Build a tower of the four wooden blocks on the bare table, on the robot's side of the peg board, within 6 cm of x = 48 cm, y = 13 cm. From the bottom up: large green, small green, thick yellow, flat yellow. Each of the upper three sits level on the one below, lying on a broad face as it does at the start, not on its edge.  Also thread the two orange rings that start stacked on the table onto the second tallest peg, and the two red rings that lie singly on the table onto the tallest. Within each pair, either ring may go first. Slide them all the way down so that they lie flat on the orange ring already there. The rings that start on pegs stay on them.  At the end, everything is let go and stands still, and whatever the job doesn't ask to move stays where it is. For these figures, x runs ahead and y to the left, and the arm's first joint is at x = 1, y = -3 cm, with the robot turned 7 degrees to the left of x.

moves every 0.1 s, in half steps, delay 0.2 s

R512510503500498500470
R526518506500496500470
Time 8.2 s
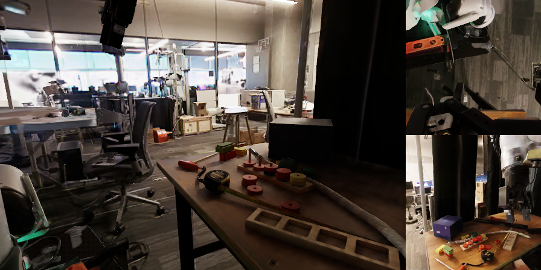C512 R454484369465594500450481584081e410421270

R551538511502486496472
R575552515504478492481
R603572520507464490490
R622586523509452487500
R634596526509444485500
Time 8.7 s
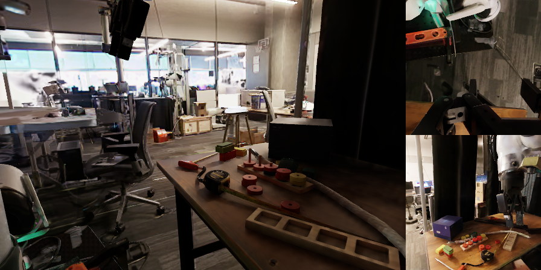C512 R460488370467594499444481581052e413419274

R638602528509440485500
R638602530509438483500
R638600532509438483500
R640598533509438483500
R640594535509436483500
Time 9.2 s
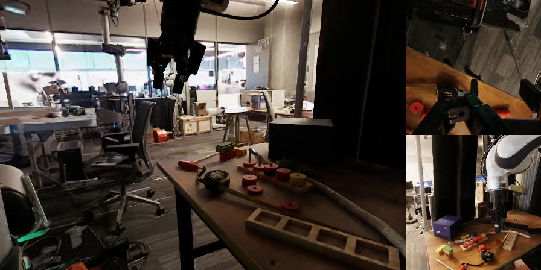C512 R484506375477597496419484556051e426413285

R645592537509436483500
R647592537509436483500
R641590537509440483500
R634590534507442484500
R618584531507448486500
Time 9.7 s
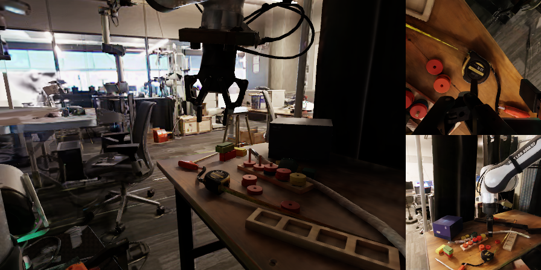C512 R508524380489599496403490520051e440412299

R604578528505452486500
R581568521505464488500
R565560516503474490500
R545544511502482494500
R533532508502488494500
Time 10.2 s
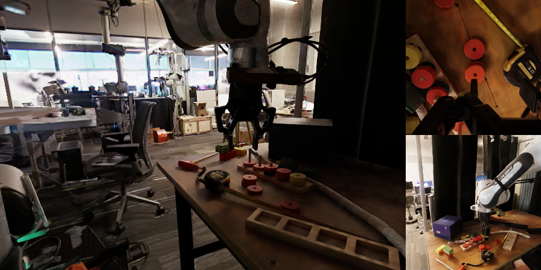C512 R525540384498600499400497492051e453414312

R524516507502492496500
R520504505502496496500
R518496503
R518492503
R518492503
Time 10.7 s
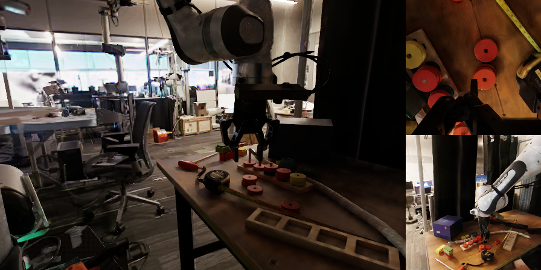C512 R527547385498600499401498487051e457416316

R518494501
R514494501
R510498499
R506500500
hold
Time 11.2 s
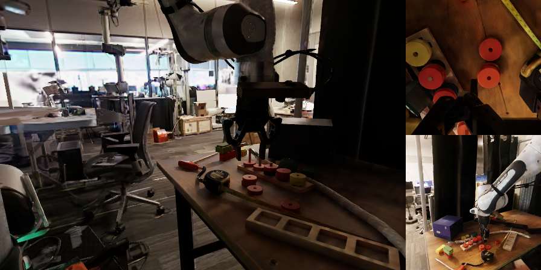C512 R529546385500600500401500486051e457416316

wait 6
R498510506
R499520510
R497534516
R495546522
R493552522
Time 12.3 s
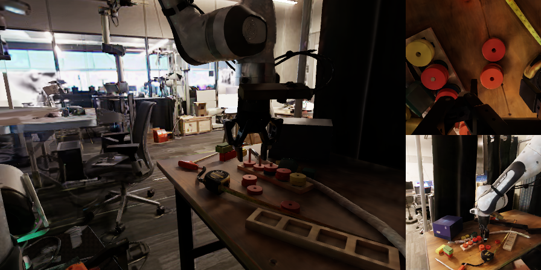C512 R530547385500600500401500486051e458417317

R491554523
R491548519
R493542516
R493532514
R491522513
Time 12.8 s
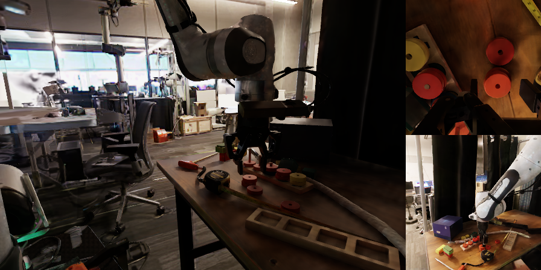C512 R530556387501600499401500485051e462419322

R491512513
R491504513
R491500513
R489498511
R489500511
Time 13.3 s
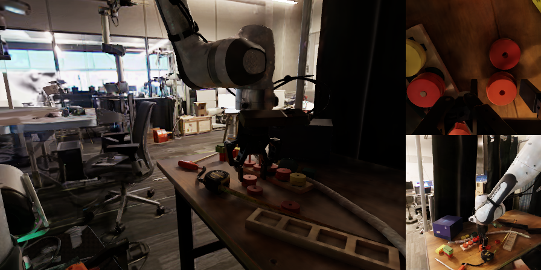C512 R531560387501600499401500485051e464421324

R489500511
R489500509
R490500507
R494500504
R496500502
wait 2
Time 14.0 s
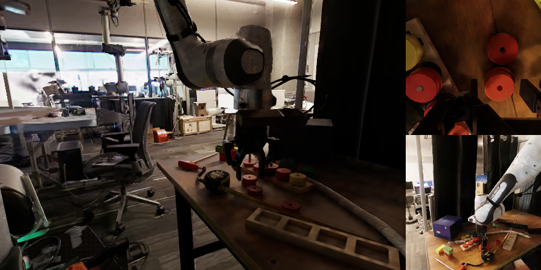C512 R530560389500600499401500485051e464421324

hold
hold
R500500498500500500460
R500500498500500500460
R500500498500500500460
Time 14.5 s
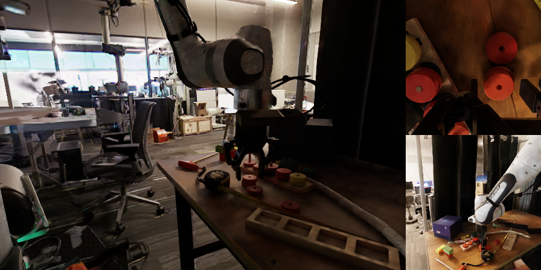C512 R529560389500600500401500486050e464421324

R500500498500500500461
R500500498500500500465
R500500498500500500465
R500486500500500500465
R500472500
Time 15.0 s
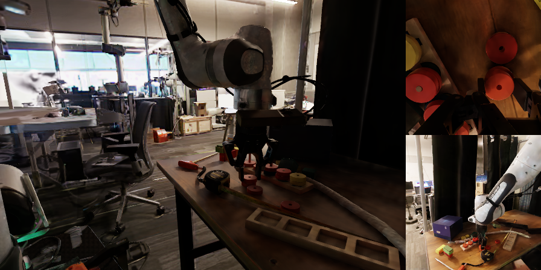C512 R529560389500600500401500486036e464421324

R507448510
R511426519
R525420545
R536422564
R541440574
R545460577
R542486568494498502490
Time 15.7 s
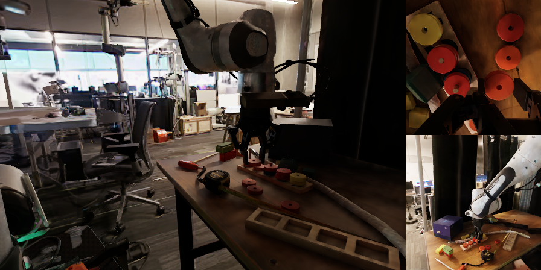C512 R534549396502600502401502486036e463420323

R540506560492498504490
R528520538492500504490
R519524523492500502490
R513518509494500502490
R508508504
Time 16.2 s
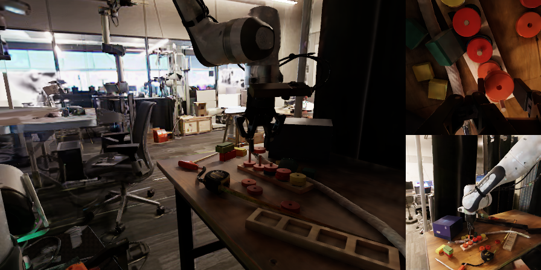C512 R539546407501600502401501486036e467424329

R506498500
R506494500
R504494498
R504496498
R504496496
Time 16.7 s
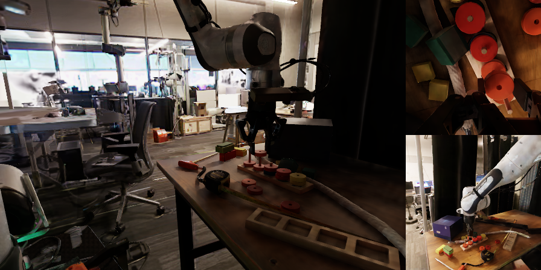C512 R540549408501600501401501486036e468426331

R504498496
R504500496
R504502496
R504502496
hold
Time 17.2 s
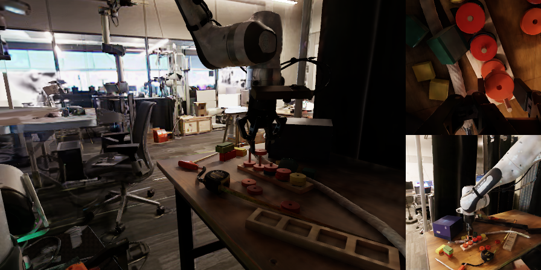C512 R540548408500600500401500486036e469426331

hold
hold
hold
hold
hold
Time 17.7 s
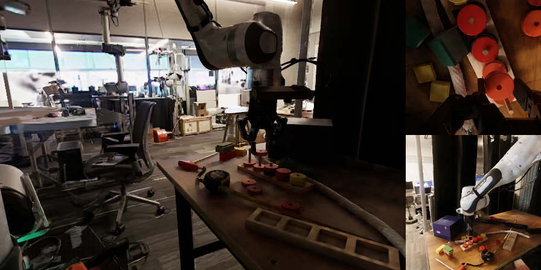C512 R541548407500600499401500486036e469426331

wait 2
R498502502
R496504502
R496506500
R498508500
R498510500
R500512500
R500512500
R500512500
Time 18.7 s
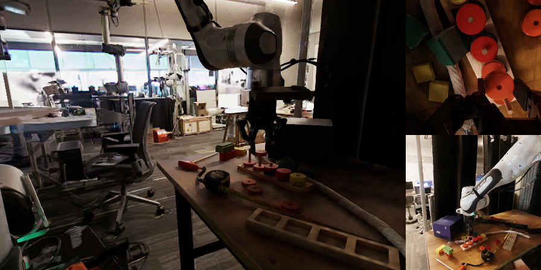C512 R540549408500600499401500485036e469426331

R500512500
R502512500
R502510502
R502508502
R502508502
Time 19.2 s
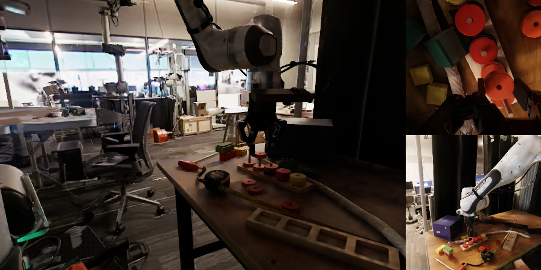C512 R540550407499600499401499485036e469426331

R502506502
R502506502
R502506502
R502504502
hold
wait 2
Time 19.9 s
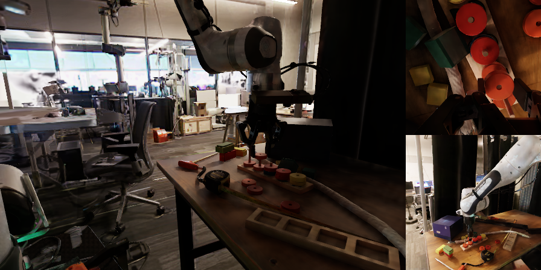C512 R540551408500600499401500485036e470427332

hold
hold
R498508498
R498516496
R498526496
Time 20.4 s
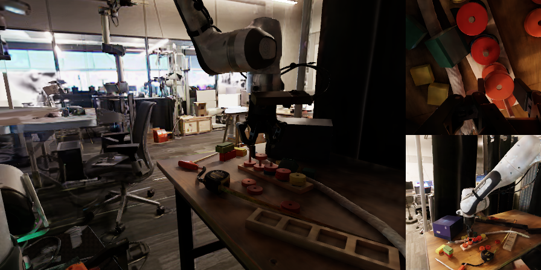C512 R541551408500600500401500486036e470427332

R500532498
R500530498
R502526500
R502518500
R502510500
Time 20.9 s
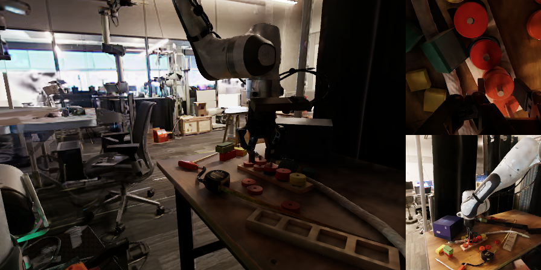C512 R540555407501600500401501486036e470428333

hold
hold
hold
R500502500500500500516
R500500500500500500516
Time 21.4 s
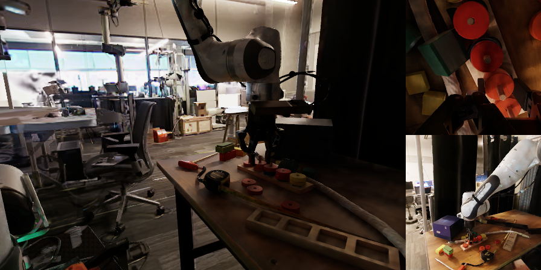C512 R540557407501600500401501486036e471428333

R500500500500500500516
R500498500500500500515
R500484500500500500508
R500472502
R496446492
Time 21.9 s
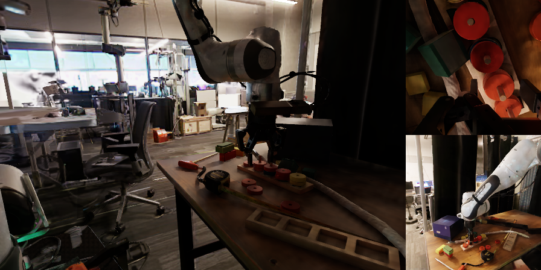C512 R540557407501600499401500486051e471428333

R489422483
R469438452
R449466419
R436500402
R434520398
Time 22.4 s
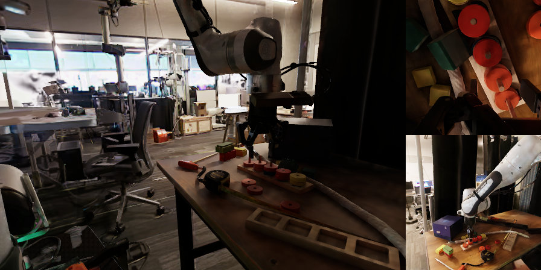C512 R541551406502600501401502486052e469426331

R443524415
R454522429
R467514452
R478508467
R487498479
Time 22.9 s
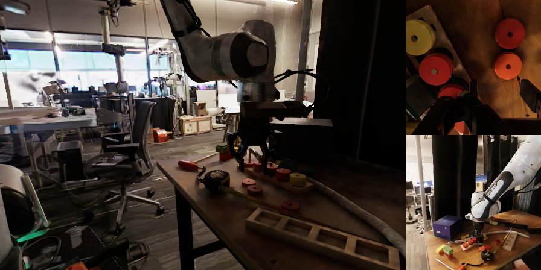C512 R532557392500600499401500488052e465422325

R493490486
R495486490
R498484492
R498484492
R498484492
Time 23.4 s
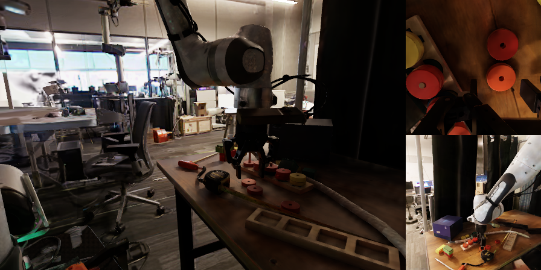C512 R530559390500600499401500488052e464421324

R498484492
R498488492
R498494494
R498498496
hold
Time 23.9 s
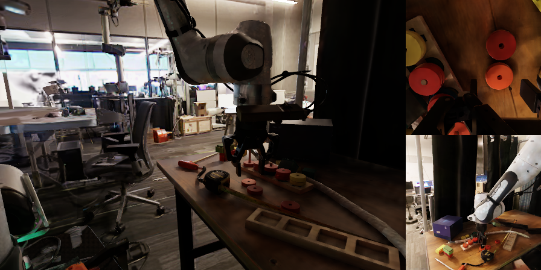C512 R530557389501600500401501486052e463420323

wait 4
R500502502
R500504502
R500502502
R500502504
R496512502
R494520498
R494530498
R496536500
R500532502
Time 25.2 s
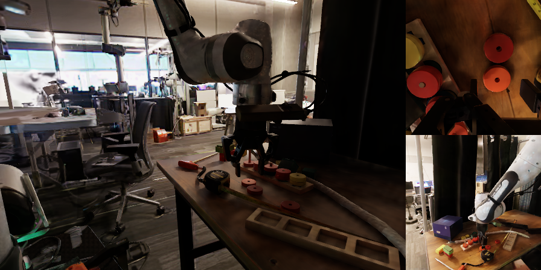C512 R529558388500600499401500486052e463420322

R500528506
R502520506
R502512506
R502508506
R502506506
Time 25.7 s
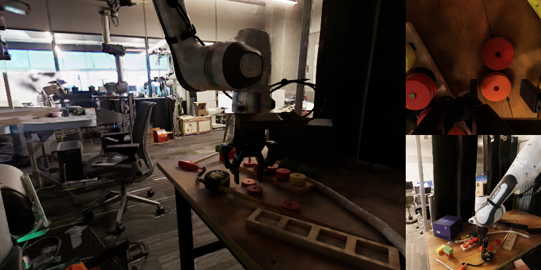C512 R528562387500600498401500485052e464421324

R502506506
R502506506
R500506506
R500504504
R500504502
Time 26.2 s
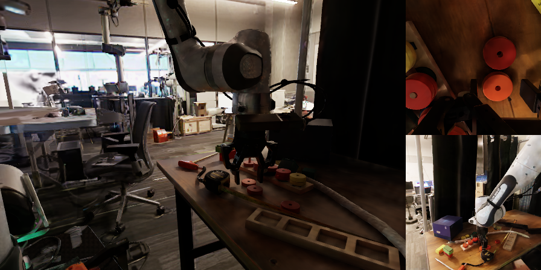C512 R529562388500600499401500485052e465421324

hold
hold
hold
hold
R500498500500500502460
R500500500500500502460
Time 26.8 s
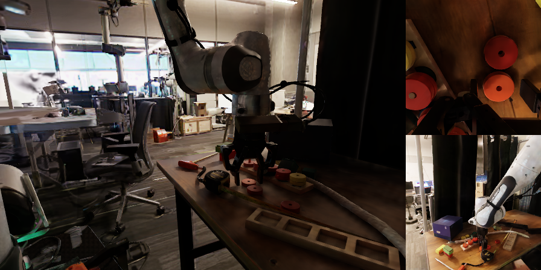C512 R529563388501600499401501485052e465422325

R500500500500500502460
R500500500500500500461
R500500500500500500465
R500500500500500500465
R500484500500500500465
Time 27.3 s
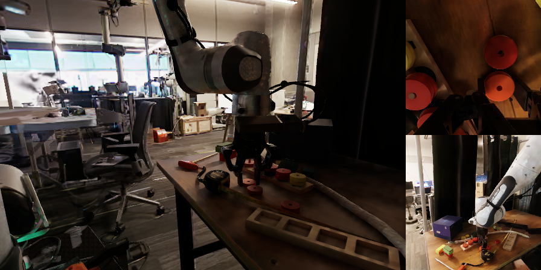C512 R529563388500600500401500486036e465421325

R500470500
R505442510
R509416517
R525408545
R538410568
R545430581
R545452585
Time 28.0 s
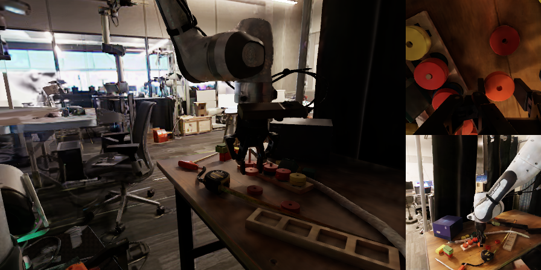C512 R531554392501600501401501485036e463420323

R543480578494502504490
R538502570494504504490
R527518550494504504490
R518524535494504502490
R509518521496504502490
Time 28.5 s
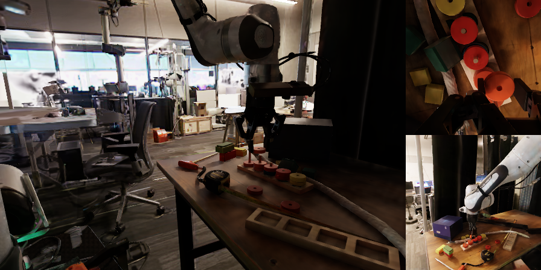C512 R539546404501600502401502483036e466423327

R503508514496506502490
R503500510496506502490
R501494510496506500490
R500494508
R498496506
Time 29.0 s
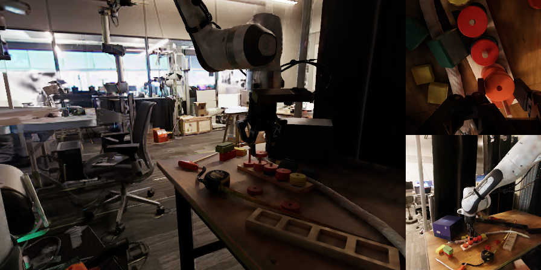C512 R541549407501600501401501484036e469426330

R498498504
hold
R504500500
R504500498
R504500498
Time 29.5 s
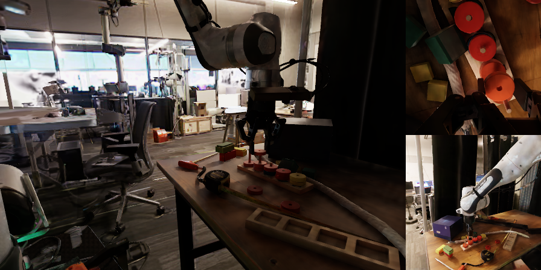C512 R540549408500600500401500486036e469426331

hold
hold
hold
R500502498
R500504496
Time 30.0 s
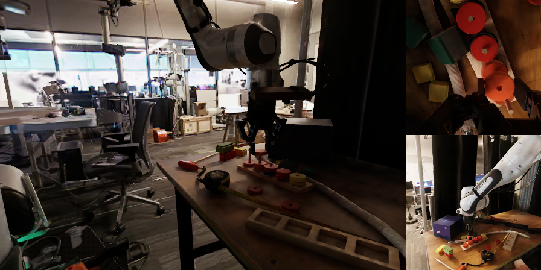C512 R540549408501600499401500486036e469426331

R500506496
R500508498
R500510498
R500510498
R502510498
R502508500
R502510500
R502512500
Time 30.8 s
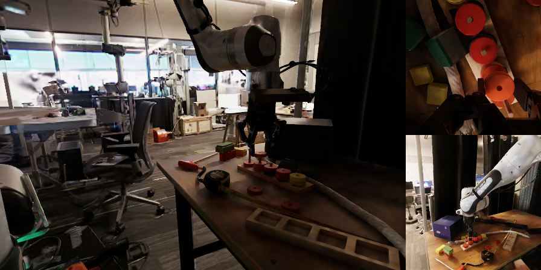C512 R540550408500600498401500486036e469427332

R502512500
R502512500
R502512500
R502512500
R502512500
R502506502
hold
R500494500
R500492498
R498492498
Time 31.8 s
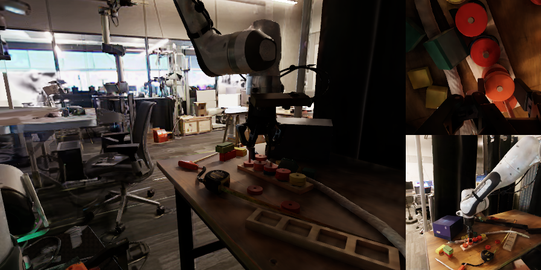C512 R540552408500600498401500486036e470427332

R498494496
R496494496
R496494496
R496494496
R496496496
R496498496
R496500496
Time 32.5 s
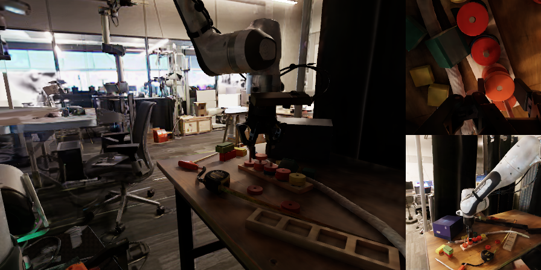C512 R541552408501600499401501486036e470427332

hold
hold
hold
hold
R502510500
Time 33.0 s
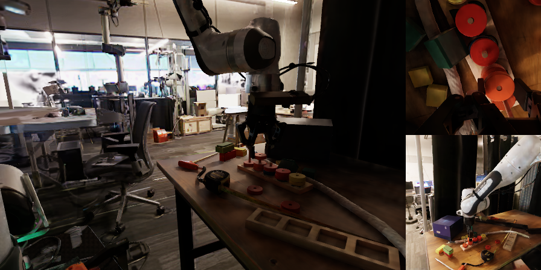C512 R540551407501600499401501486036e470427331

R502518500
R502522500
R504524500
R504520502
R506518504
R506514506
R508514507
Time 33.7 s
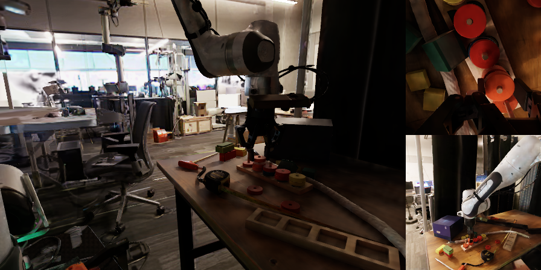C512 R539553406501600499401501486036e470427332

R508514507
R508514507
R508512507
R508508507
R508502507
R506502506
R504502504
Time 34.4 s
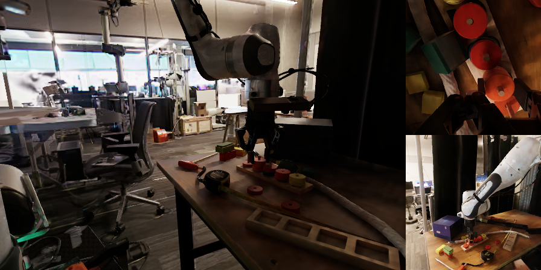C512 R540555407501600499401501486036e470427332

hold
hold
hold
hold
hold
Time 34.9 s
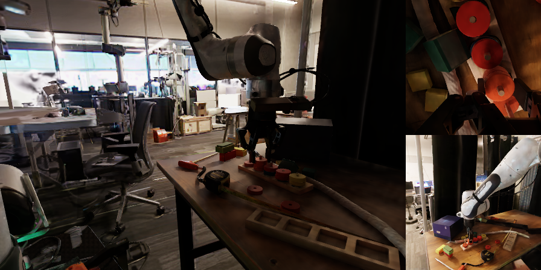C512 R541555407501600499401501486036e471428333

hold
R498500498500500502516
R498500498500500502516
R498498498500500502516
R498496500500500502510
R496478502
R496464502
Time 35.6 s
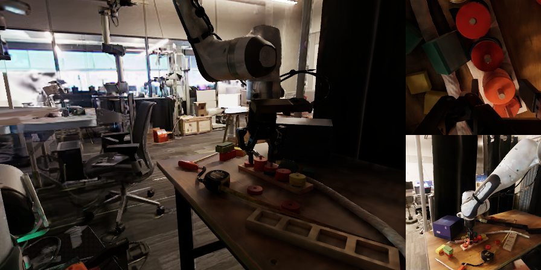C512 R541556407501600499401500486050e471428333

R491444489
R484430471
R470446436
R458466402
R444490379
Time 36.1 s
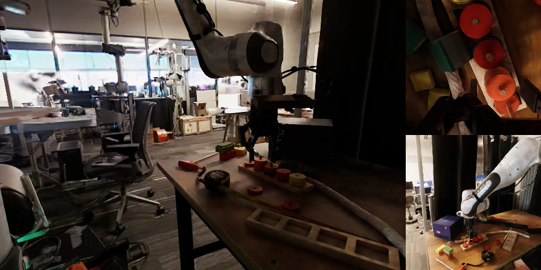C512 R542552407500600499401500485052e471427332

R440506371
R443510383
R448510397506500496500
R455506415506502496500
R462504430506502496500
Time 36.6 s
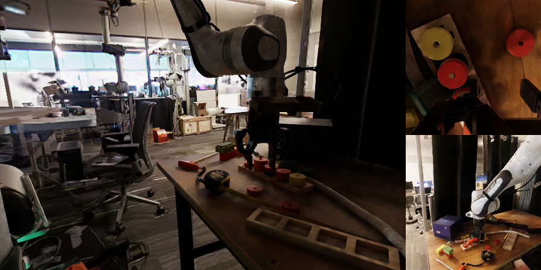C512 R536555389498600497401498485052e466422324

R469500450506502496500
R476500465508502496500
R483492479508502496500
R487488485506502496500
R489482489506502496500
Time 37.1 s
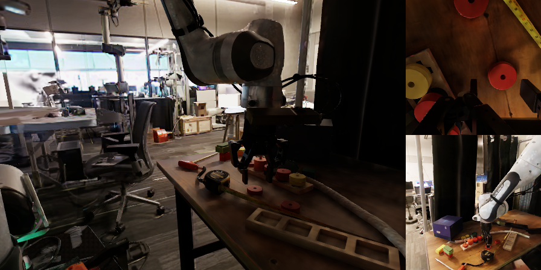C512 R532559380498600497401498485052e464420320

R491480491506502496500
R491480491506502496500
R491480491506502496500
R489482491506502496500
R490486493
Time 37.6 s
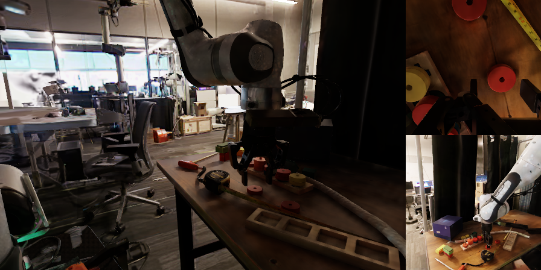C512 R532559379499600497401498485052e464419320

R490492497
R494498500
R498502504
R502506506
R504506504
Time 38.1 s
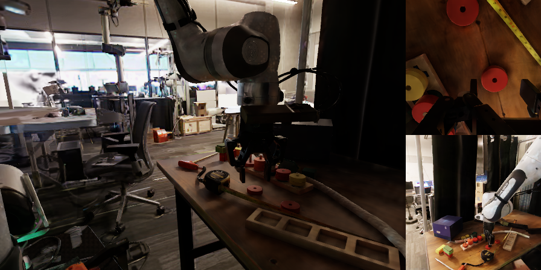C512 R530556377501600500401501486052e461418317

R504506504
R504506504
R504506504
R504506504
R504506504
R504504504
R506502504
R506500504
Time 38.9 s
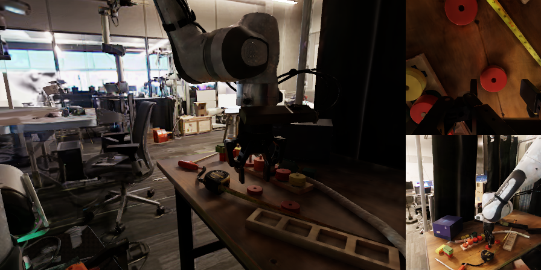C512 R530557377501600500401501486052e461418317

R504498504
hold
hold
hold
hold
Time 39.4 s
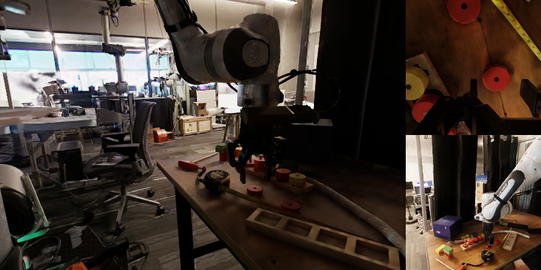C512 R531557378501600500401501486052e461418318

hold
R498508498
R498518496
R498526496
R498532498
R500528500
R500524502
R502514502
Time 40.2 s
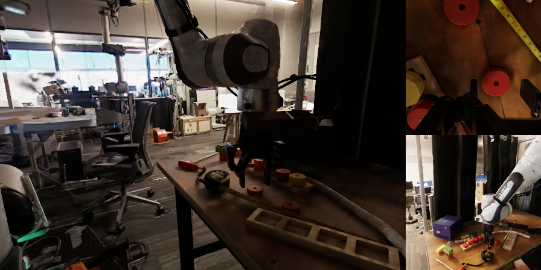C512 R530560378500600499401500486052e463419319

R502506502
hold
hold
hold
R502500502502500500460
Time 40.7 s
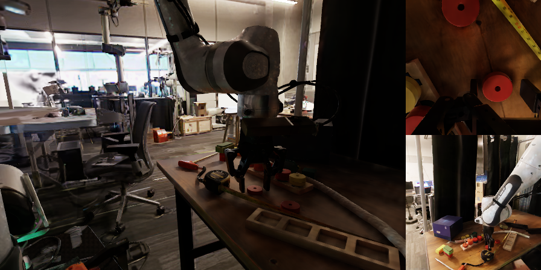C512 R530563377500600499401500486052e464420320

R500502502502500500460
R500502500502500500460
R500502500500498500460
R498502498500498500465
R498502498500500500465
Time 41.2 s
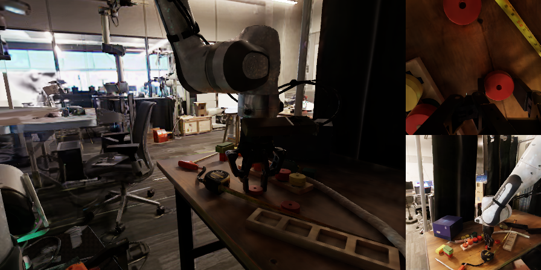C512 R530562378500600499401500486036e464420320

R498502498500500500465
hold
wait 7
R498486498
R498468498
R500438508
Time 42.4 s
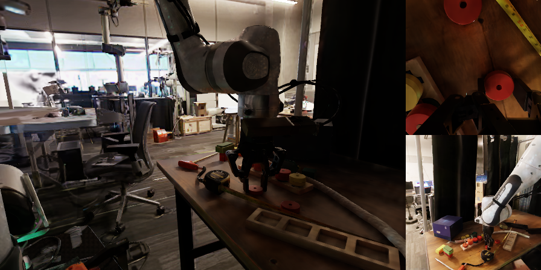C512 R530562378500600500401500486036e464420320

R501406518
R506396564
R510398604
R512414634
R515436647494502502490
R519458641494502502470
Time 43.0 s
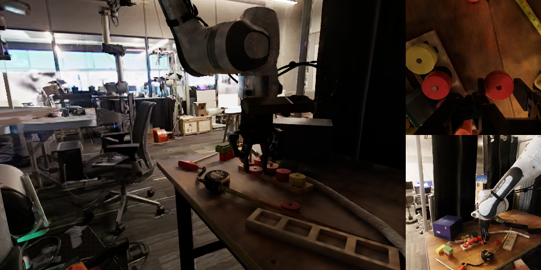C512 R532551387501600502401502484033e461418319

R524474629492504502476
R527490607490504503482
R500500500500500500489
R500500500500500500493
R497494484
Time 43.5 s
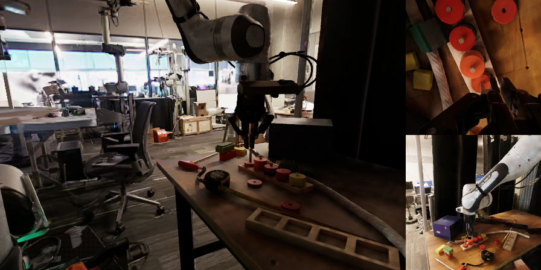C512 R533544410500600503401501484004e464422326

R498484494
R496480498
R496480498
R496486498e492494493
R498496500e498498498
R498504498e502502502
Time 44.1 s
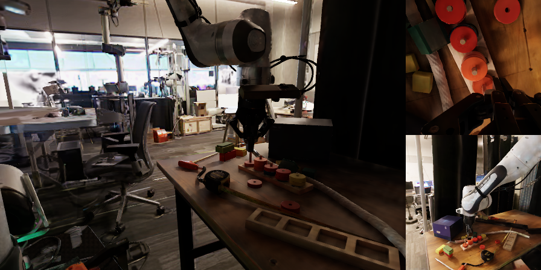C512 R533546409500600503401501484000e466423327

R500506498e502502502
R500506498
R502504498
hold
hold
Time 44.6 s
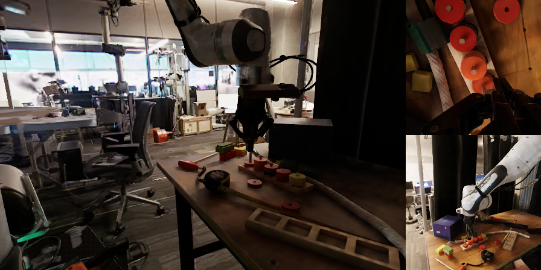C512 R533546409500600504401501484000e465423327

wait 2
R501498488498502500540
R501494478498502500540
R499508452496504500540
R495522426496504500540
R494532408494506498532
R492538400494506498524
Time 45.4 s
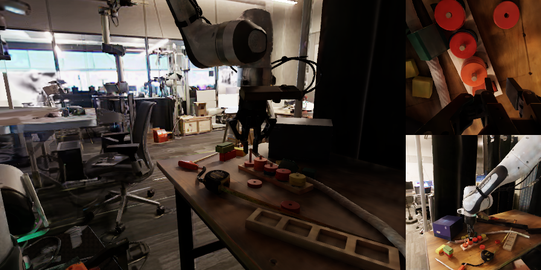C512 R533548406500600503401500485023e466423327

R492532408494504498516
R491528420496504496508
R494518442
R495510458
R498500474
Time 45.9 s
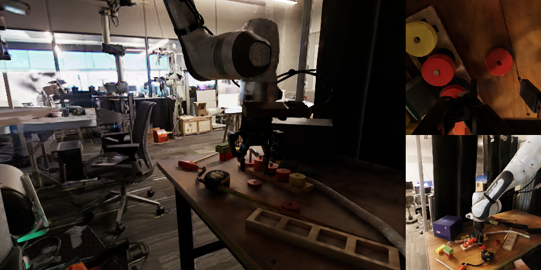C512 R533556392499600500401499489052e466422324

R501492484
R501488488
R503486490
R503488490
R503490490
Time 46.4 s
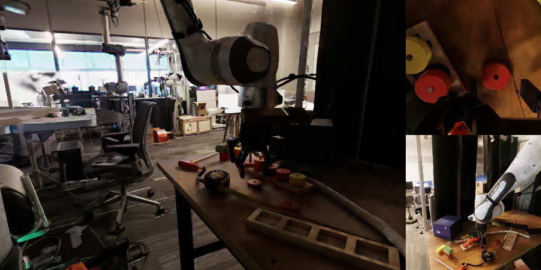C512 R532559389499600500401499490052e465421323

R500492492
R498496496
hold
R496502502
R498502502
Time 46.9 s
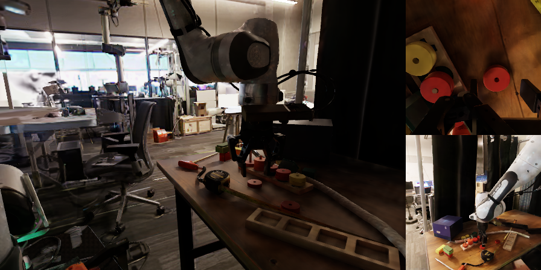C512 R533557387501600500401501489052e464420322

hold
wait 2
R500512500
R500520500
R500530500
R502536502
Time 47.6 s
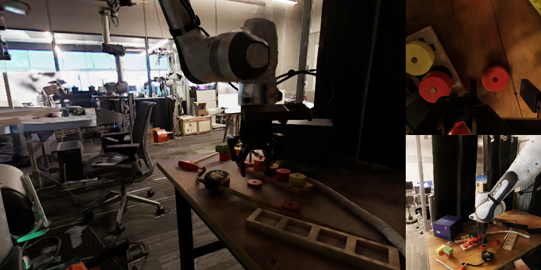C512 R532557387501600500401501489052e464420322

R504536504
R506534506
R506526508
R506518508
R506512508
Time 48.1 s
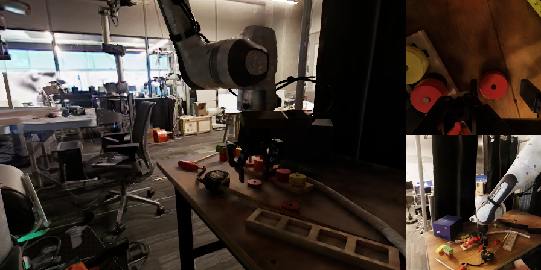C512 R531561386500600499401500489052e465421323

R508510507
R508510507
R506510508
R506510508
R504508506
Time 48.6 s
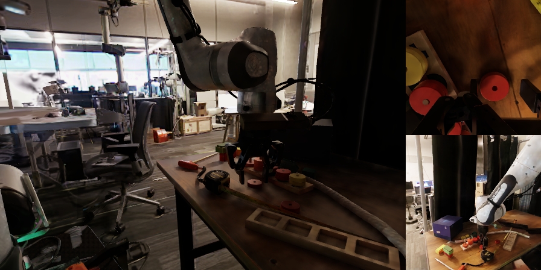C512 R531561386500600499401500489052e466421324

R504506506
R504502506
R504498506
R502496504
R502498504
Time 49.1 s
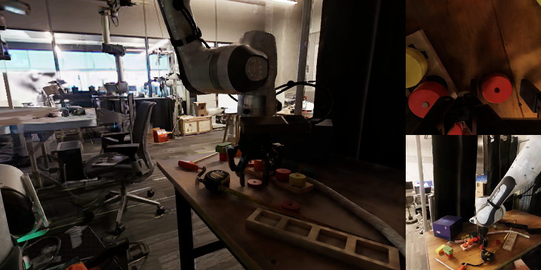C512 R532563387501600499401501489052e467422324

hold
hold
hold
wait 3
R498498498498500502460
R498500498498500502460
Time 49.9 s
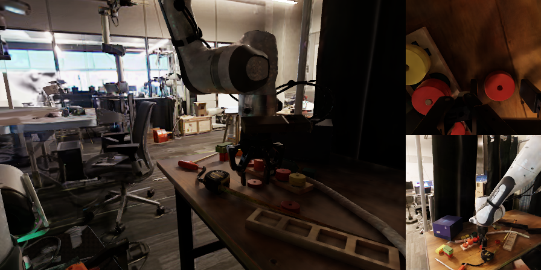C512 R532563387501600500401501489052e467422325

R498500498498500502460
R498500498500500502461
R498500498500500500465
R498500498500500500465
R498486498500500500465
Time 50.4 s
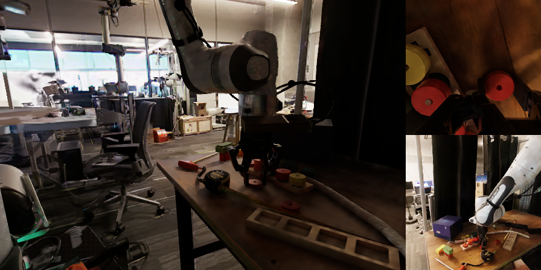C512 R532563387500600499401500489036e467422325

R498472498
R498444504
R498420508
R501406542
R502404572
R504420598
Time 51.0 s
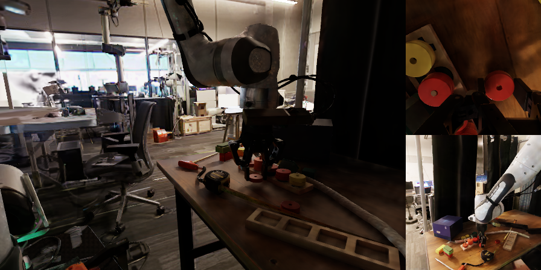C512 R533558388500600499401500490036e466422324

R507440610
R510462606
R516480599
R519500583
R520510571
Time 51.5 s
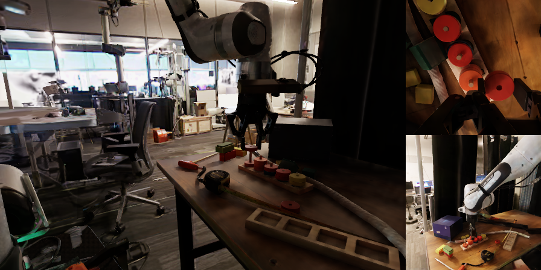C512 R533544405501600500401501489036e464422326

R517520547
R512522529
R509516515
R506508508
R504502506
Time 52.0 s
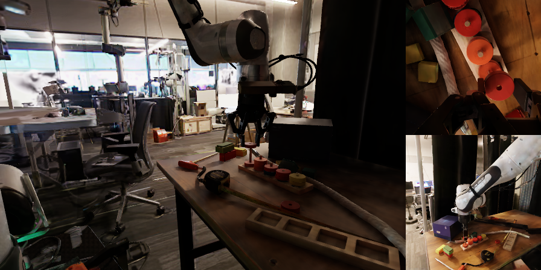C512 R535545415500600499401500490036e468426332

R504498506
R504498504
R502498504
hold
hold
hold
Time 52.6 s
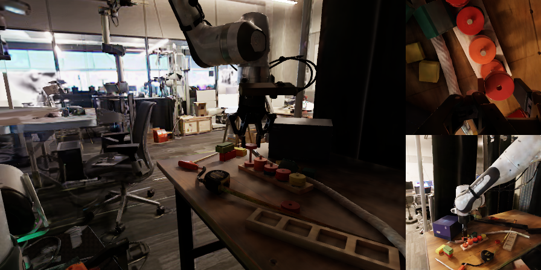C512 R535546416500600499401500490036e468427333

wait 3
R502502500
R502504500
R502506500
R502508500
R502508500
R502508502
R502506502
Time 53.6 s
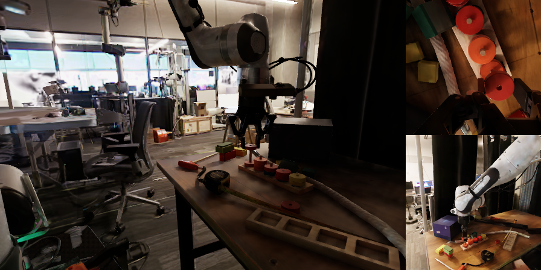C512 R535547416500600499401500489036e469427333

R504508502
R502510502
R502512500
R502510502
R502506502
R502504504
R504502504
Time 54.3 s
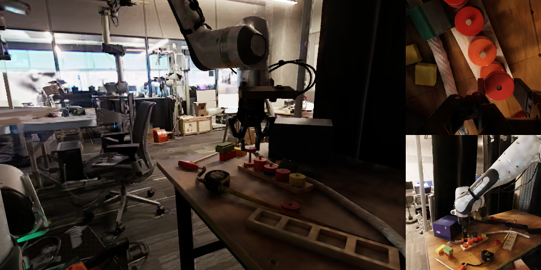C512 R535548416500600498401499489036e469428334

R504502504
hold
hold
hold
hold
R498500496
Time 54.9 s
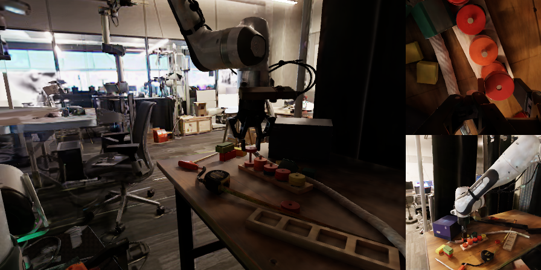C512 R535549416500600499401500489036e469428334

R498500496
R498500496
R498500496
R498508496
R498518496
R498526496
R498532498
R498534498
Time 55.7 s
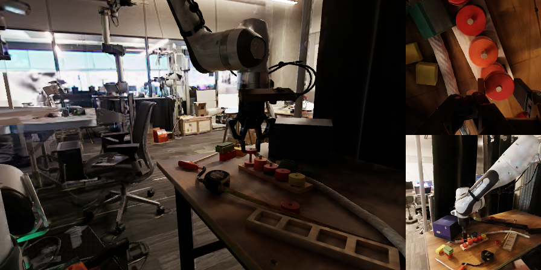C512 R535550416501600499401501489036e469428334

R498534498
R500530500
R500524500
R500516500
R502508500
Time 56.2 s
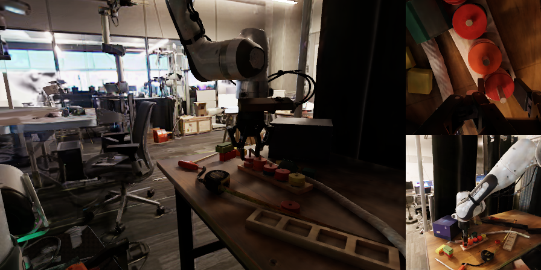C512 R535556416500600499401500489036e471429335

hold
hold
hold
R502500500500500500516
R502500500500500500516
R500498500500500500516
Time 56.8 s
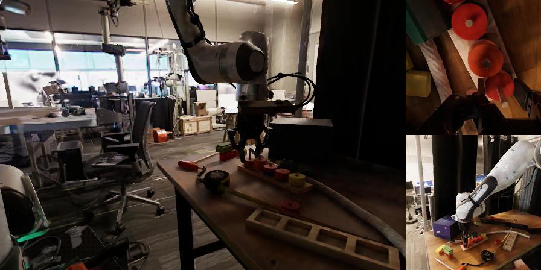C512 R535557416500600499401500489036e471430336

R500498502500498500510
R500484502
R500470502
R502440494500504500500
R501412486500508502500
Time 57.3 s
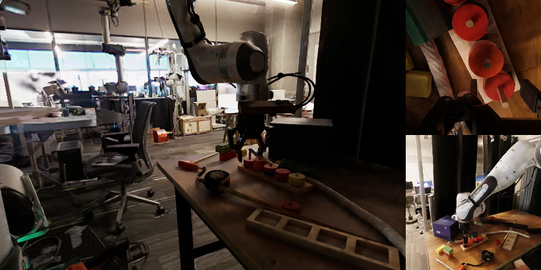C512 R535557416501600499401501489052e471430335

R504422442498522502500
R508440397498534504500
R509474355498544504500
R506500329498550504500
R501512326500554504500
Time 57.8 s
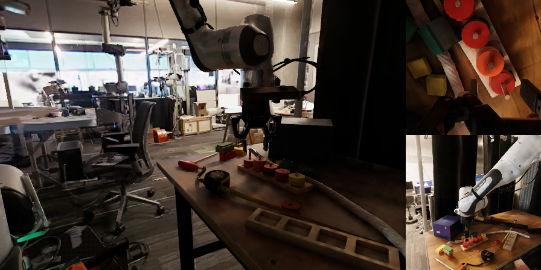C512 R539548410502600500400502500052e469426330

R498516332502554504500
R495514346504552504500
R493510358506550502500
R494506376506546502500
R493504392506540502500
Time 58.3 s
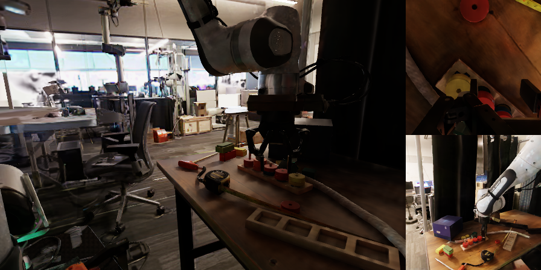C512 R543553379501600497405502531052e466420320

R493504414506532502500
R492504432506524502500
R491506458506514502500
R491506477506508502500
R489500491506506500500
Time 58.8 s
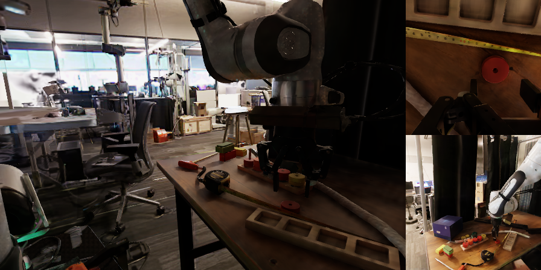C512 R545557359500600497413502550052e464418315

R492496498506504500500
R492492500506504502500
R494490500
R494488500
R494488500
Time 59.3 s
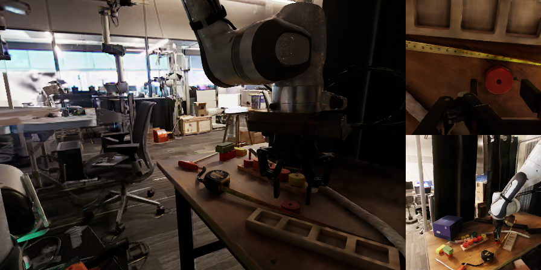C512 R544559357500600497414502552052e465418314

R496488500
R494490500
R494494500
R494498500
R494500500
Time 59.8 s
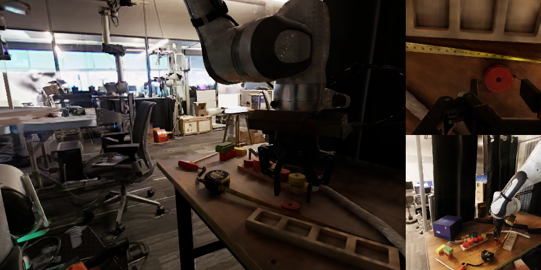C512 R544557357500600500416500554052e464418314

hold
hold
hold
hold
hold
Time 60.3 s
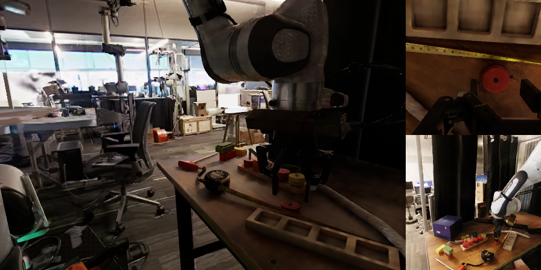C512 R543557357500600500415500553052e463417313

R500510500
R500520502
R500528502
R502534502
R506536504
R510534505
R512528507
R513522509
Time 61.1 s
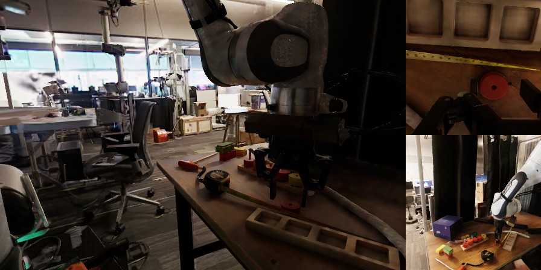C512 R542560356498600499415499553052e464418314

R515516509
R515514509
R515514509
R515514509
R510512507
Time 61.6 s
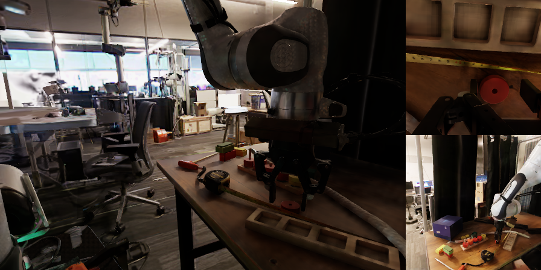C512 R542561356498600499415499553052e465418315

R508510507
R506506506
R504500506
R504498506
R502496504
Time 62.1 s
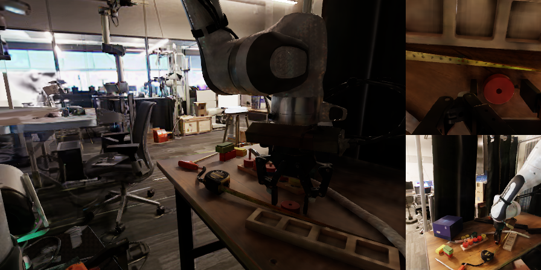C512 R543563357500600500415500553052e466419316

hold
hold
hold
hold
hold
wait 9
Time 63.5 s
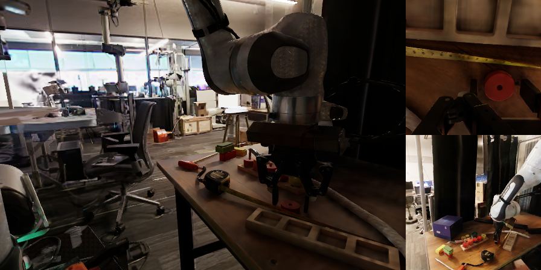C512 R543563357500600500415500553052e467419316

hold
R500500500498500500460
R500500500498500500460
R500500500500500498460
R502500500500500498460
R502500500500500498465
R502500500500500498465
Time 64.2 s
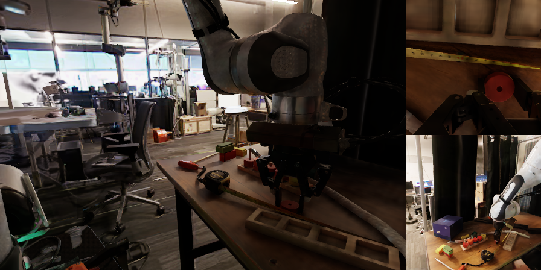C512 R543563357499600500415499553036e467419316

R502484500500500498465
R502470500
R500440508500494498490
R497414514498488500490
R487412555498476500490
R480420591500468500490
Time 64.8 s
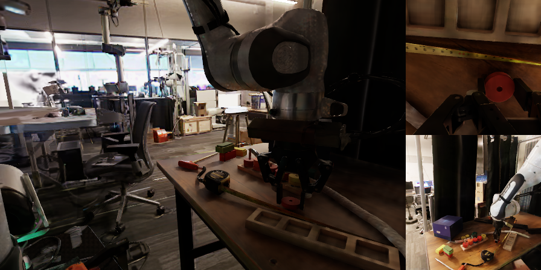C512 R544560358500600500415500552036e465419315

R472442628500458500490
R471462646498454500490
R475474652496450500490
R481482651496450500490
R491490645496452500490
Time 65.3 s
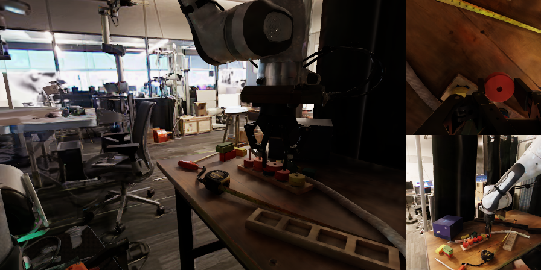C512 R539546378500600501406500535036e461417316

R494494639496454500490
R499498622496460500490
R501502610496462500490
R504510590496470500490
R505518576496478500490
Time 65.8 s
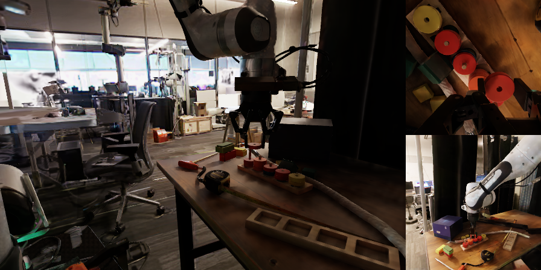C512 R535542404500600501400500509036e463421324

R507526550496484500490
R510530529496490498490
R509524513496492498490
R508516505496494498490
R508510505498494498490
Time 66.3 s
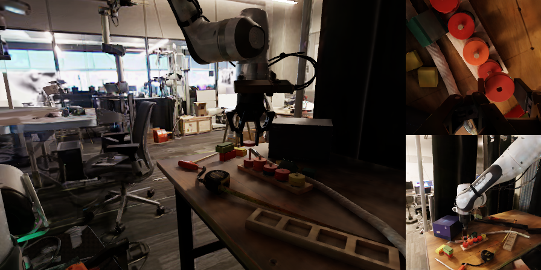C512 R534544415499600501400499500036e467425331

R508506505498494498490
R506506504498494498490
R506506504498494498490
R504506502
R504504502
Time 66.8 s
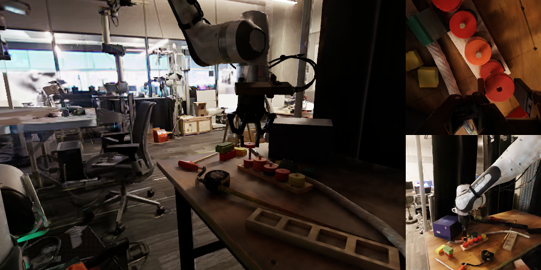C512 R534545416500600500400500499036e468426332

R504502500
R504500498
hold
hold
hold
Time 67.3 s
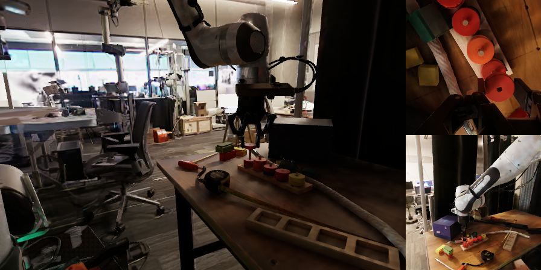C512 R535546416500600499400500497036e468427333

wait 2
R498502498
R498504498
R498506498
R498508498
R500508498
R500510498
R500510498
R500512500
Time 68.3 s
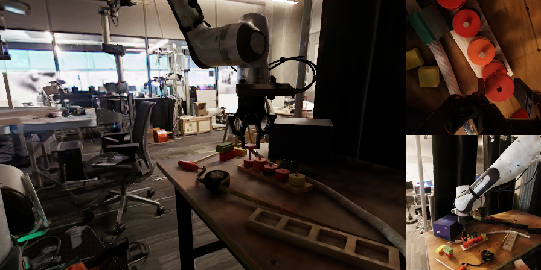C512 R535547416500600499400500497036e468427333

R498512500
R498512500
R498512500
R500510500
R500508500
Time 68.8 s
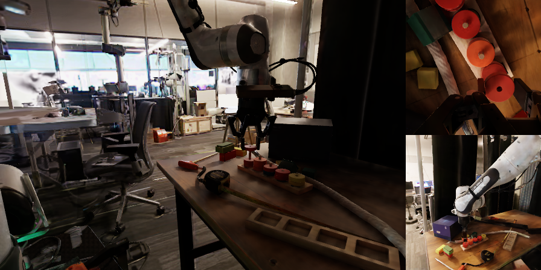C512 R535548416500600499400500497036e468427333

R500506502
R502504502
R502504502
R500504502
hold
hold
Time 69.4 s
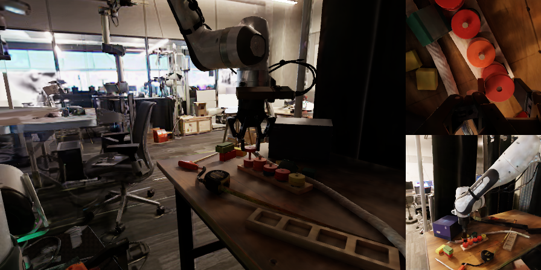C512 R535548416500600499400500497036e469427334

hold
hold
R498508498
R498516498
R498526498
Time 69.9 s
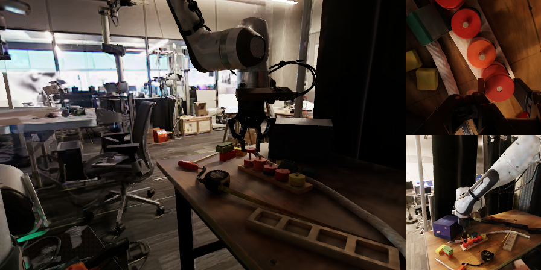C512 R535549416500600499400500497036e469428334

R500532498
R500530498
R500526500
R502516500
R502508500
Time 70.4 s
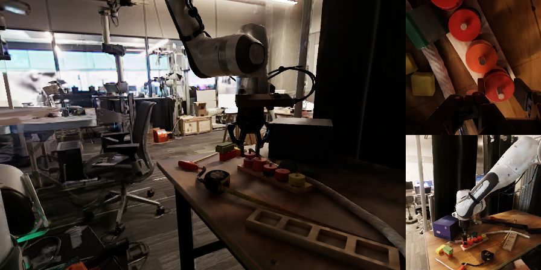C512 R535553415500600499400500497036e470428335

hold
hold
hold
R502500500500500500516
R502500500500500500516
R502498500500500500516
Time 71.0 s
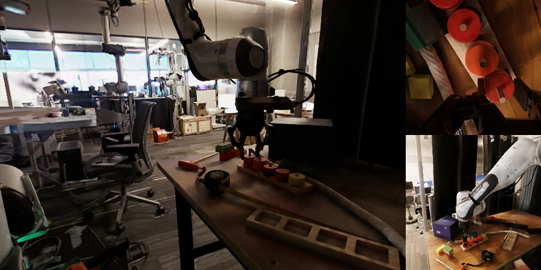C512 R535555415500600499400500497036e470429335

R502498500500500500511
R502482500
R500466500
R506444498502516496500
R510422493505530492500
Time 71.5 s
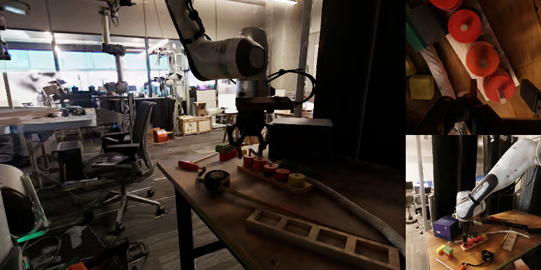C512 R535555415500600499400500497052e470429335

R523422477507552484500
R532432462511566479500
R537458446511576475500
R538480438513578475500
R538492436513580475500
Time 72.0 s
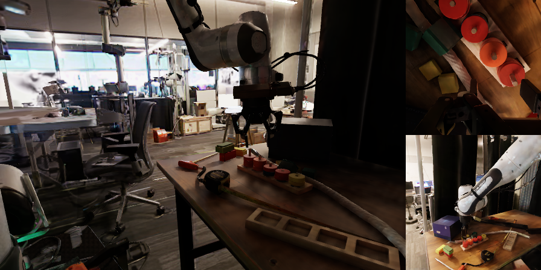C512 R541545414509600503403508522052e467425332

R538498438514580475500
R537500444515576477500
R535500448515570479500
R522504461511550485500
R510506473507530492500
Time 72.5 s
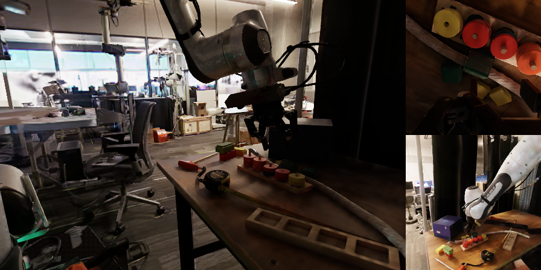C512 R552545403527596502427520565052e464423329

R499504484504516498500
R496500492502508500500
R496496496
R496496498
R496496498
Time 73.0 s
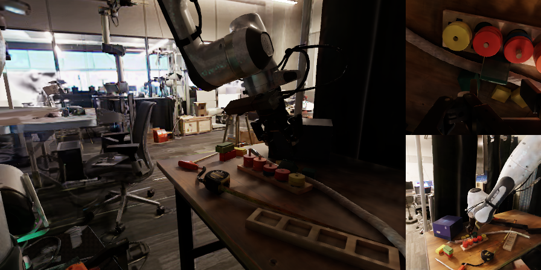C512 R554547399532595500438520576052e464423330

R496496498
R496496498
R496496496
R498496496
R498496496
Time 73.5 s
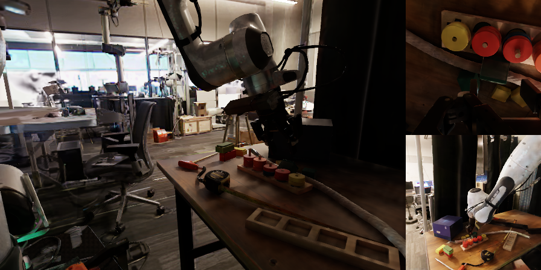C512 R554547400532595500439520577052e464423330

R498496496
R498496496
R498496498
R498498498
hold
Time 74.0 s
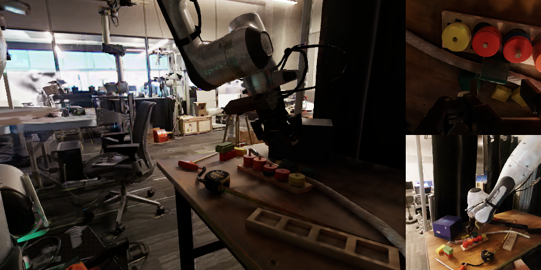C512 R554547399532595500440520577052e463423329

hold
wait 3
R502510498506508504500
R506522496515516509500
R510534495521524515500
R514544499529528518500
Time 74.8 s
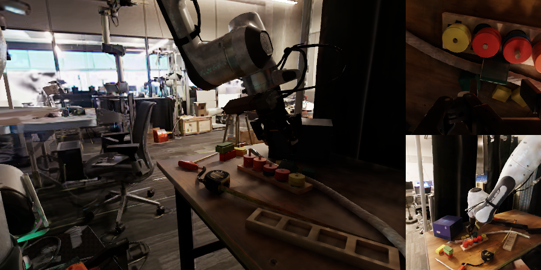C512 R554547399531595501441519578052e463423329

R518550507523518515500
R519552511515508509500
R517548515508502504500
R515540519506500502500
R513530521506498502500
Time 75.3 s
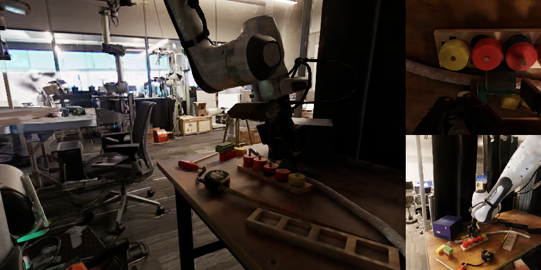C512 R554552396524597506451507587052e466424329

R515520521506498502500
R515514519506500502500
R517512519506498500500
R517512517506498500500
R517512517506498500500
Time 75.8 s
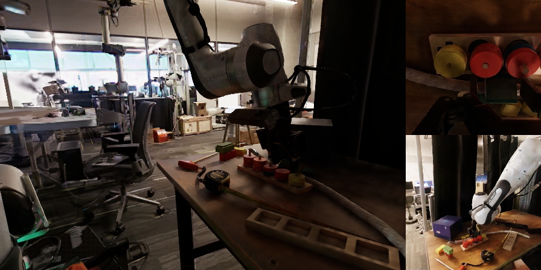C512 R554555397524597507451506587052e467425331

R515512515
R513510511
R508506507
R504502506
hold
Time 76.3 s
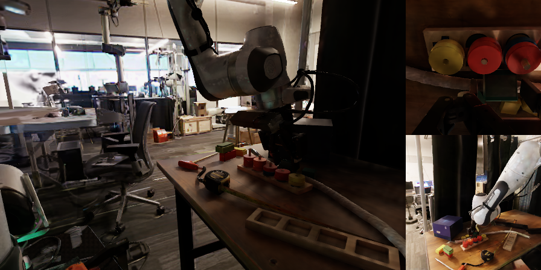C512 R556556399524597509450504587052e469426331

R498496500
R496496498
R496498496
R496498496
R496498496
R496498496
R496498496
R496498496
R496498496500500502460
R496498496500500502460
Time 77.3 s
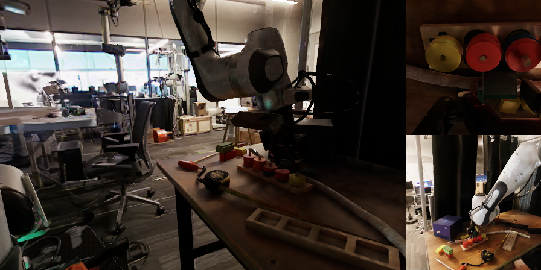C512 R557557399524597510450504587052e470427332

R496498496500500502460
R496498496500500500460
R496498496500500500463
R496498496500500500463
R496498496500500500463
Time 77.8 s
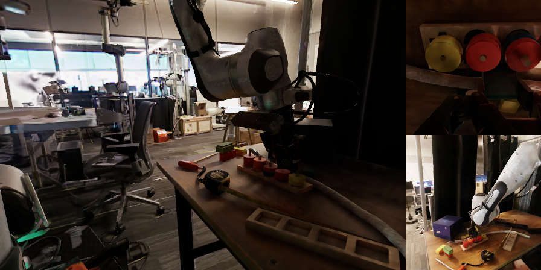C512 R557557399524597510450504587037e470427332

R498500496
R498500498
hold
hold
hold
hold
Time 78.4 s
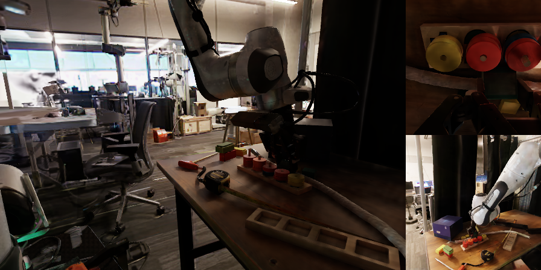C512 R556556399524597510450504587037e469426331

R500486500
R500470500
R498440500495500508490
R496414498491500517490
R458412501482498531490
R424418509477496544490
R385452515471496554490
R363484520468494560490
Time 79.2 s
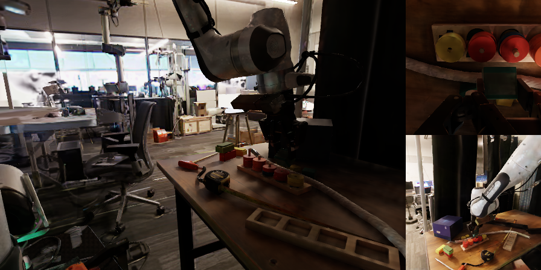C512 R552547398515599504450504586037e466423328

R363510520468496558490
R373526520469496556490
R401546522471496550490
R425562523473498544490
R459570523478498533490
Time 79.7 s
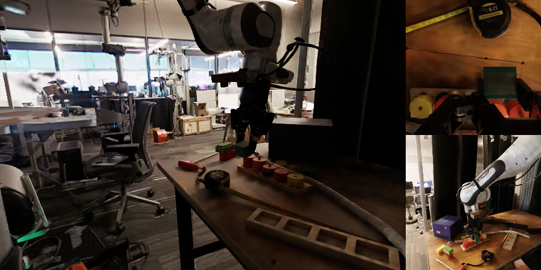C512 R525542398480597486446501584037e465423329

R483574523484500525490
R501562522489500517490
R509548519493502510490
R513528517494502506490
R513514515
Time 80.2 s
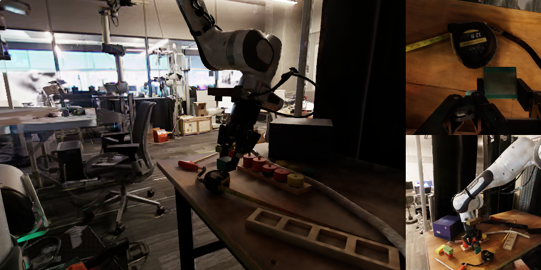C512 R516553398463590475444500583037e471430337

R513506513
R511504513
R511504511
R511506511
R511508509
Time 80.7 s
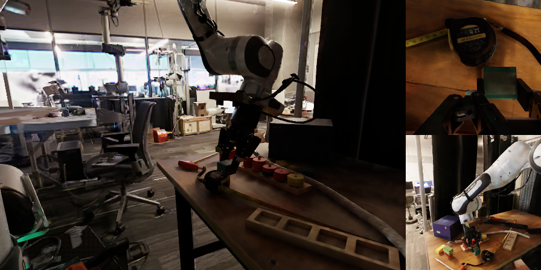C512 R516555399462589474444500583037e472433339

R508506505
R504502502
hold
R498496498
R498496498
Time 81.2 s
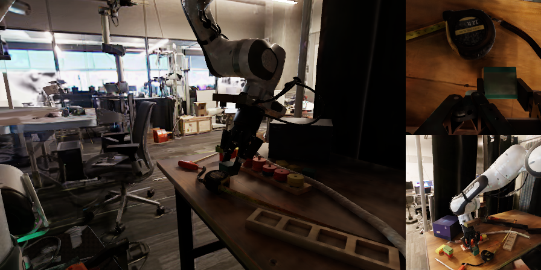C512 R517556401461588474444500583037e474435341

R496496498
R496496498
R496496498
R496496498
R496496498
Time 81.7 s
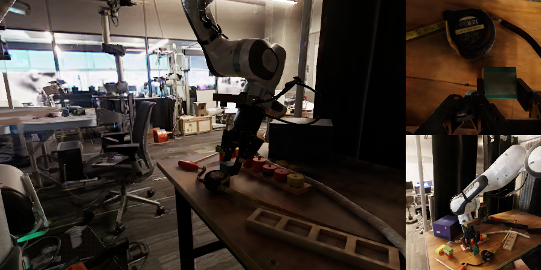C512 R518556401461588474445500583037e474435341

R498496496
R498496496
R498496496
R498498496
R496500496
R496502494
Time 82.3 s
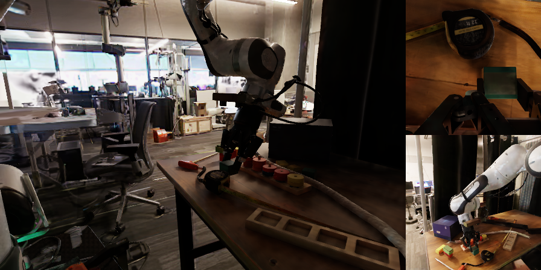C512 R517556401461588474445500583037e474435341

R498502496
R498502496
R500506500
R502510500
R504514502
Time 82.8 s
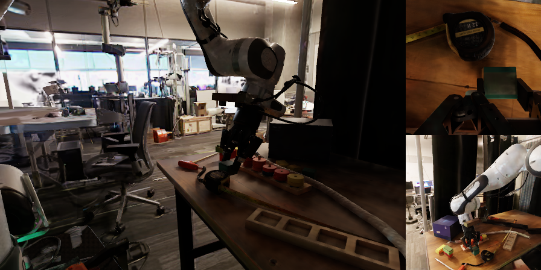C512 R517556400461588474445500583037e474435341

R504518504
R506520506
R508522507
R509520509
R511520509
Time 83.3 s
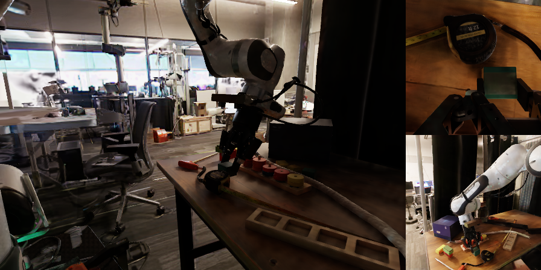C512 R516556399460588473445501583037e474435341

R511520511
R511518511
R511518511
R511518511
R511518509
R506514508
R504508506
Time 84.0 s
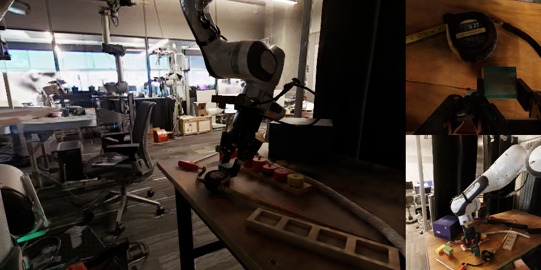C512 R517557400461588474445501583037e474435341

R504502506
R504498506
R504498506
R502498504
R502498504
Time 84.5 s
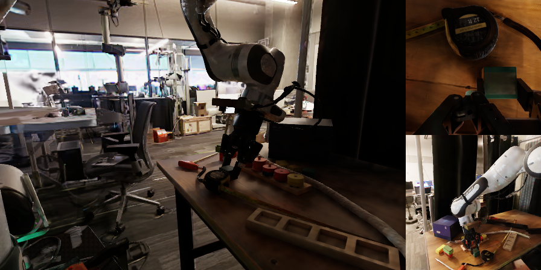C512 R517559400461588474445501584037e474436342

hold
hold
hold
hold
R498498498
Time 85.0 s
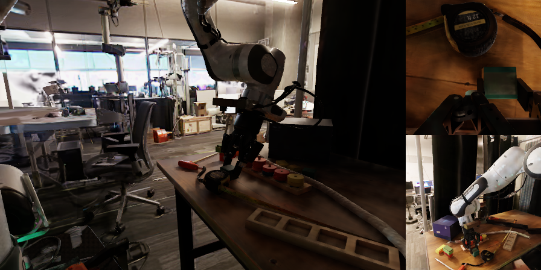C512 R518559401461589474445500583037e474436342

R498498498
R498498498
R498498498
R498498498500500500516
R498496498500500500516
R498496498500500500516
R498494498500500500511
R498482498
R498470498
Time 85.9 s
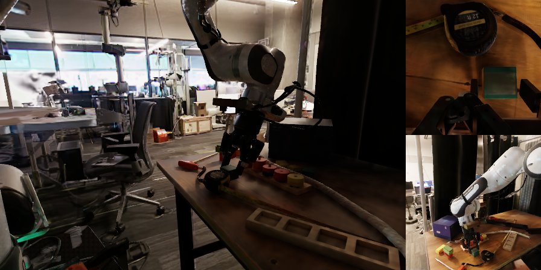C512 R518559401461589474445500583052e474436342

R506444498504496498492
R512420495506494494492
R552422491513488485494
R591432484517482479500
R629458476520476473500
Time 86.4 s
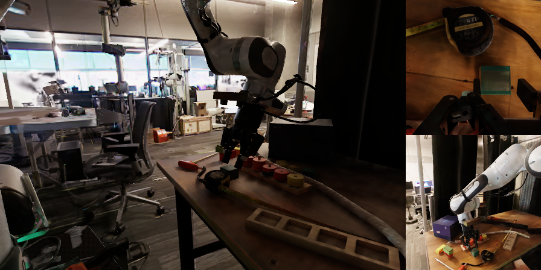C512 R519553402462589475443499582045e474435340

R655482476524474468500
R663498478526472466500
R663504480524470466500
R653506485522472469500
R646508489520472471500
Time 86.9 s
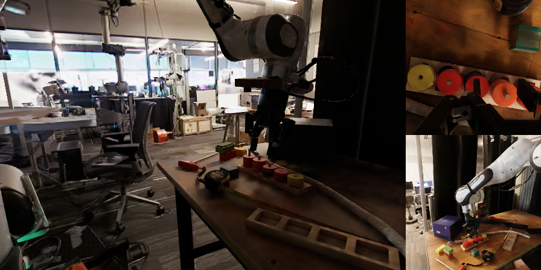C512 R541546400478596486433496574045e475432336

R632516494518476473500
R620524497516478473500
R592536498511482479500
R568544500507486484500
R544542503503490488500
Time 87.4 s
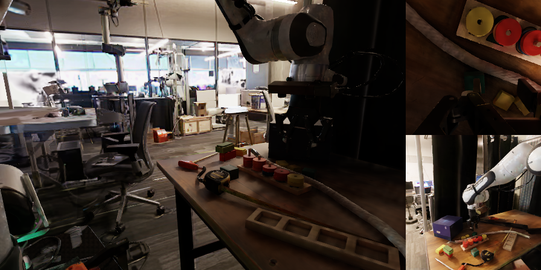C512 R564547398493600497422497563045e480434334

R530536506503494490500
R520524507502496492500
R518512505502498494500
R516504505502498494500
R516500505502498494500
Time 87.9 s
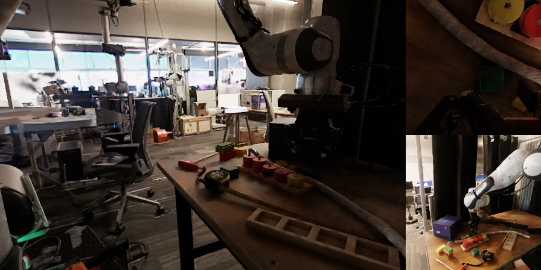C512 R569554397497600498420498560045e483437335

R514500503502498494500
R514502503502498494500
R512504501
R508504500
R504504498
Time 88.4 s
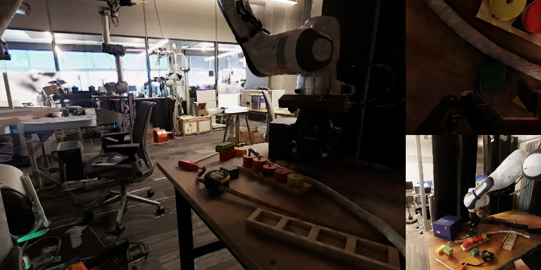C512 R570554398498600499420499560045e483437335

hold
hold
hold
hold
hold
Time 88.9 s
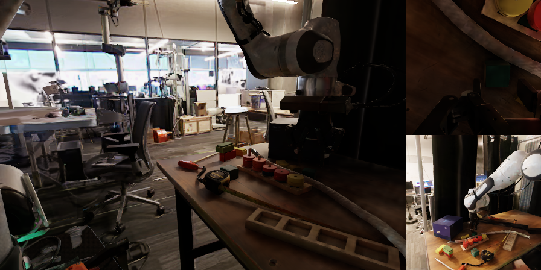C512 R572554398500600499419500559045e483438335

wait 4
R496510500500498500500
R496522500
R496532500
R498538500500496500500
R500534500
R500528500
R502518500
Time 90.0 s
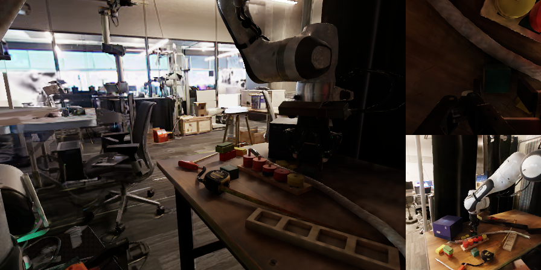C512 R571558398500600499419500559045e484438336

R502510500
R502504500
hold
hold
R500502502500498500460
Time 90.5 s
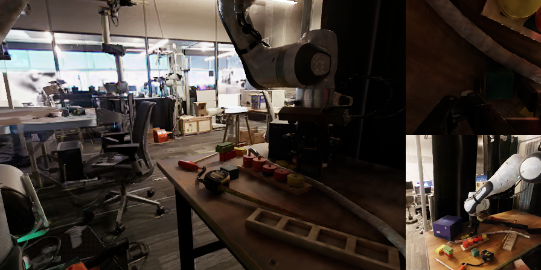C512 R571560398500600499419500558045e485440336

R500502502500500500460
R500502502500500500460
R500502500500500500467
R500502500500500500470
R500502500500500500470
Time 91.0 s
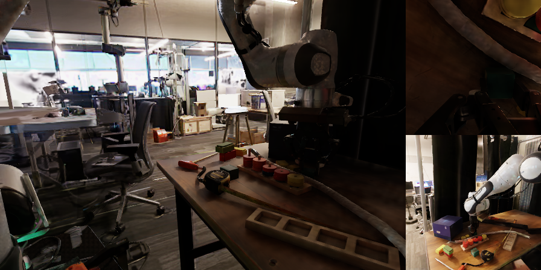C512 R571560398500600499418500558031e485440336

R500486500500500500470
R500468500
R486440501500504500490
R470412502500510500490
R418410503500520502490
R366422500498528504490
R321442497496534504490
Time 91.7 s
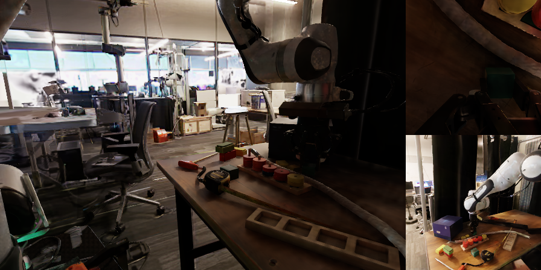C512 R571556399501600501419501559031e483437335

R299456492496536504490
R303462486496536502490
R315464481498536500490
R338470476498534498490
R356476477500532498490
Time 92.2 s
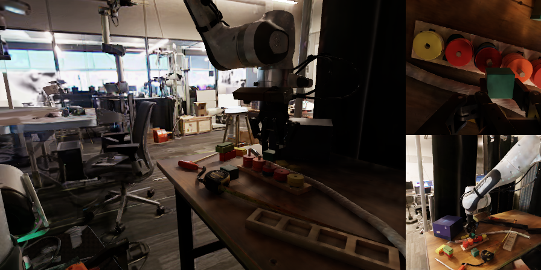C512 R543548404499600500431499572031e469426331

R386492479500526498490
R411508479500520498490
R445516481500514498490
R469520484500512498490
R485510487500508498490
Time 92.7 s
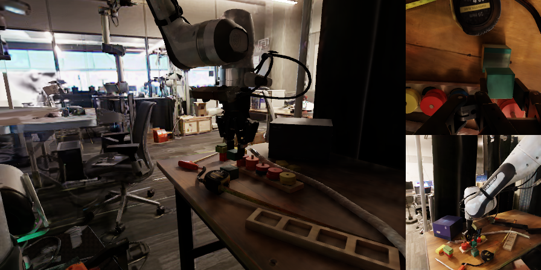C512 R521548403499600499441500581031e459419325

R493500490500508498490
R496494494500506498490
R498490496500506498490
R496490496500506498490
R496490496500506498490
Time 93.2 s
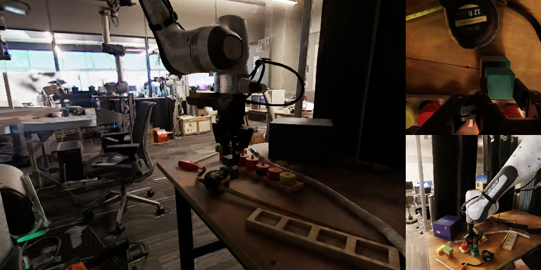C512 R519551402499600500443500582031e458419324

R496490496
R496492496
R498492494
R500496494
R500498496
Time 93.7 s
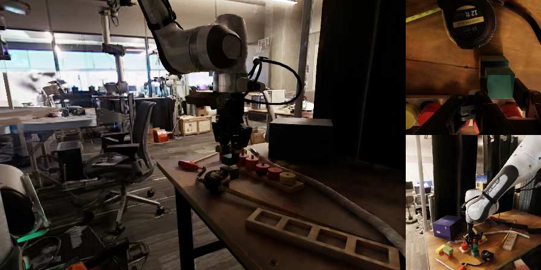C512 R518550402500600500444500583031e458419324

hold
hold
hold
hold
R502506500
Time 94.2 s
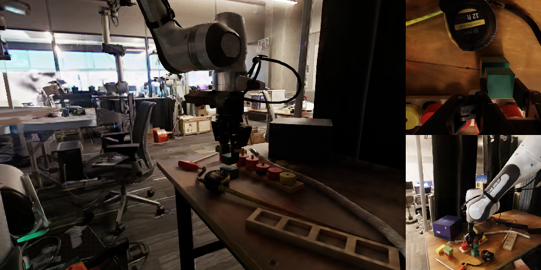C512 R518550401500600500445500583031e457418323

R502510500
R502514500
R502518500
R502518500
R502520502
R504516504
R504514506
R504512506
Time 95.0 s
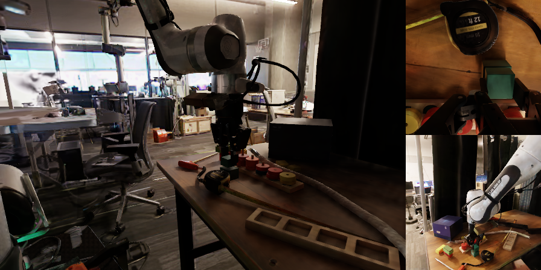C512 R517551400500600500445500583031e457418323

R506512506
R504512506
R504512506
R504508506
R504504506
R504500506
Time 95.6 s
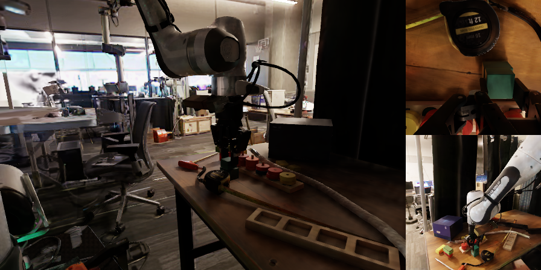C512 R517553400500600500445500583031e457419324

R504498506
R504498506
R502498504
hold
hold
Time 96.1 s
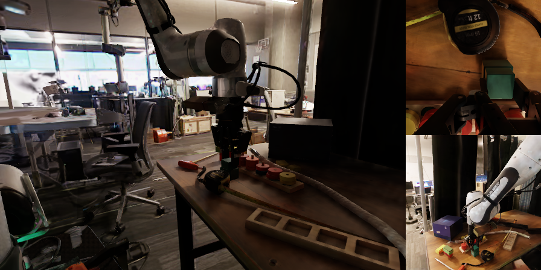C512 R518553401500600500445500583031e458419325

hold
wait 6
R498498498498500502516
R498498498498500502516
R498496498500500502516
R500496500500500500510
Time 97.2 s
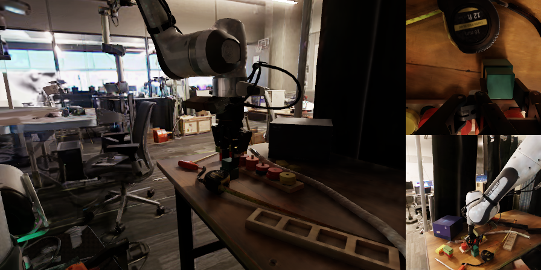C512 R518553401500600499445500583034e458419325

R500482500
R500466500
R500450498500510500526
R502438498502522500526
R508438494502546500523
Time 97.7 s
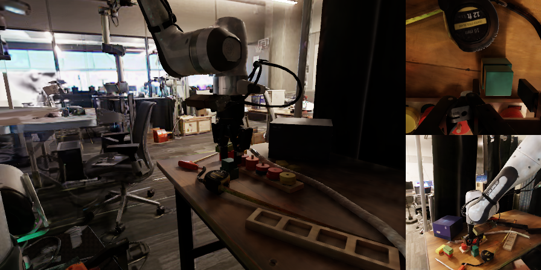C512 R518551401499600499445501583048e458419324

R514444493502566500515
R521458491500578500507
R528470492500584500500
R534482494500588500500
R538490496500590500500
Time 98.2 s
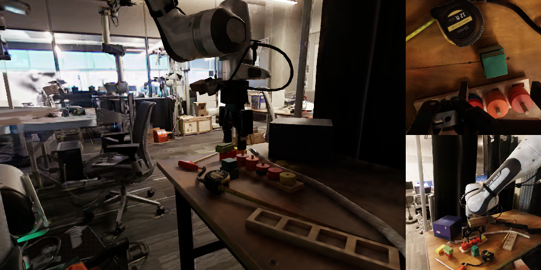C512 R521543401499600500472500596072e456418321

R540496498500590500500
R540502502498590500500
R540506506498590500500
R541508508498590500500
R541512508500590500500
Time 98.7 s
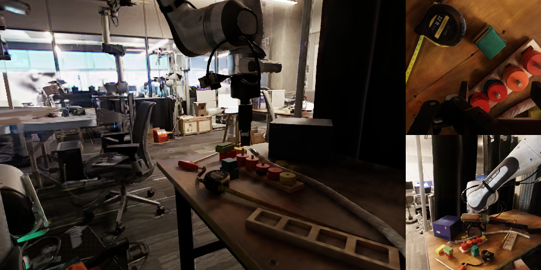C512 R528540400499600500525500597072e457418321

R541512508500590500500
R541520508500586500500
R539524510500584502500
R535548510500560502500
R529568510500538502500
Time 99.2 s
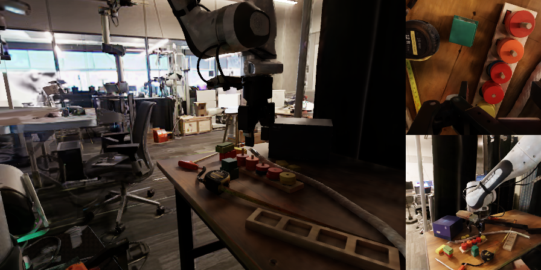C512 R536541399500600501571500571072e460420325

R521580509500520500500
R515582511500512498500
R513568511502510496500
R511552513502508496500
R509530513504508496500
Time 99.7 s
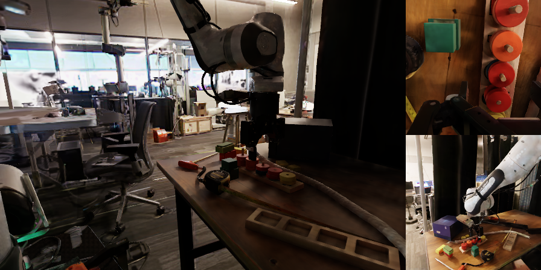C512 R539552399498600499582502557072e465424331

R507514514504508496500
R507506514504506496500
R505502514504506496500
R505504512504506496500
R503506510504506498500
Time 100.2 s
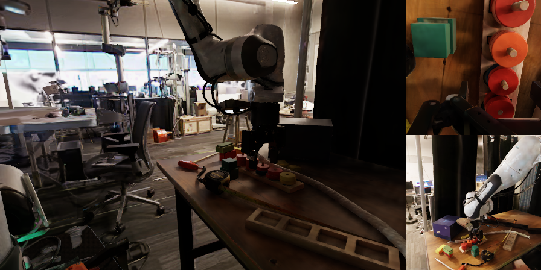C512 R540556399498600498583502556072e466426334

R502506508504506498500
R502506504
R500504502
hold
hold
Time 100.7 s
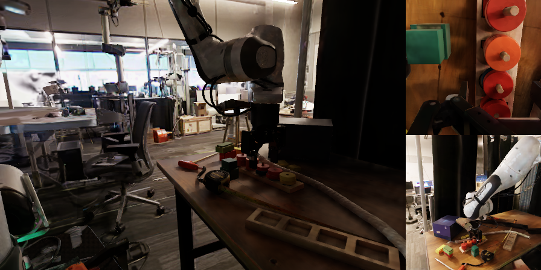C512 R540557401499600500584500554072e467427334

hold
R500498496
hold
hold
hold
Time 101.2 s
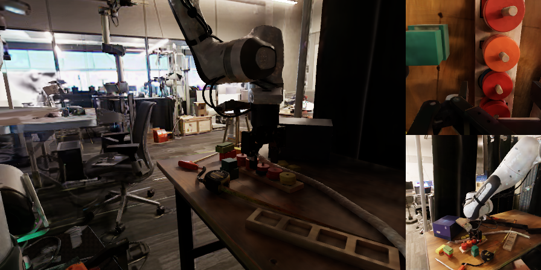C512 R540557401500600500584500554072e467427335

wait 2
R498510498
R498520498
R498528498
R500534500
R502532502
R502528504
R502520506
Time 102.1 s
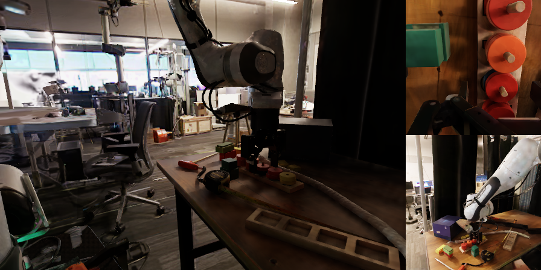C512 R540560400500600500585500553072e467428335

R500512506
R500506506
R500504506
R500504506
R500504506
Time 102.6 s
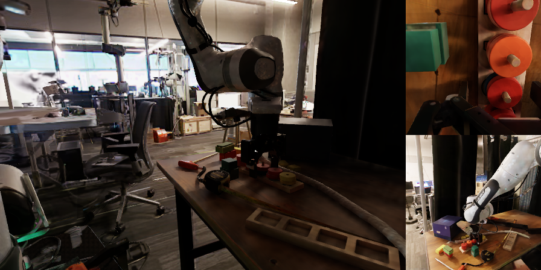C512 R540563400500600500585500553072e468429337

R500504506
R500504506
R502502504
R502502504
R504500502
R504500502
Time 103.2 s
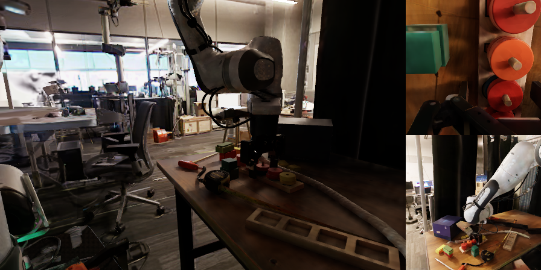C512 R540563400500600500584500554072e468429337

R504498502
R504498502
hold
hold
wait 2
R498500498498500500460
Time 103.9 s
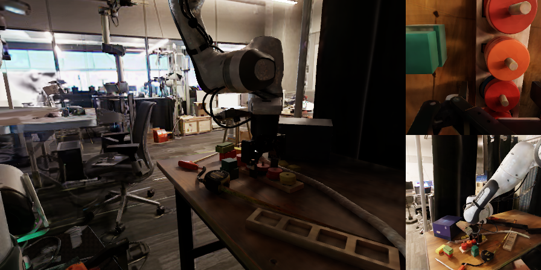C512 R541563401500600501584500554072e468429337

R498500498498500500460
R498500498498500500460
R500500498498500500460
R500500498498500500460
R500500498498500500460
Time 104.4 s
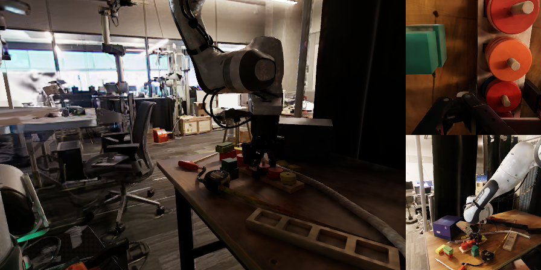C512 R541563401500600501584500554053e468429337

R500500498498500500460
hold
hold
hold
hold
hold
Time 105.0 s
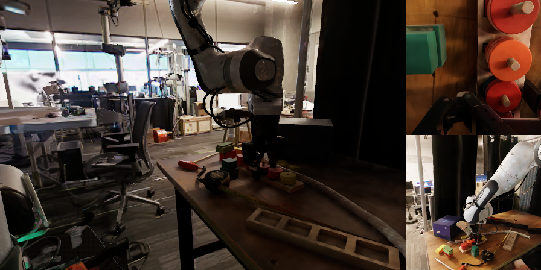C512 R541563401499600501584500554053e468429337

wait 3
R504500496
R508500496
R512500493
R516500493
R519500491
R523500491
R523500491
R522500493
R518500493
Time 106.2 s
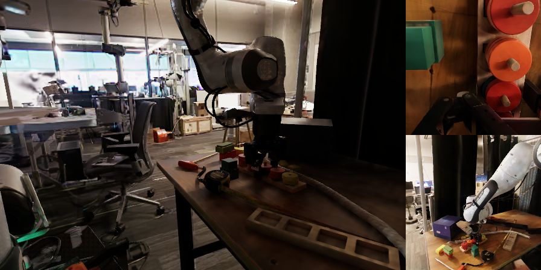C512 R542563400499600500584501554053e469430337

R514500495
R512500495
R510500495
R508500496
R506500498
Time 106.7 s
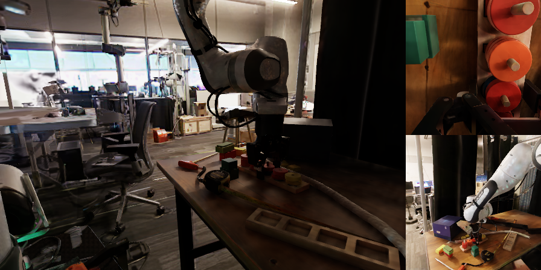C512 R543563400500600500585501553053e469430337

hold
hold
hold
hold
R498498502502500500514
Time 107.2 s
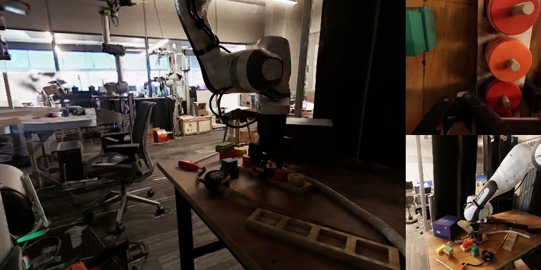C512 R545563399500600500584500554053e470430337

R498498502502500500511
R498498502502500500511
R498496502502500500506
R498482502
R498466502
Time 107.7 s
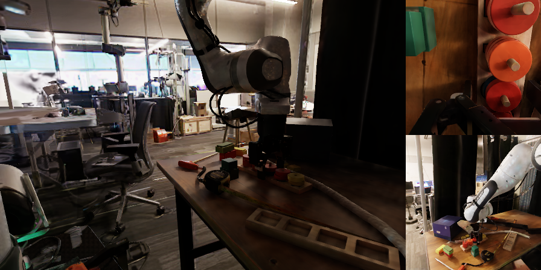C512 R545563399500600500584500554064e470430337

R498436500
R494408498
R496392500500490502500
R500390504498480500500
R511416519498458500500
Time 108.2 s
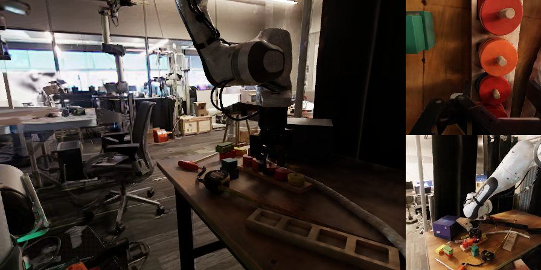C512 R546557401500600501584500554064e469429336

R520446533498440500500
R529476544498426500474
R535498552496420500474
R542514558496418500477
R548522561496416498486
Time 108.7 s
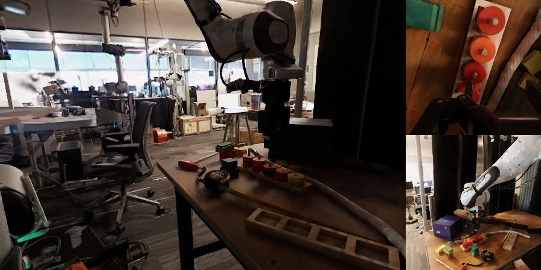C512 R548543406499600502563499578058e468427333

R548534561496416498494
R546542559496416498500
R537552548496436500500
R531558540496456500500
R524552527496476500500
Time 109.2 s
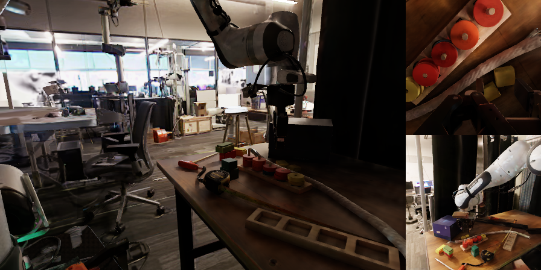C512 R555547416500600501516499599039e474434339

R517542519498488500500
R511524513
R507510510
R504500508
R502498508
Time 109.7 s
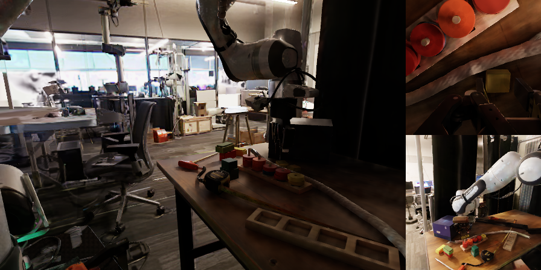C512 R558555419498600500502500600039e479441343

R502498506
R502500504
hold
hold
hold
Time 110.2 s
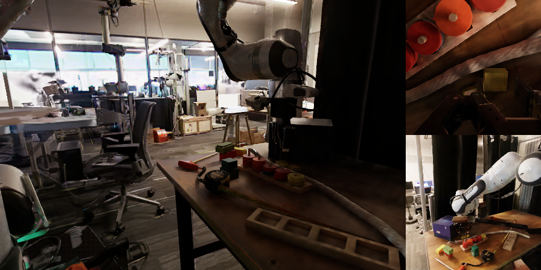C512 R559555420499600500501500600039e480441343

hold
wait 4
R498504502
R498510502
R498516502
R500518502
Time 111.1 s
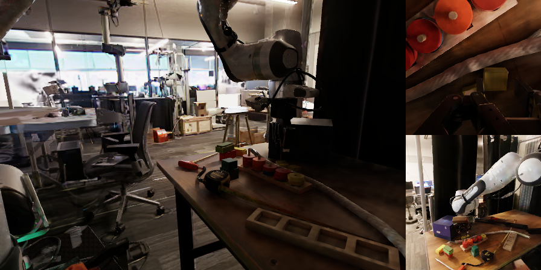C512 R559556420499600500501500600039e480442344

R500520502
R502518504
R502518506
R502518506
R502516506
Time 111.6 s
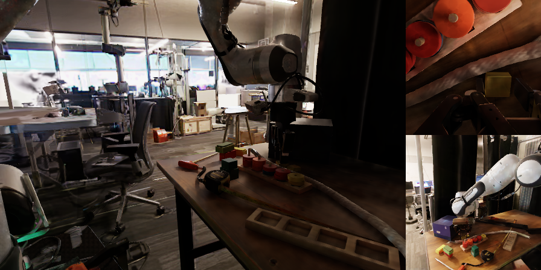C512 R558559420498600499500501600039e481443344

R502516504
R504510504
R502508504
R502506504
R500506504
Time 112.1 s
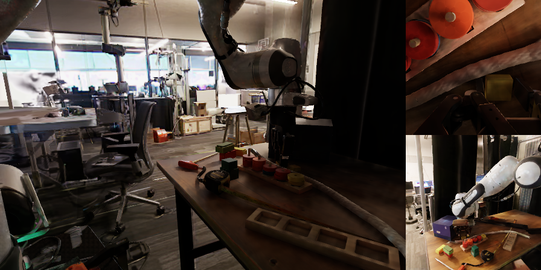C512 R558561420499600499500501600039e481444345

R500504502
R500504502
hold
hold
hold
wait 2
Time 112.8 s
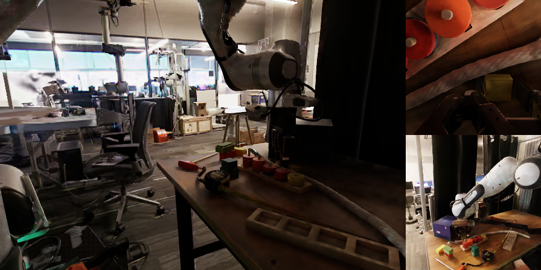C512 R559562420499600500501500600039e481444345

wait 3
R496500498500500500462
R496500498500500500462
R496500498500500500465
R496500498500500500471
R496500498500500500471
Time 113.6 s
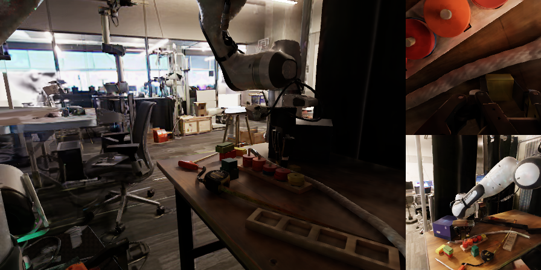C512 R559562420499600500501500600030e481444345

R496500498500500500471
hold
hold
hold
hold
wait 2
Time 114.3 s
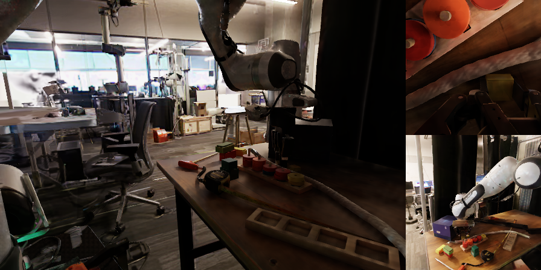C512 R559562421500600500501500600030e481444345

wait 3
R502484498
R502468498
R502438498498494500490
R502410498498490500490
R475388486498476502490
R450378471498464500490
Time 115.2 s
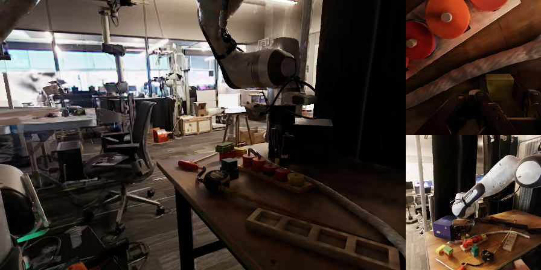C512 R558559421500600501501499600030e480442344

R411398449496456500490
R378420431496450500490
R355440419496448500490
R348448413496446498490
R359454417498448496490
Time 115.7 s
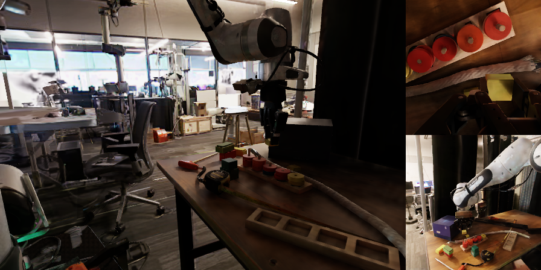C512 R547543417498600501482499598030e471430336

R369458420500450494490
R394484434502456494490
R416508445502460494490
R452530463502468494490
R479542481502474494490
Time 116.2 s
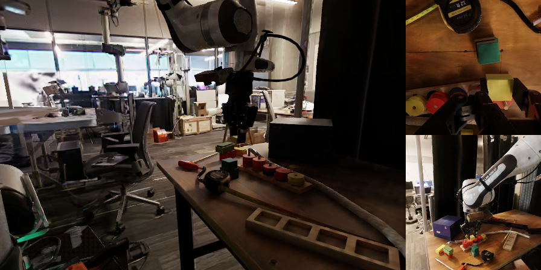C512 R521538403497600499456500590030e457418322

R500536496502482494490
R510526505502486494490
R517510515502490494490
R521502519502490494490
R521496521502490494490
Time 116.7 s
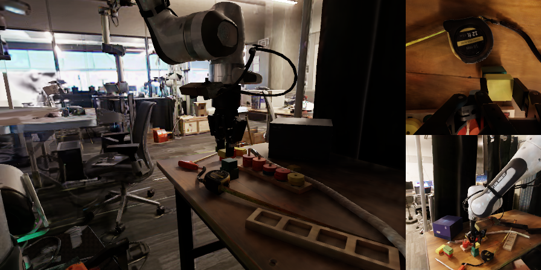C512 R514546397497600499448499586030e454416318

R521496521502492494490
R521496519500492496490
R521496519500492496490
R519496519500494496490
R517496517
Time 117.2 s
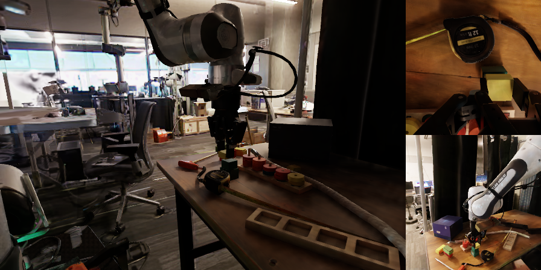C512 R514546398498600499447500585030e454416319

R515498511
R510500505
R506500500
hold
hold
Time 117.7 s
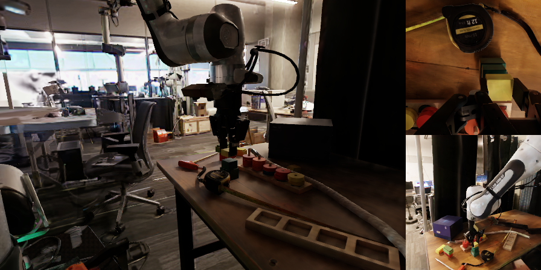C512 R517546400500600500445500584030e455417320

R496498498
R496498498
R496498496
R498498496
R498498496
R498498496
R498498496
R498502496
R498506496
R498510496
R500514496
R500518496
R500518498
R500516498
R500512500
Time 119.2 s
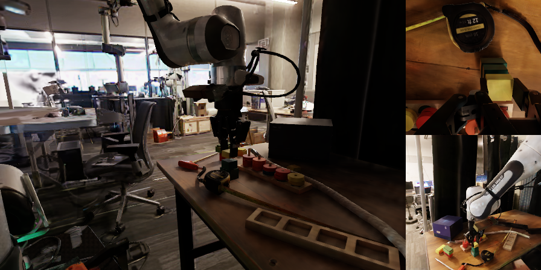C512 R517547400500600499445501584030e456417321

R502510500
R502508502
R502508502
R502506502
R502506502
R502504502
hold
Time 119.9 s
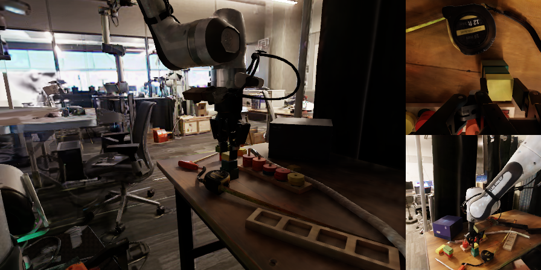C512 R517548400499600499445501584030e457418321

hold
hold
hold
hold
R500498498500500500518
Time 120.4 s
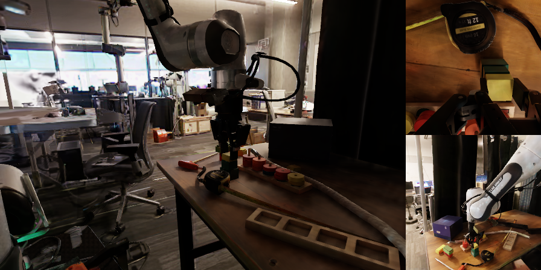C512 R517549400500600499445500584030e457418322

R500496498500500500518
R500496498500500500518
R500496498500500500512
R500482498
R500470498
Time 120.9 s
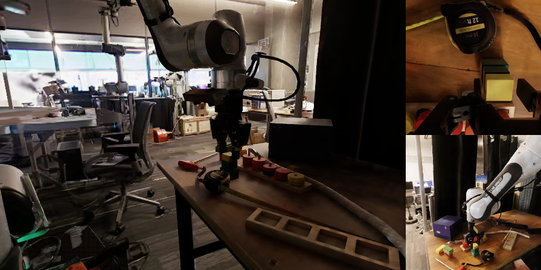C512 R517549400500600499445500584046e457418321

R504440498500502500494
R506416498500504500494
R543428507498508502494
R579448517498512502500
R616488527496516504500
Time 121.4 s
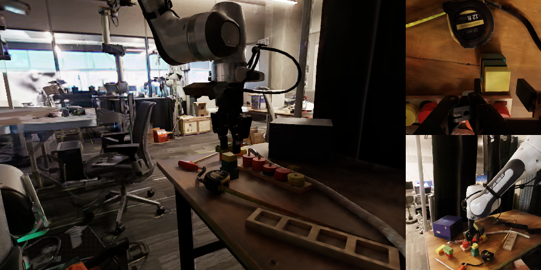C512 R518543401501600501446500584042e456417320

R636524536496518504500
R645550547494518506500
R648564555495518508500
R640564558495518508500
R634558560496516508500
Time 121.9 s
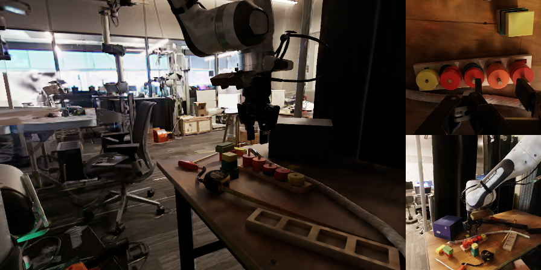C512 R539540403503600501454500589042e463421324

R614554557498516508500
R598550554498514508500
R573550546498512508500
R552550539498510508500
R530544532500508508500
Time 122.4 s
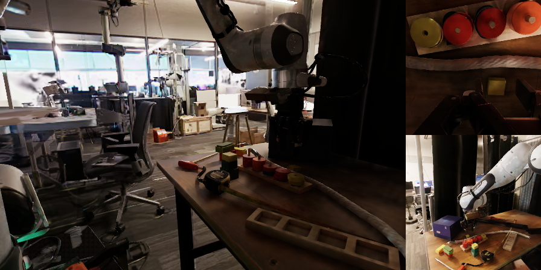C512 R561549408503600500461501592042e477433336

R514536527500506508500
R503522522500504508500
R499512520500504508500
R497504518500504508500
R495502516500504508500
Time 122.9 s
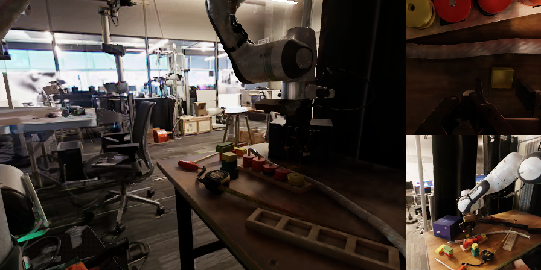C512 R567556411502600499463502593042e482440340

R493504514500504508500
R493504514500504508500
R495506512500504506500
R497504510
R498504506
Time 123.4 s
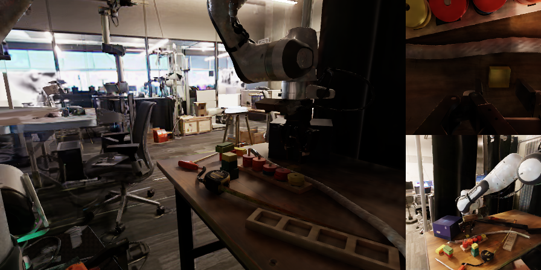C512 R567556412500600500464500593042e483441340

R498502504
hold
hold
R498498500
R498498498
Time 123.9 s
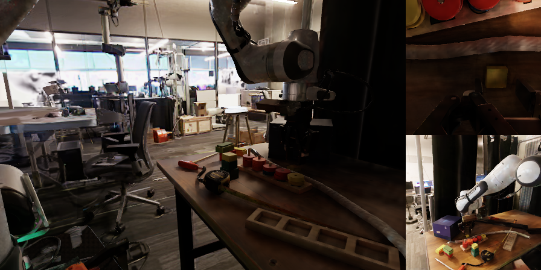C512 R567557413499600500465500594042e484443341

hold
R500498496
R500498496
R500498496
R500498496
R498508496
R498516496
R498526496
R498534496
R498534498
R500530500
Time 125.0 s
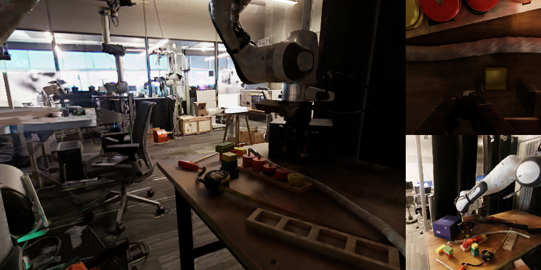C512 R566558413499600499465500594042e484443342

R502520502
R504514504
R504510504
R506508504
R506508504
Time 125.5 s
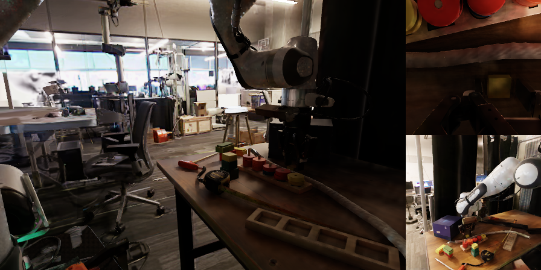C512 R565561412497600498465501594042e484444342

R504508504
R502508502
R500508500
R500504500
hold
hold
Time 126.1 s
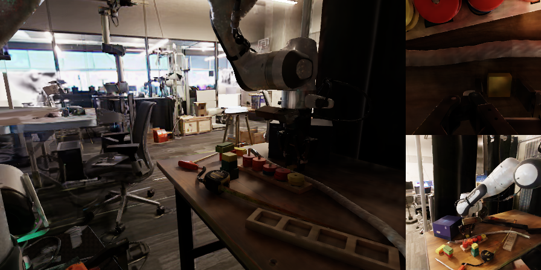C512 R566562413499600500465500594042e485444342

hold
R500498500500500500460
R500500500500500500460
R500500500500500500461
R500500500500500500470
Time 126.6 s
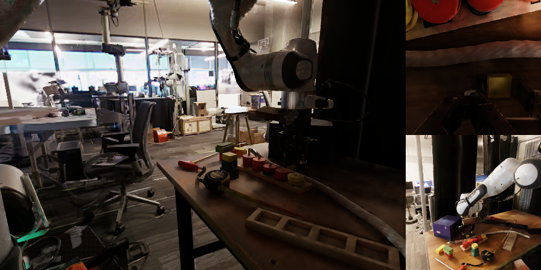C512 R566562413499600500465500594035e485444342

R500500500500500500475
R500500500500500500475
R500484500500500500475
R500470500
R496442498500498500490
R492414498
R455402487498492502490
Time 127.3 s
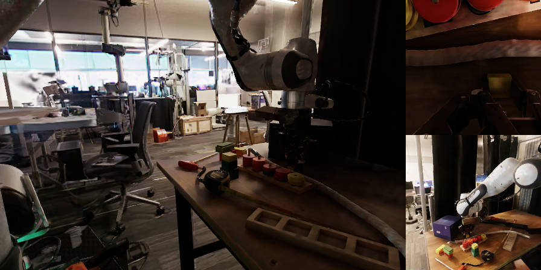C512 R566561413500600500466500594026e484444342

R418398475496486502490
R377412459496482502490
R348428445494478502490
R336438434494476502490
R333444430496476500490
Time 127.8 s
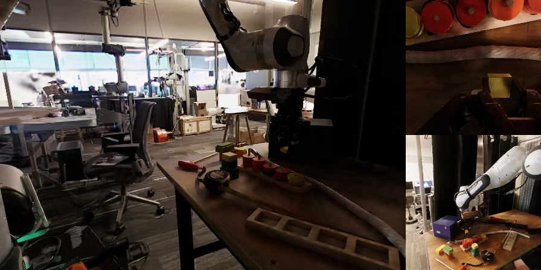C512 R558548414500600502462498592026e477435337

R346448433498476498490
R356452437498476496490
R374464444498478496490
R389476449498480494490
R419498459498484494490
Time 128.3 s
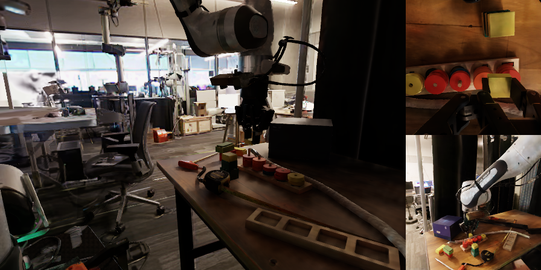C512 R531540407497600500453498588026e462421326

R444518467500486494490
R470524476500490494490
R487524483498492494490
R495512490498492494490
R502500496498492494490
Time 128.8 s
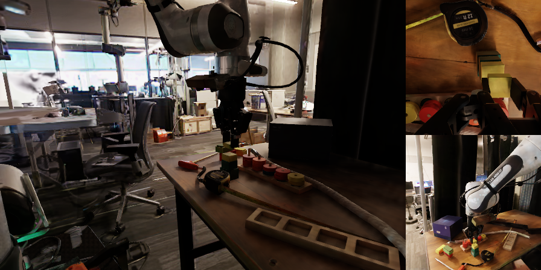C512 R518542401497600500448498585026e455417320

R502496500498494494490
R504494500498494494490
R504494500498494494490
R502494500498494496490
R502494500
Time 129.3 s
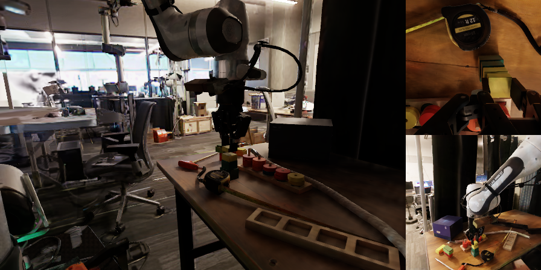C512 R517543400498600500447499585026e455417320

R502494500
R504494498
R506494498
R504494498
R502496498
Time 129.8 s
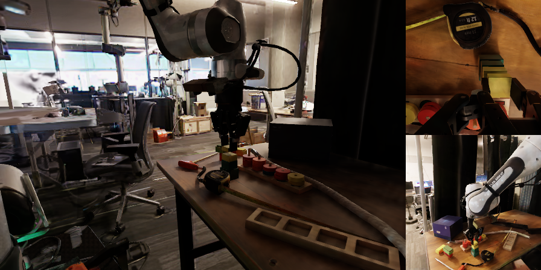C512 R517543401499600499445500583026e455417320

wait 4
R498506498
R498510498
R498514498
R498518498
R498520498
R498522498
R500520500
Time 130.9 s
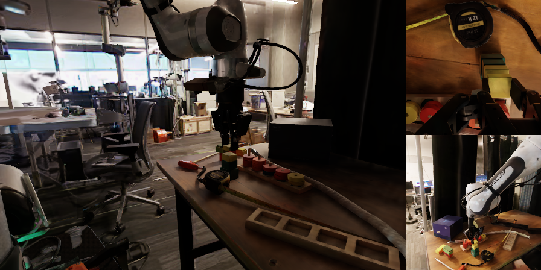C512 R518542400499600499445500584026e455417319

R500518502
R502516504
R502516504
R502514504
R502514504
R502510504
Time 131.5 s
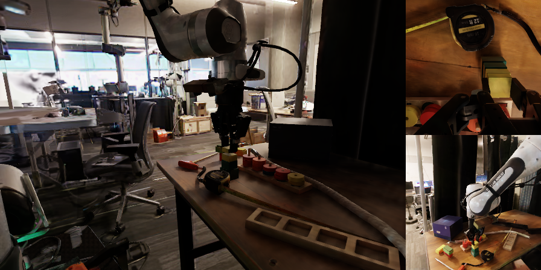C512 R517544400499600499445501584026e455417319

R502506504
hold
hold
hold
R500498500500500500516
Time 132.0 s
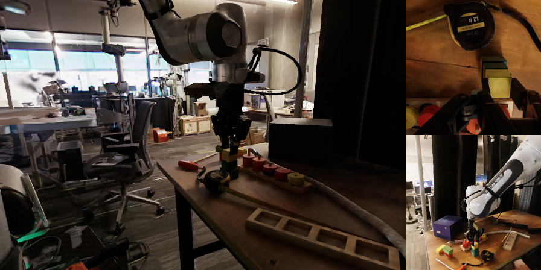C512 R517545400499600499445500584026e456417320

R498498500500500500516
R498496500500500500516
R498496500500500500510
R498484500
R498472500
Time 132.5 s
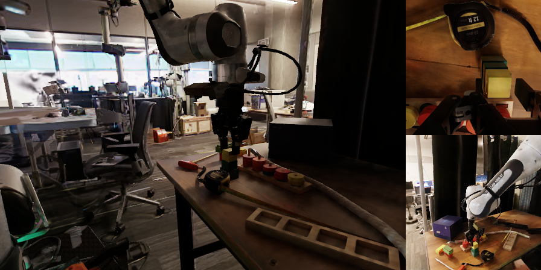C512 R518545400499600499445500584041e456417320

R496444498
R494418496
R483400489
R475392482
R468402476
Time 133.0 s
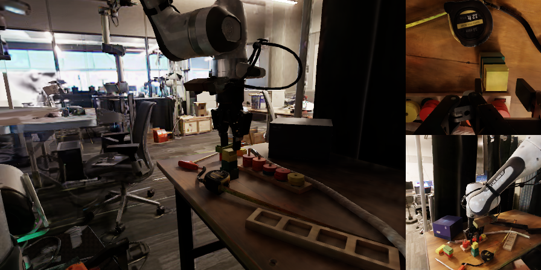C512 R518541401500600500445500584042e454416318

R464416474
R468438476
R470454476
R477472479
R479482481
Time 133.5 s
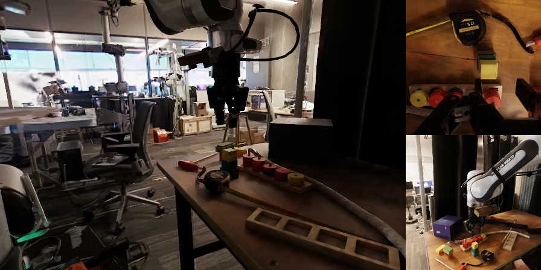C512 R515527399500600501445500584042e448414311

R481488483
R483490485
R483490485
R485488485
R487488489
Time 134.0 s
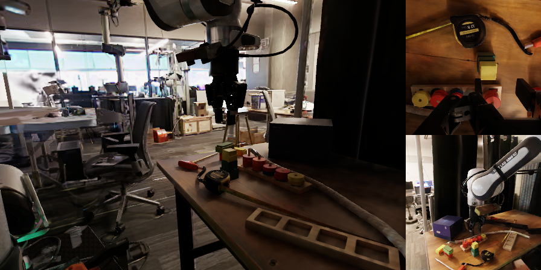C512 R514525398500600500445500584042e447413309

R490490493
R494494496
hold
hold
R502504500
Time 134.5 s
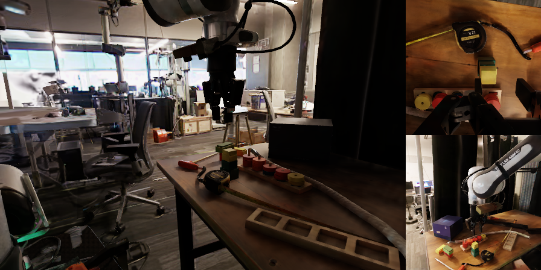C512 R512523397499600499445500584042e446413308

R504502500
R504502502
R504502502
R504502502
R504502502
R504502502
R504502502
R504502502
R502502504
R502502504
R502502504
R502502504
R502502504
R502500504
R502500504
R504498504
R504498504
R504498504
R502498504
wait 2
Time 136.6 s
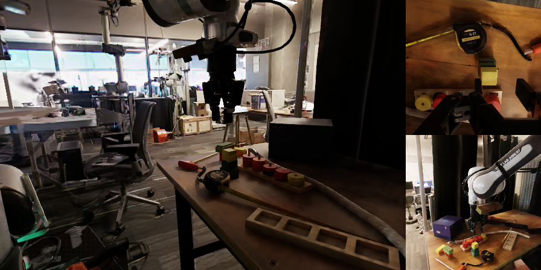C512 R512524397499600499445500584042e446413308

hold
hold
hold
hold
hold
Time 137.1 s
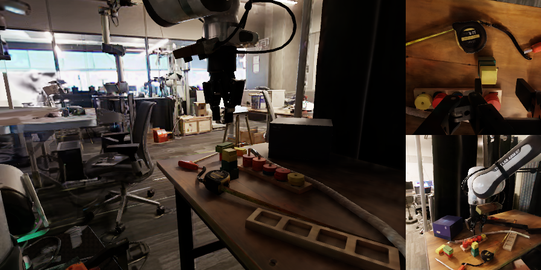C512 R512524397499600499445500584042e446413308

hold
hold
hold
hold
hold
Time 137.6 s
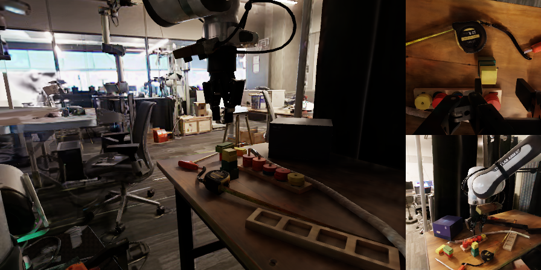C512 R512524397499600499445500584042e446413308

done
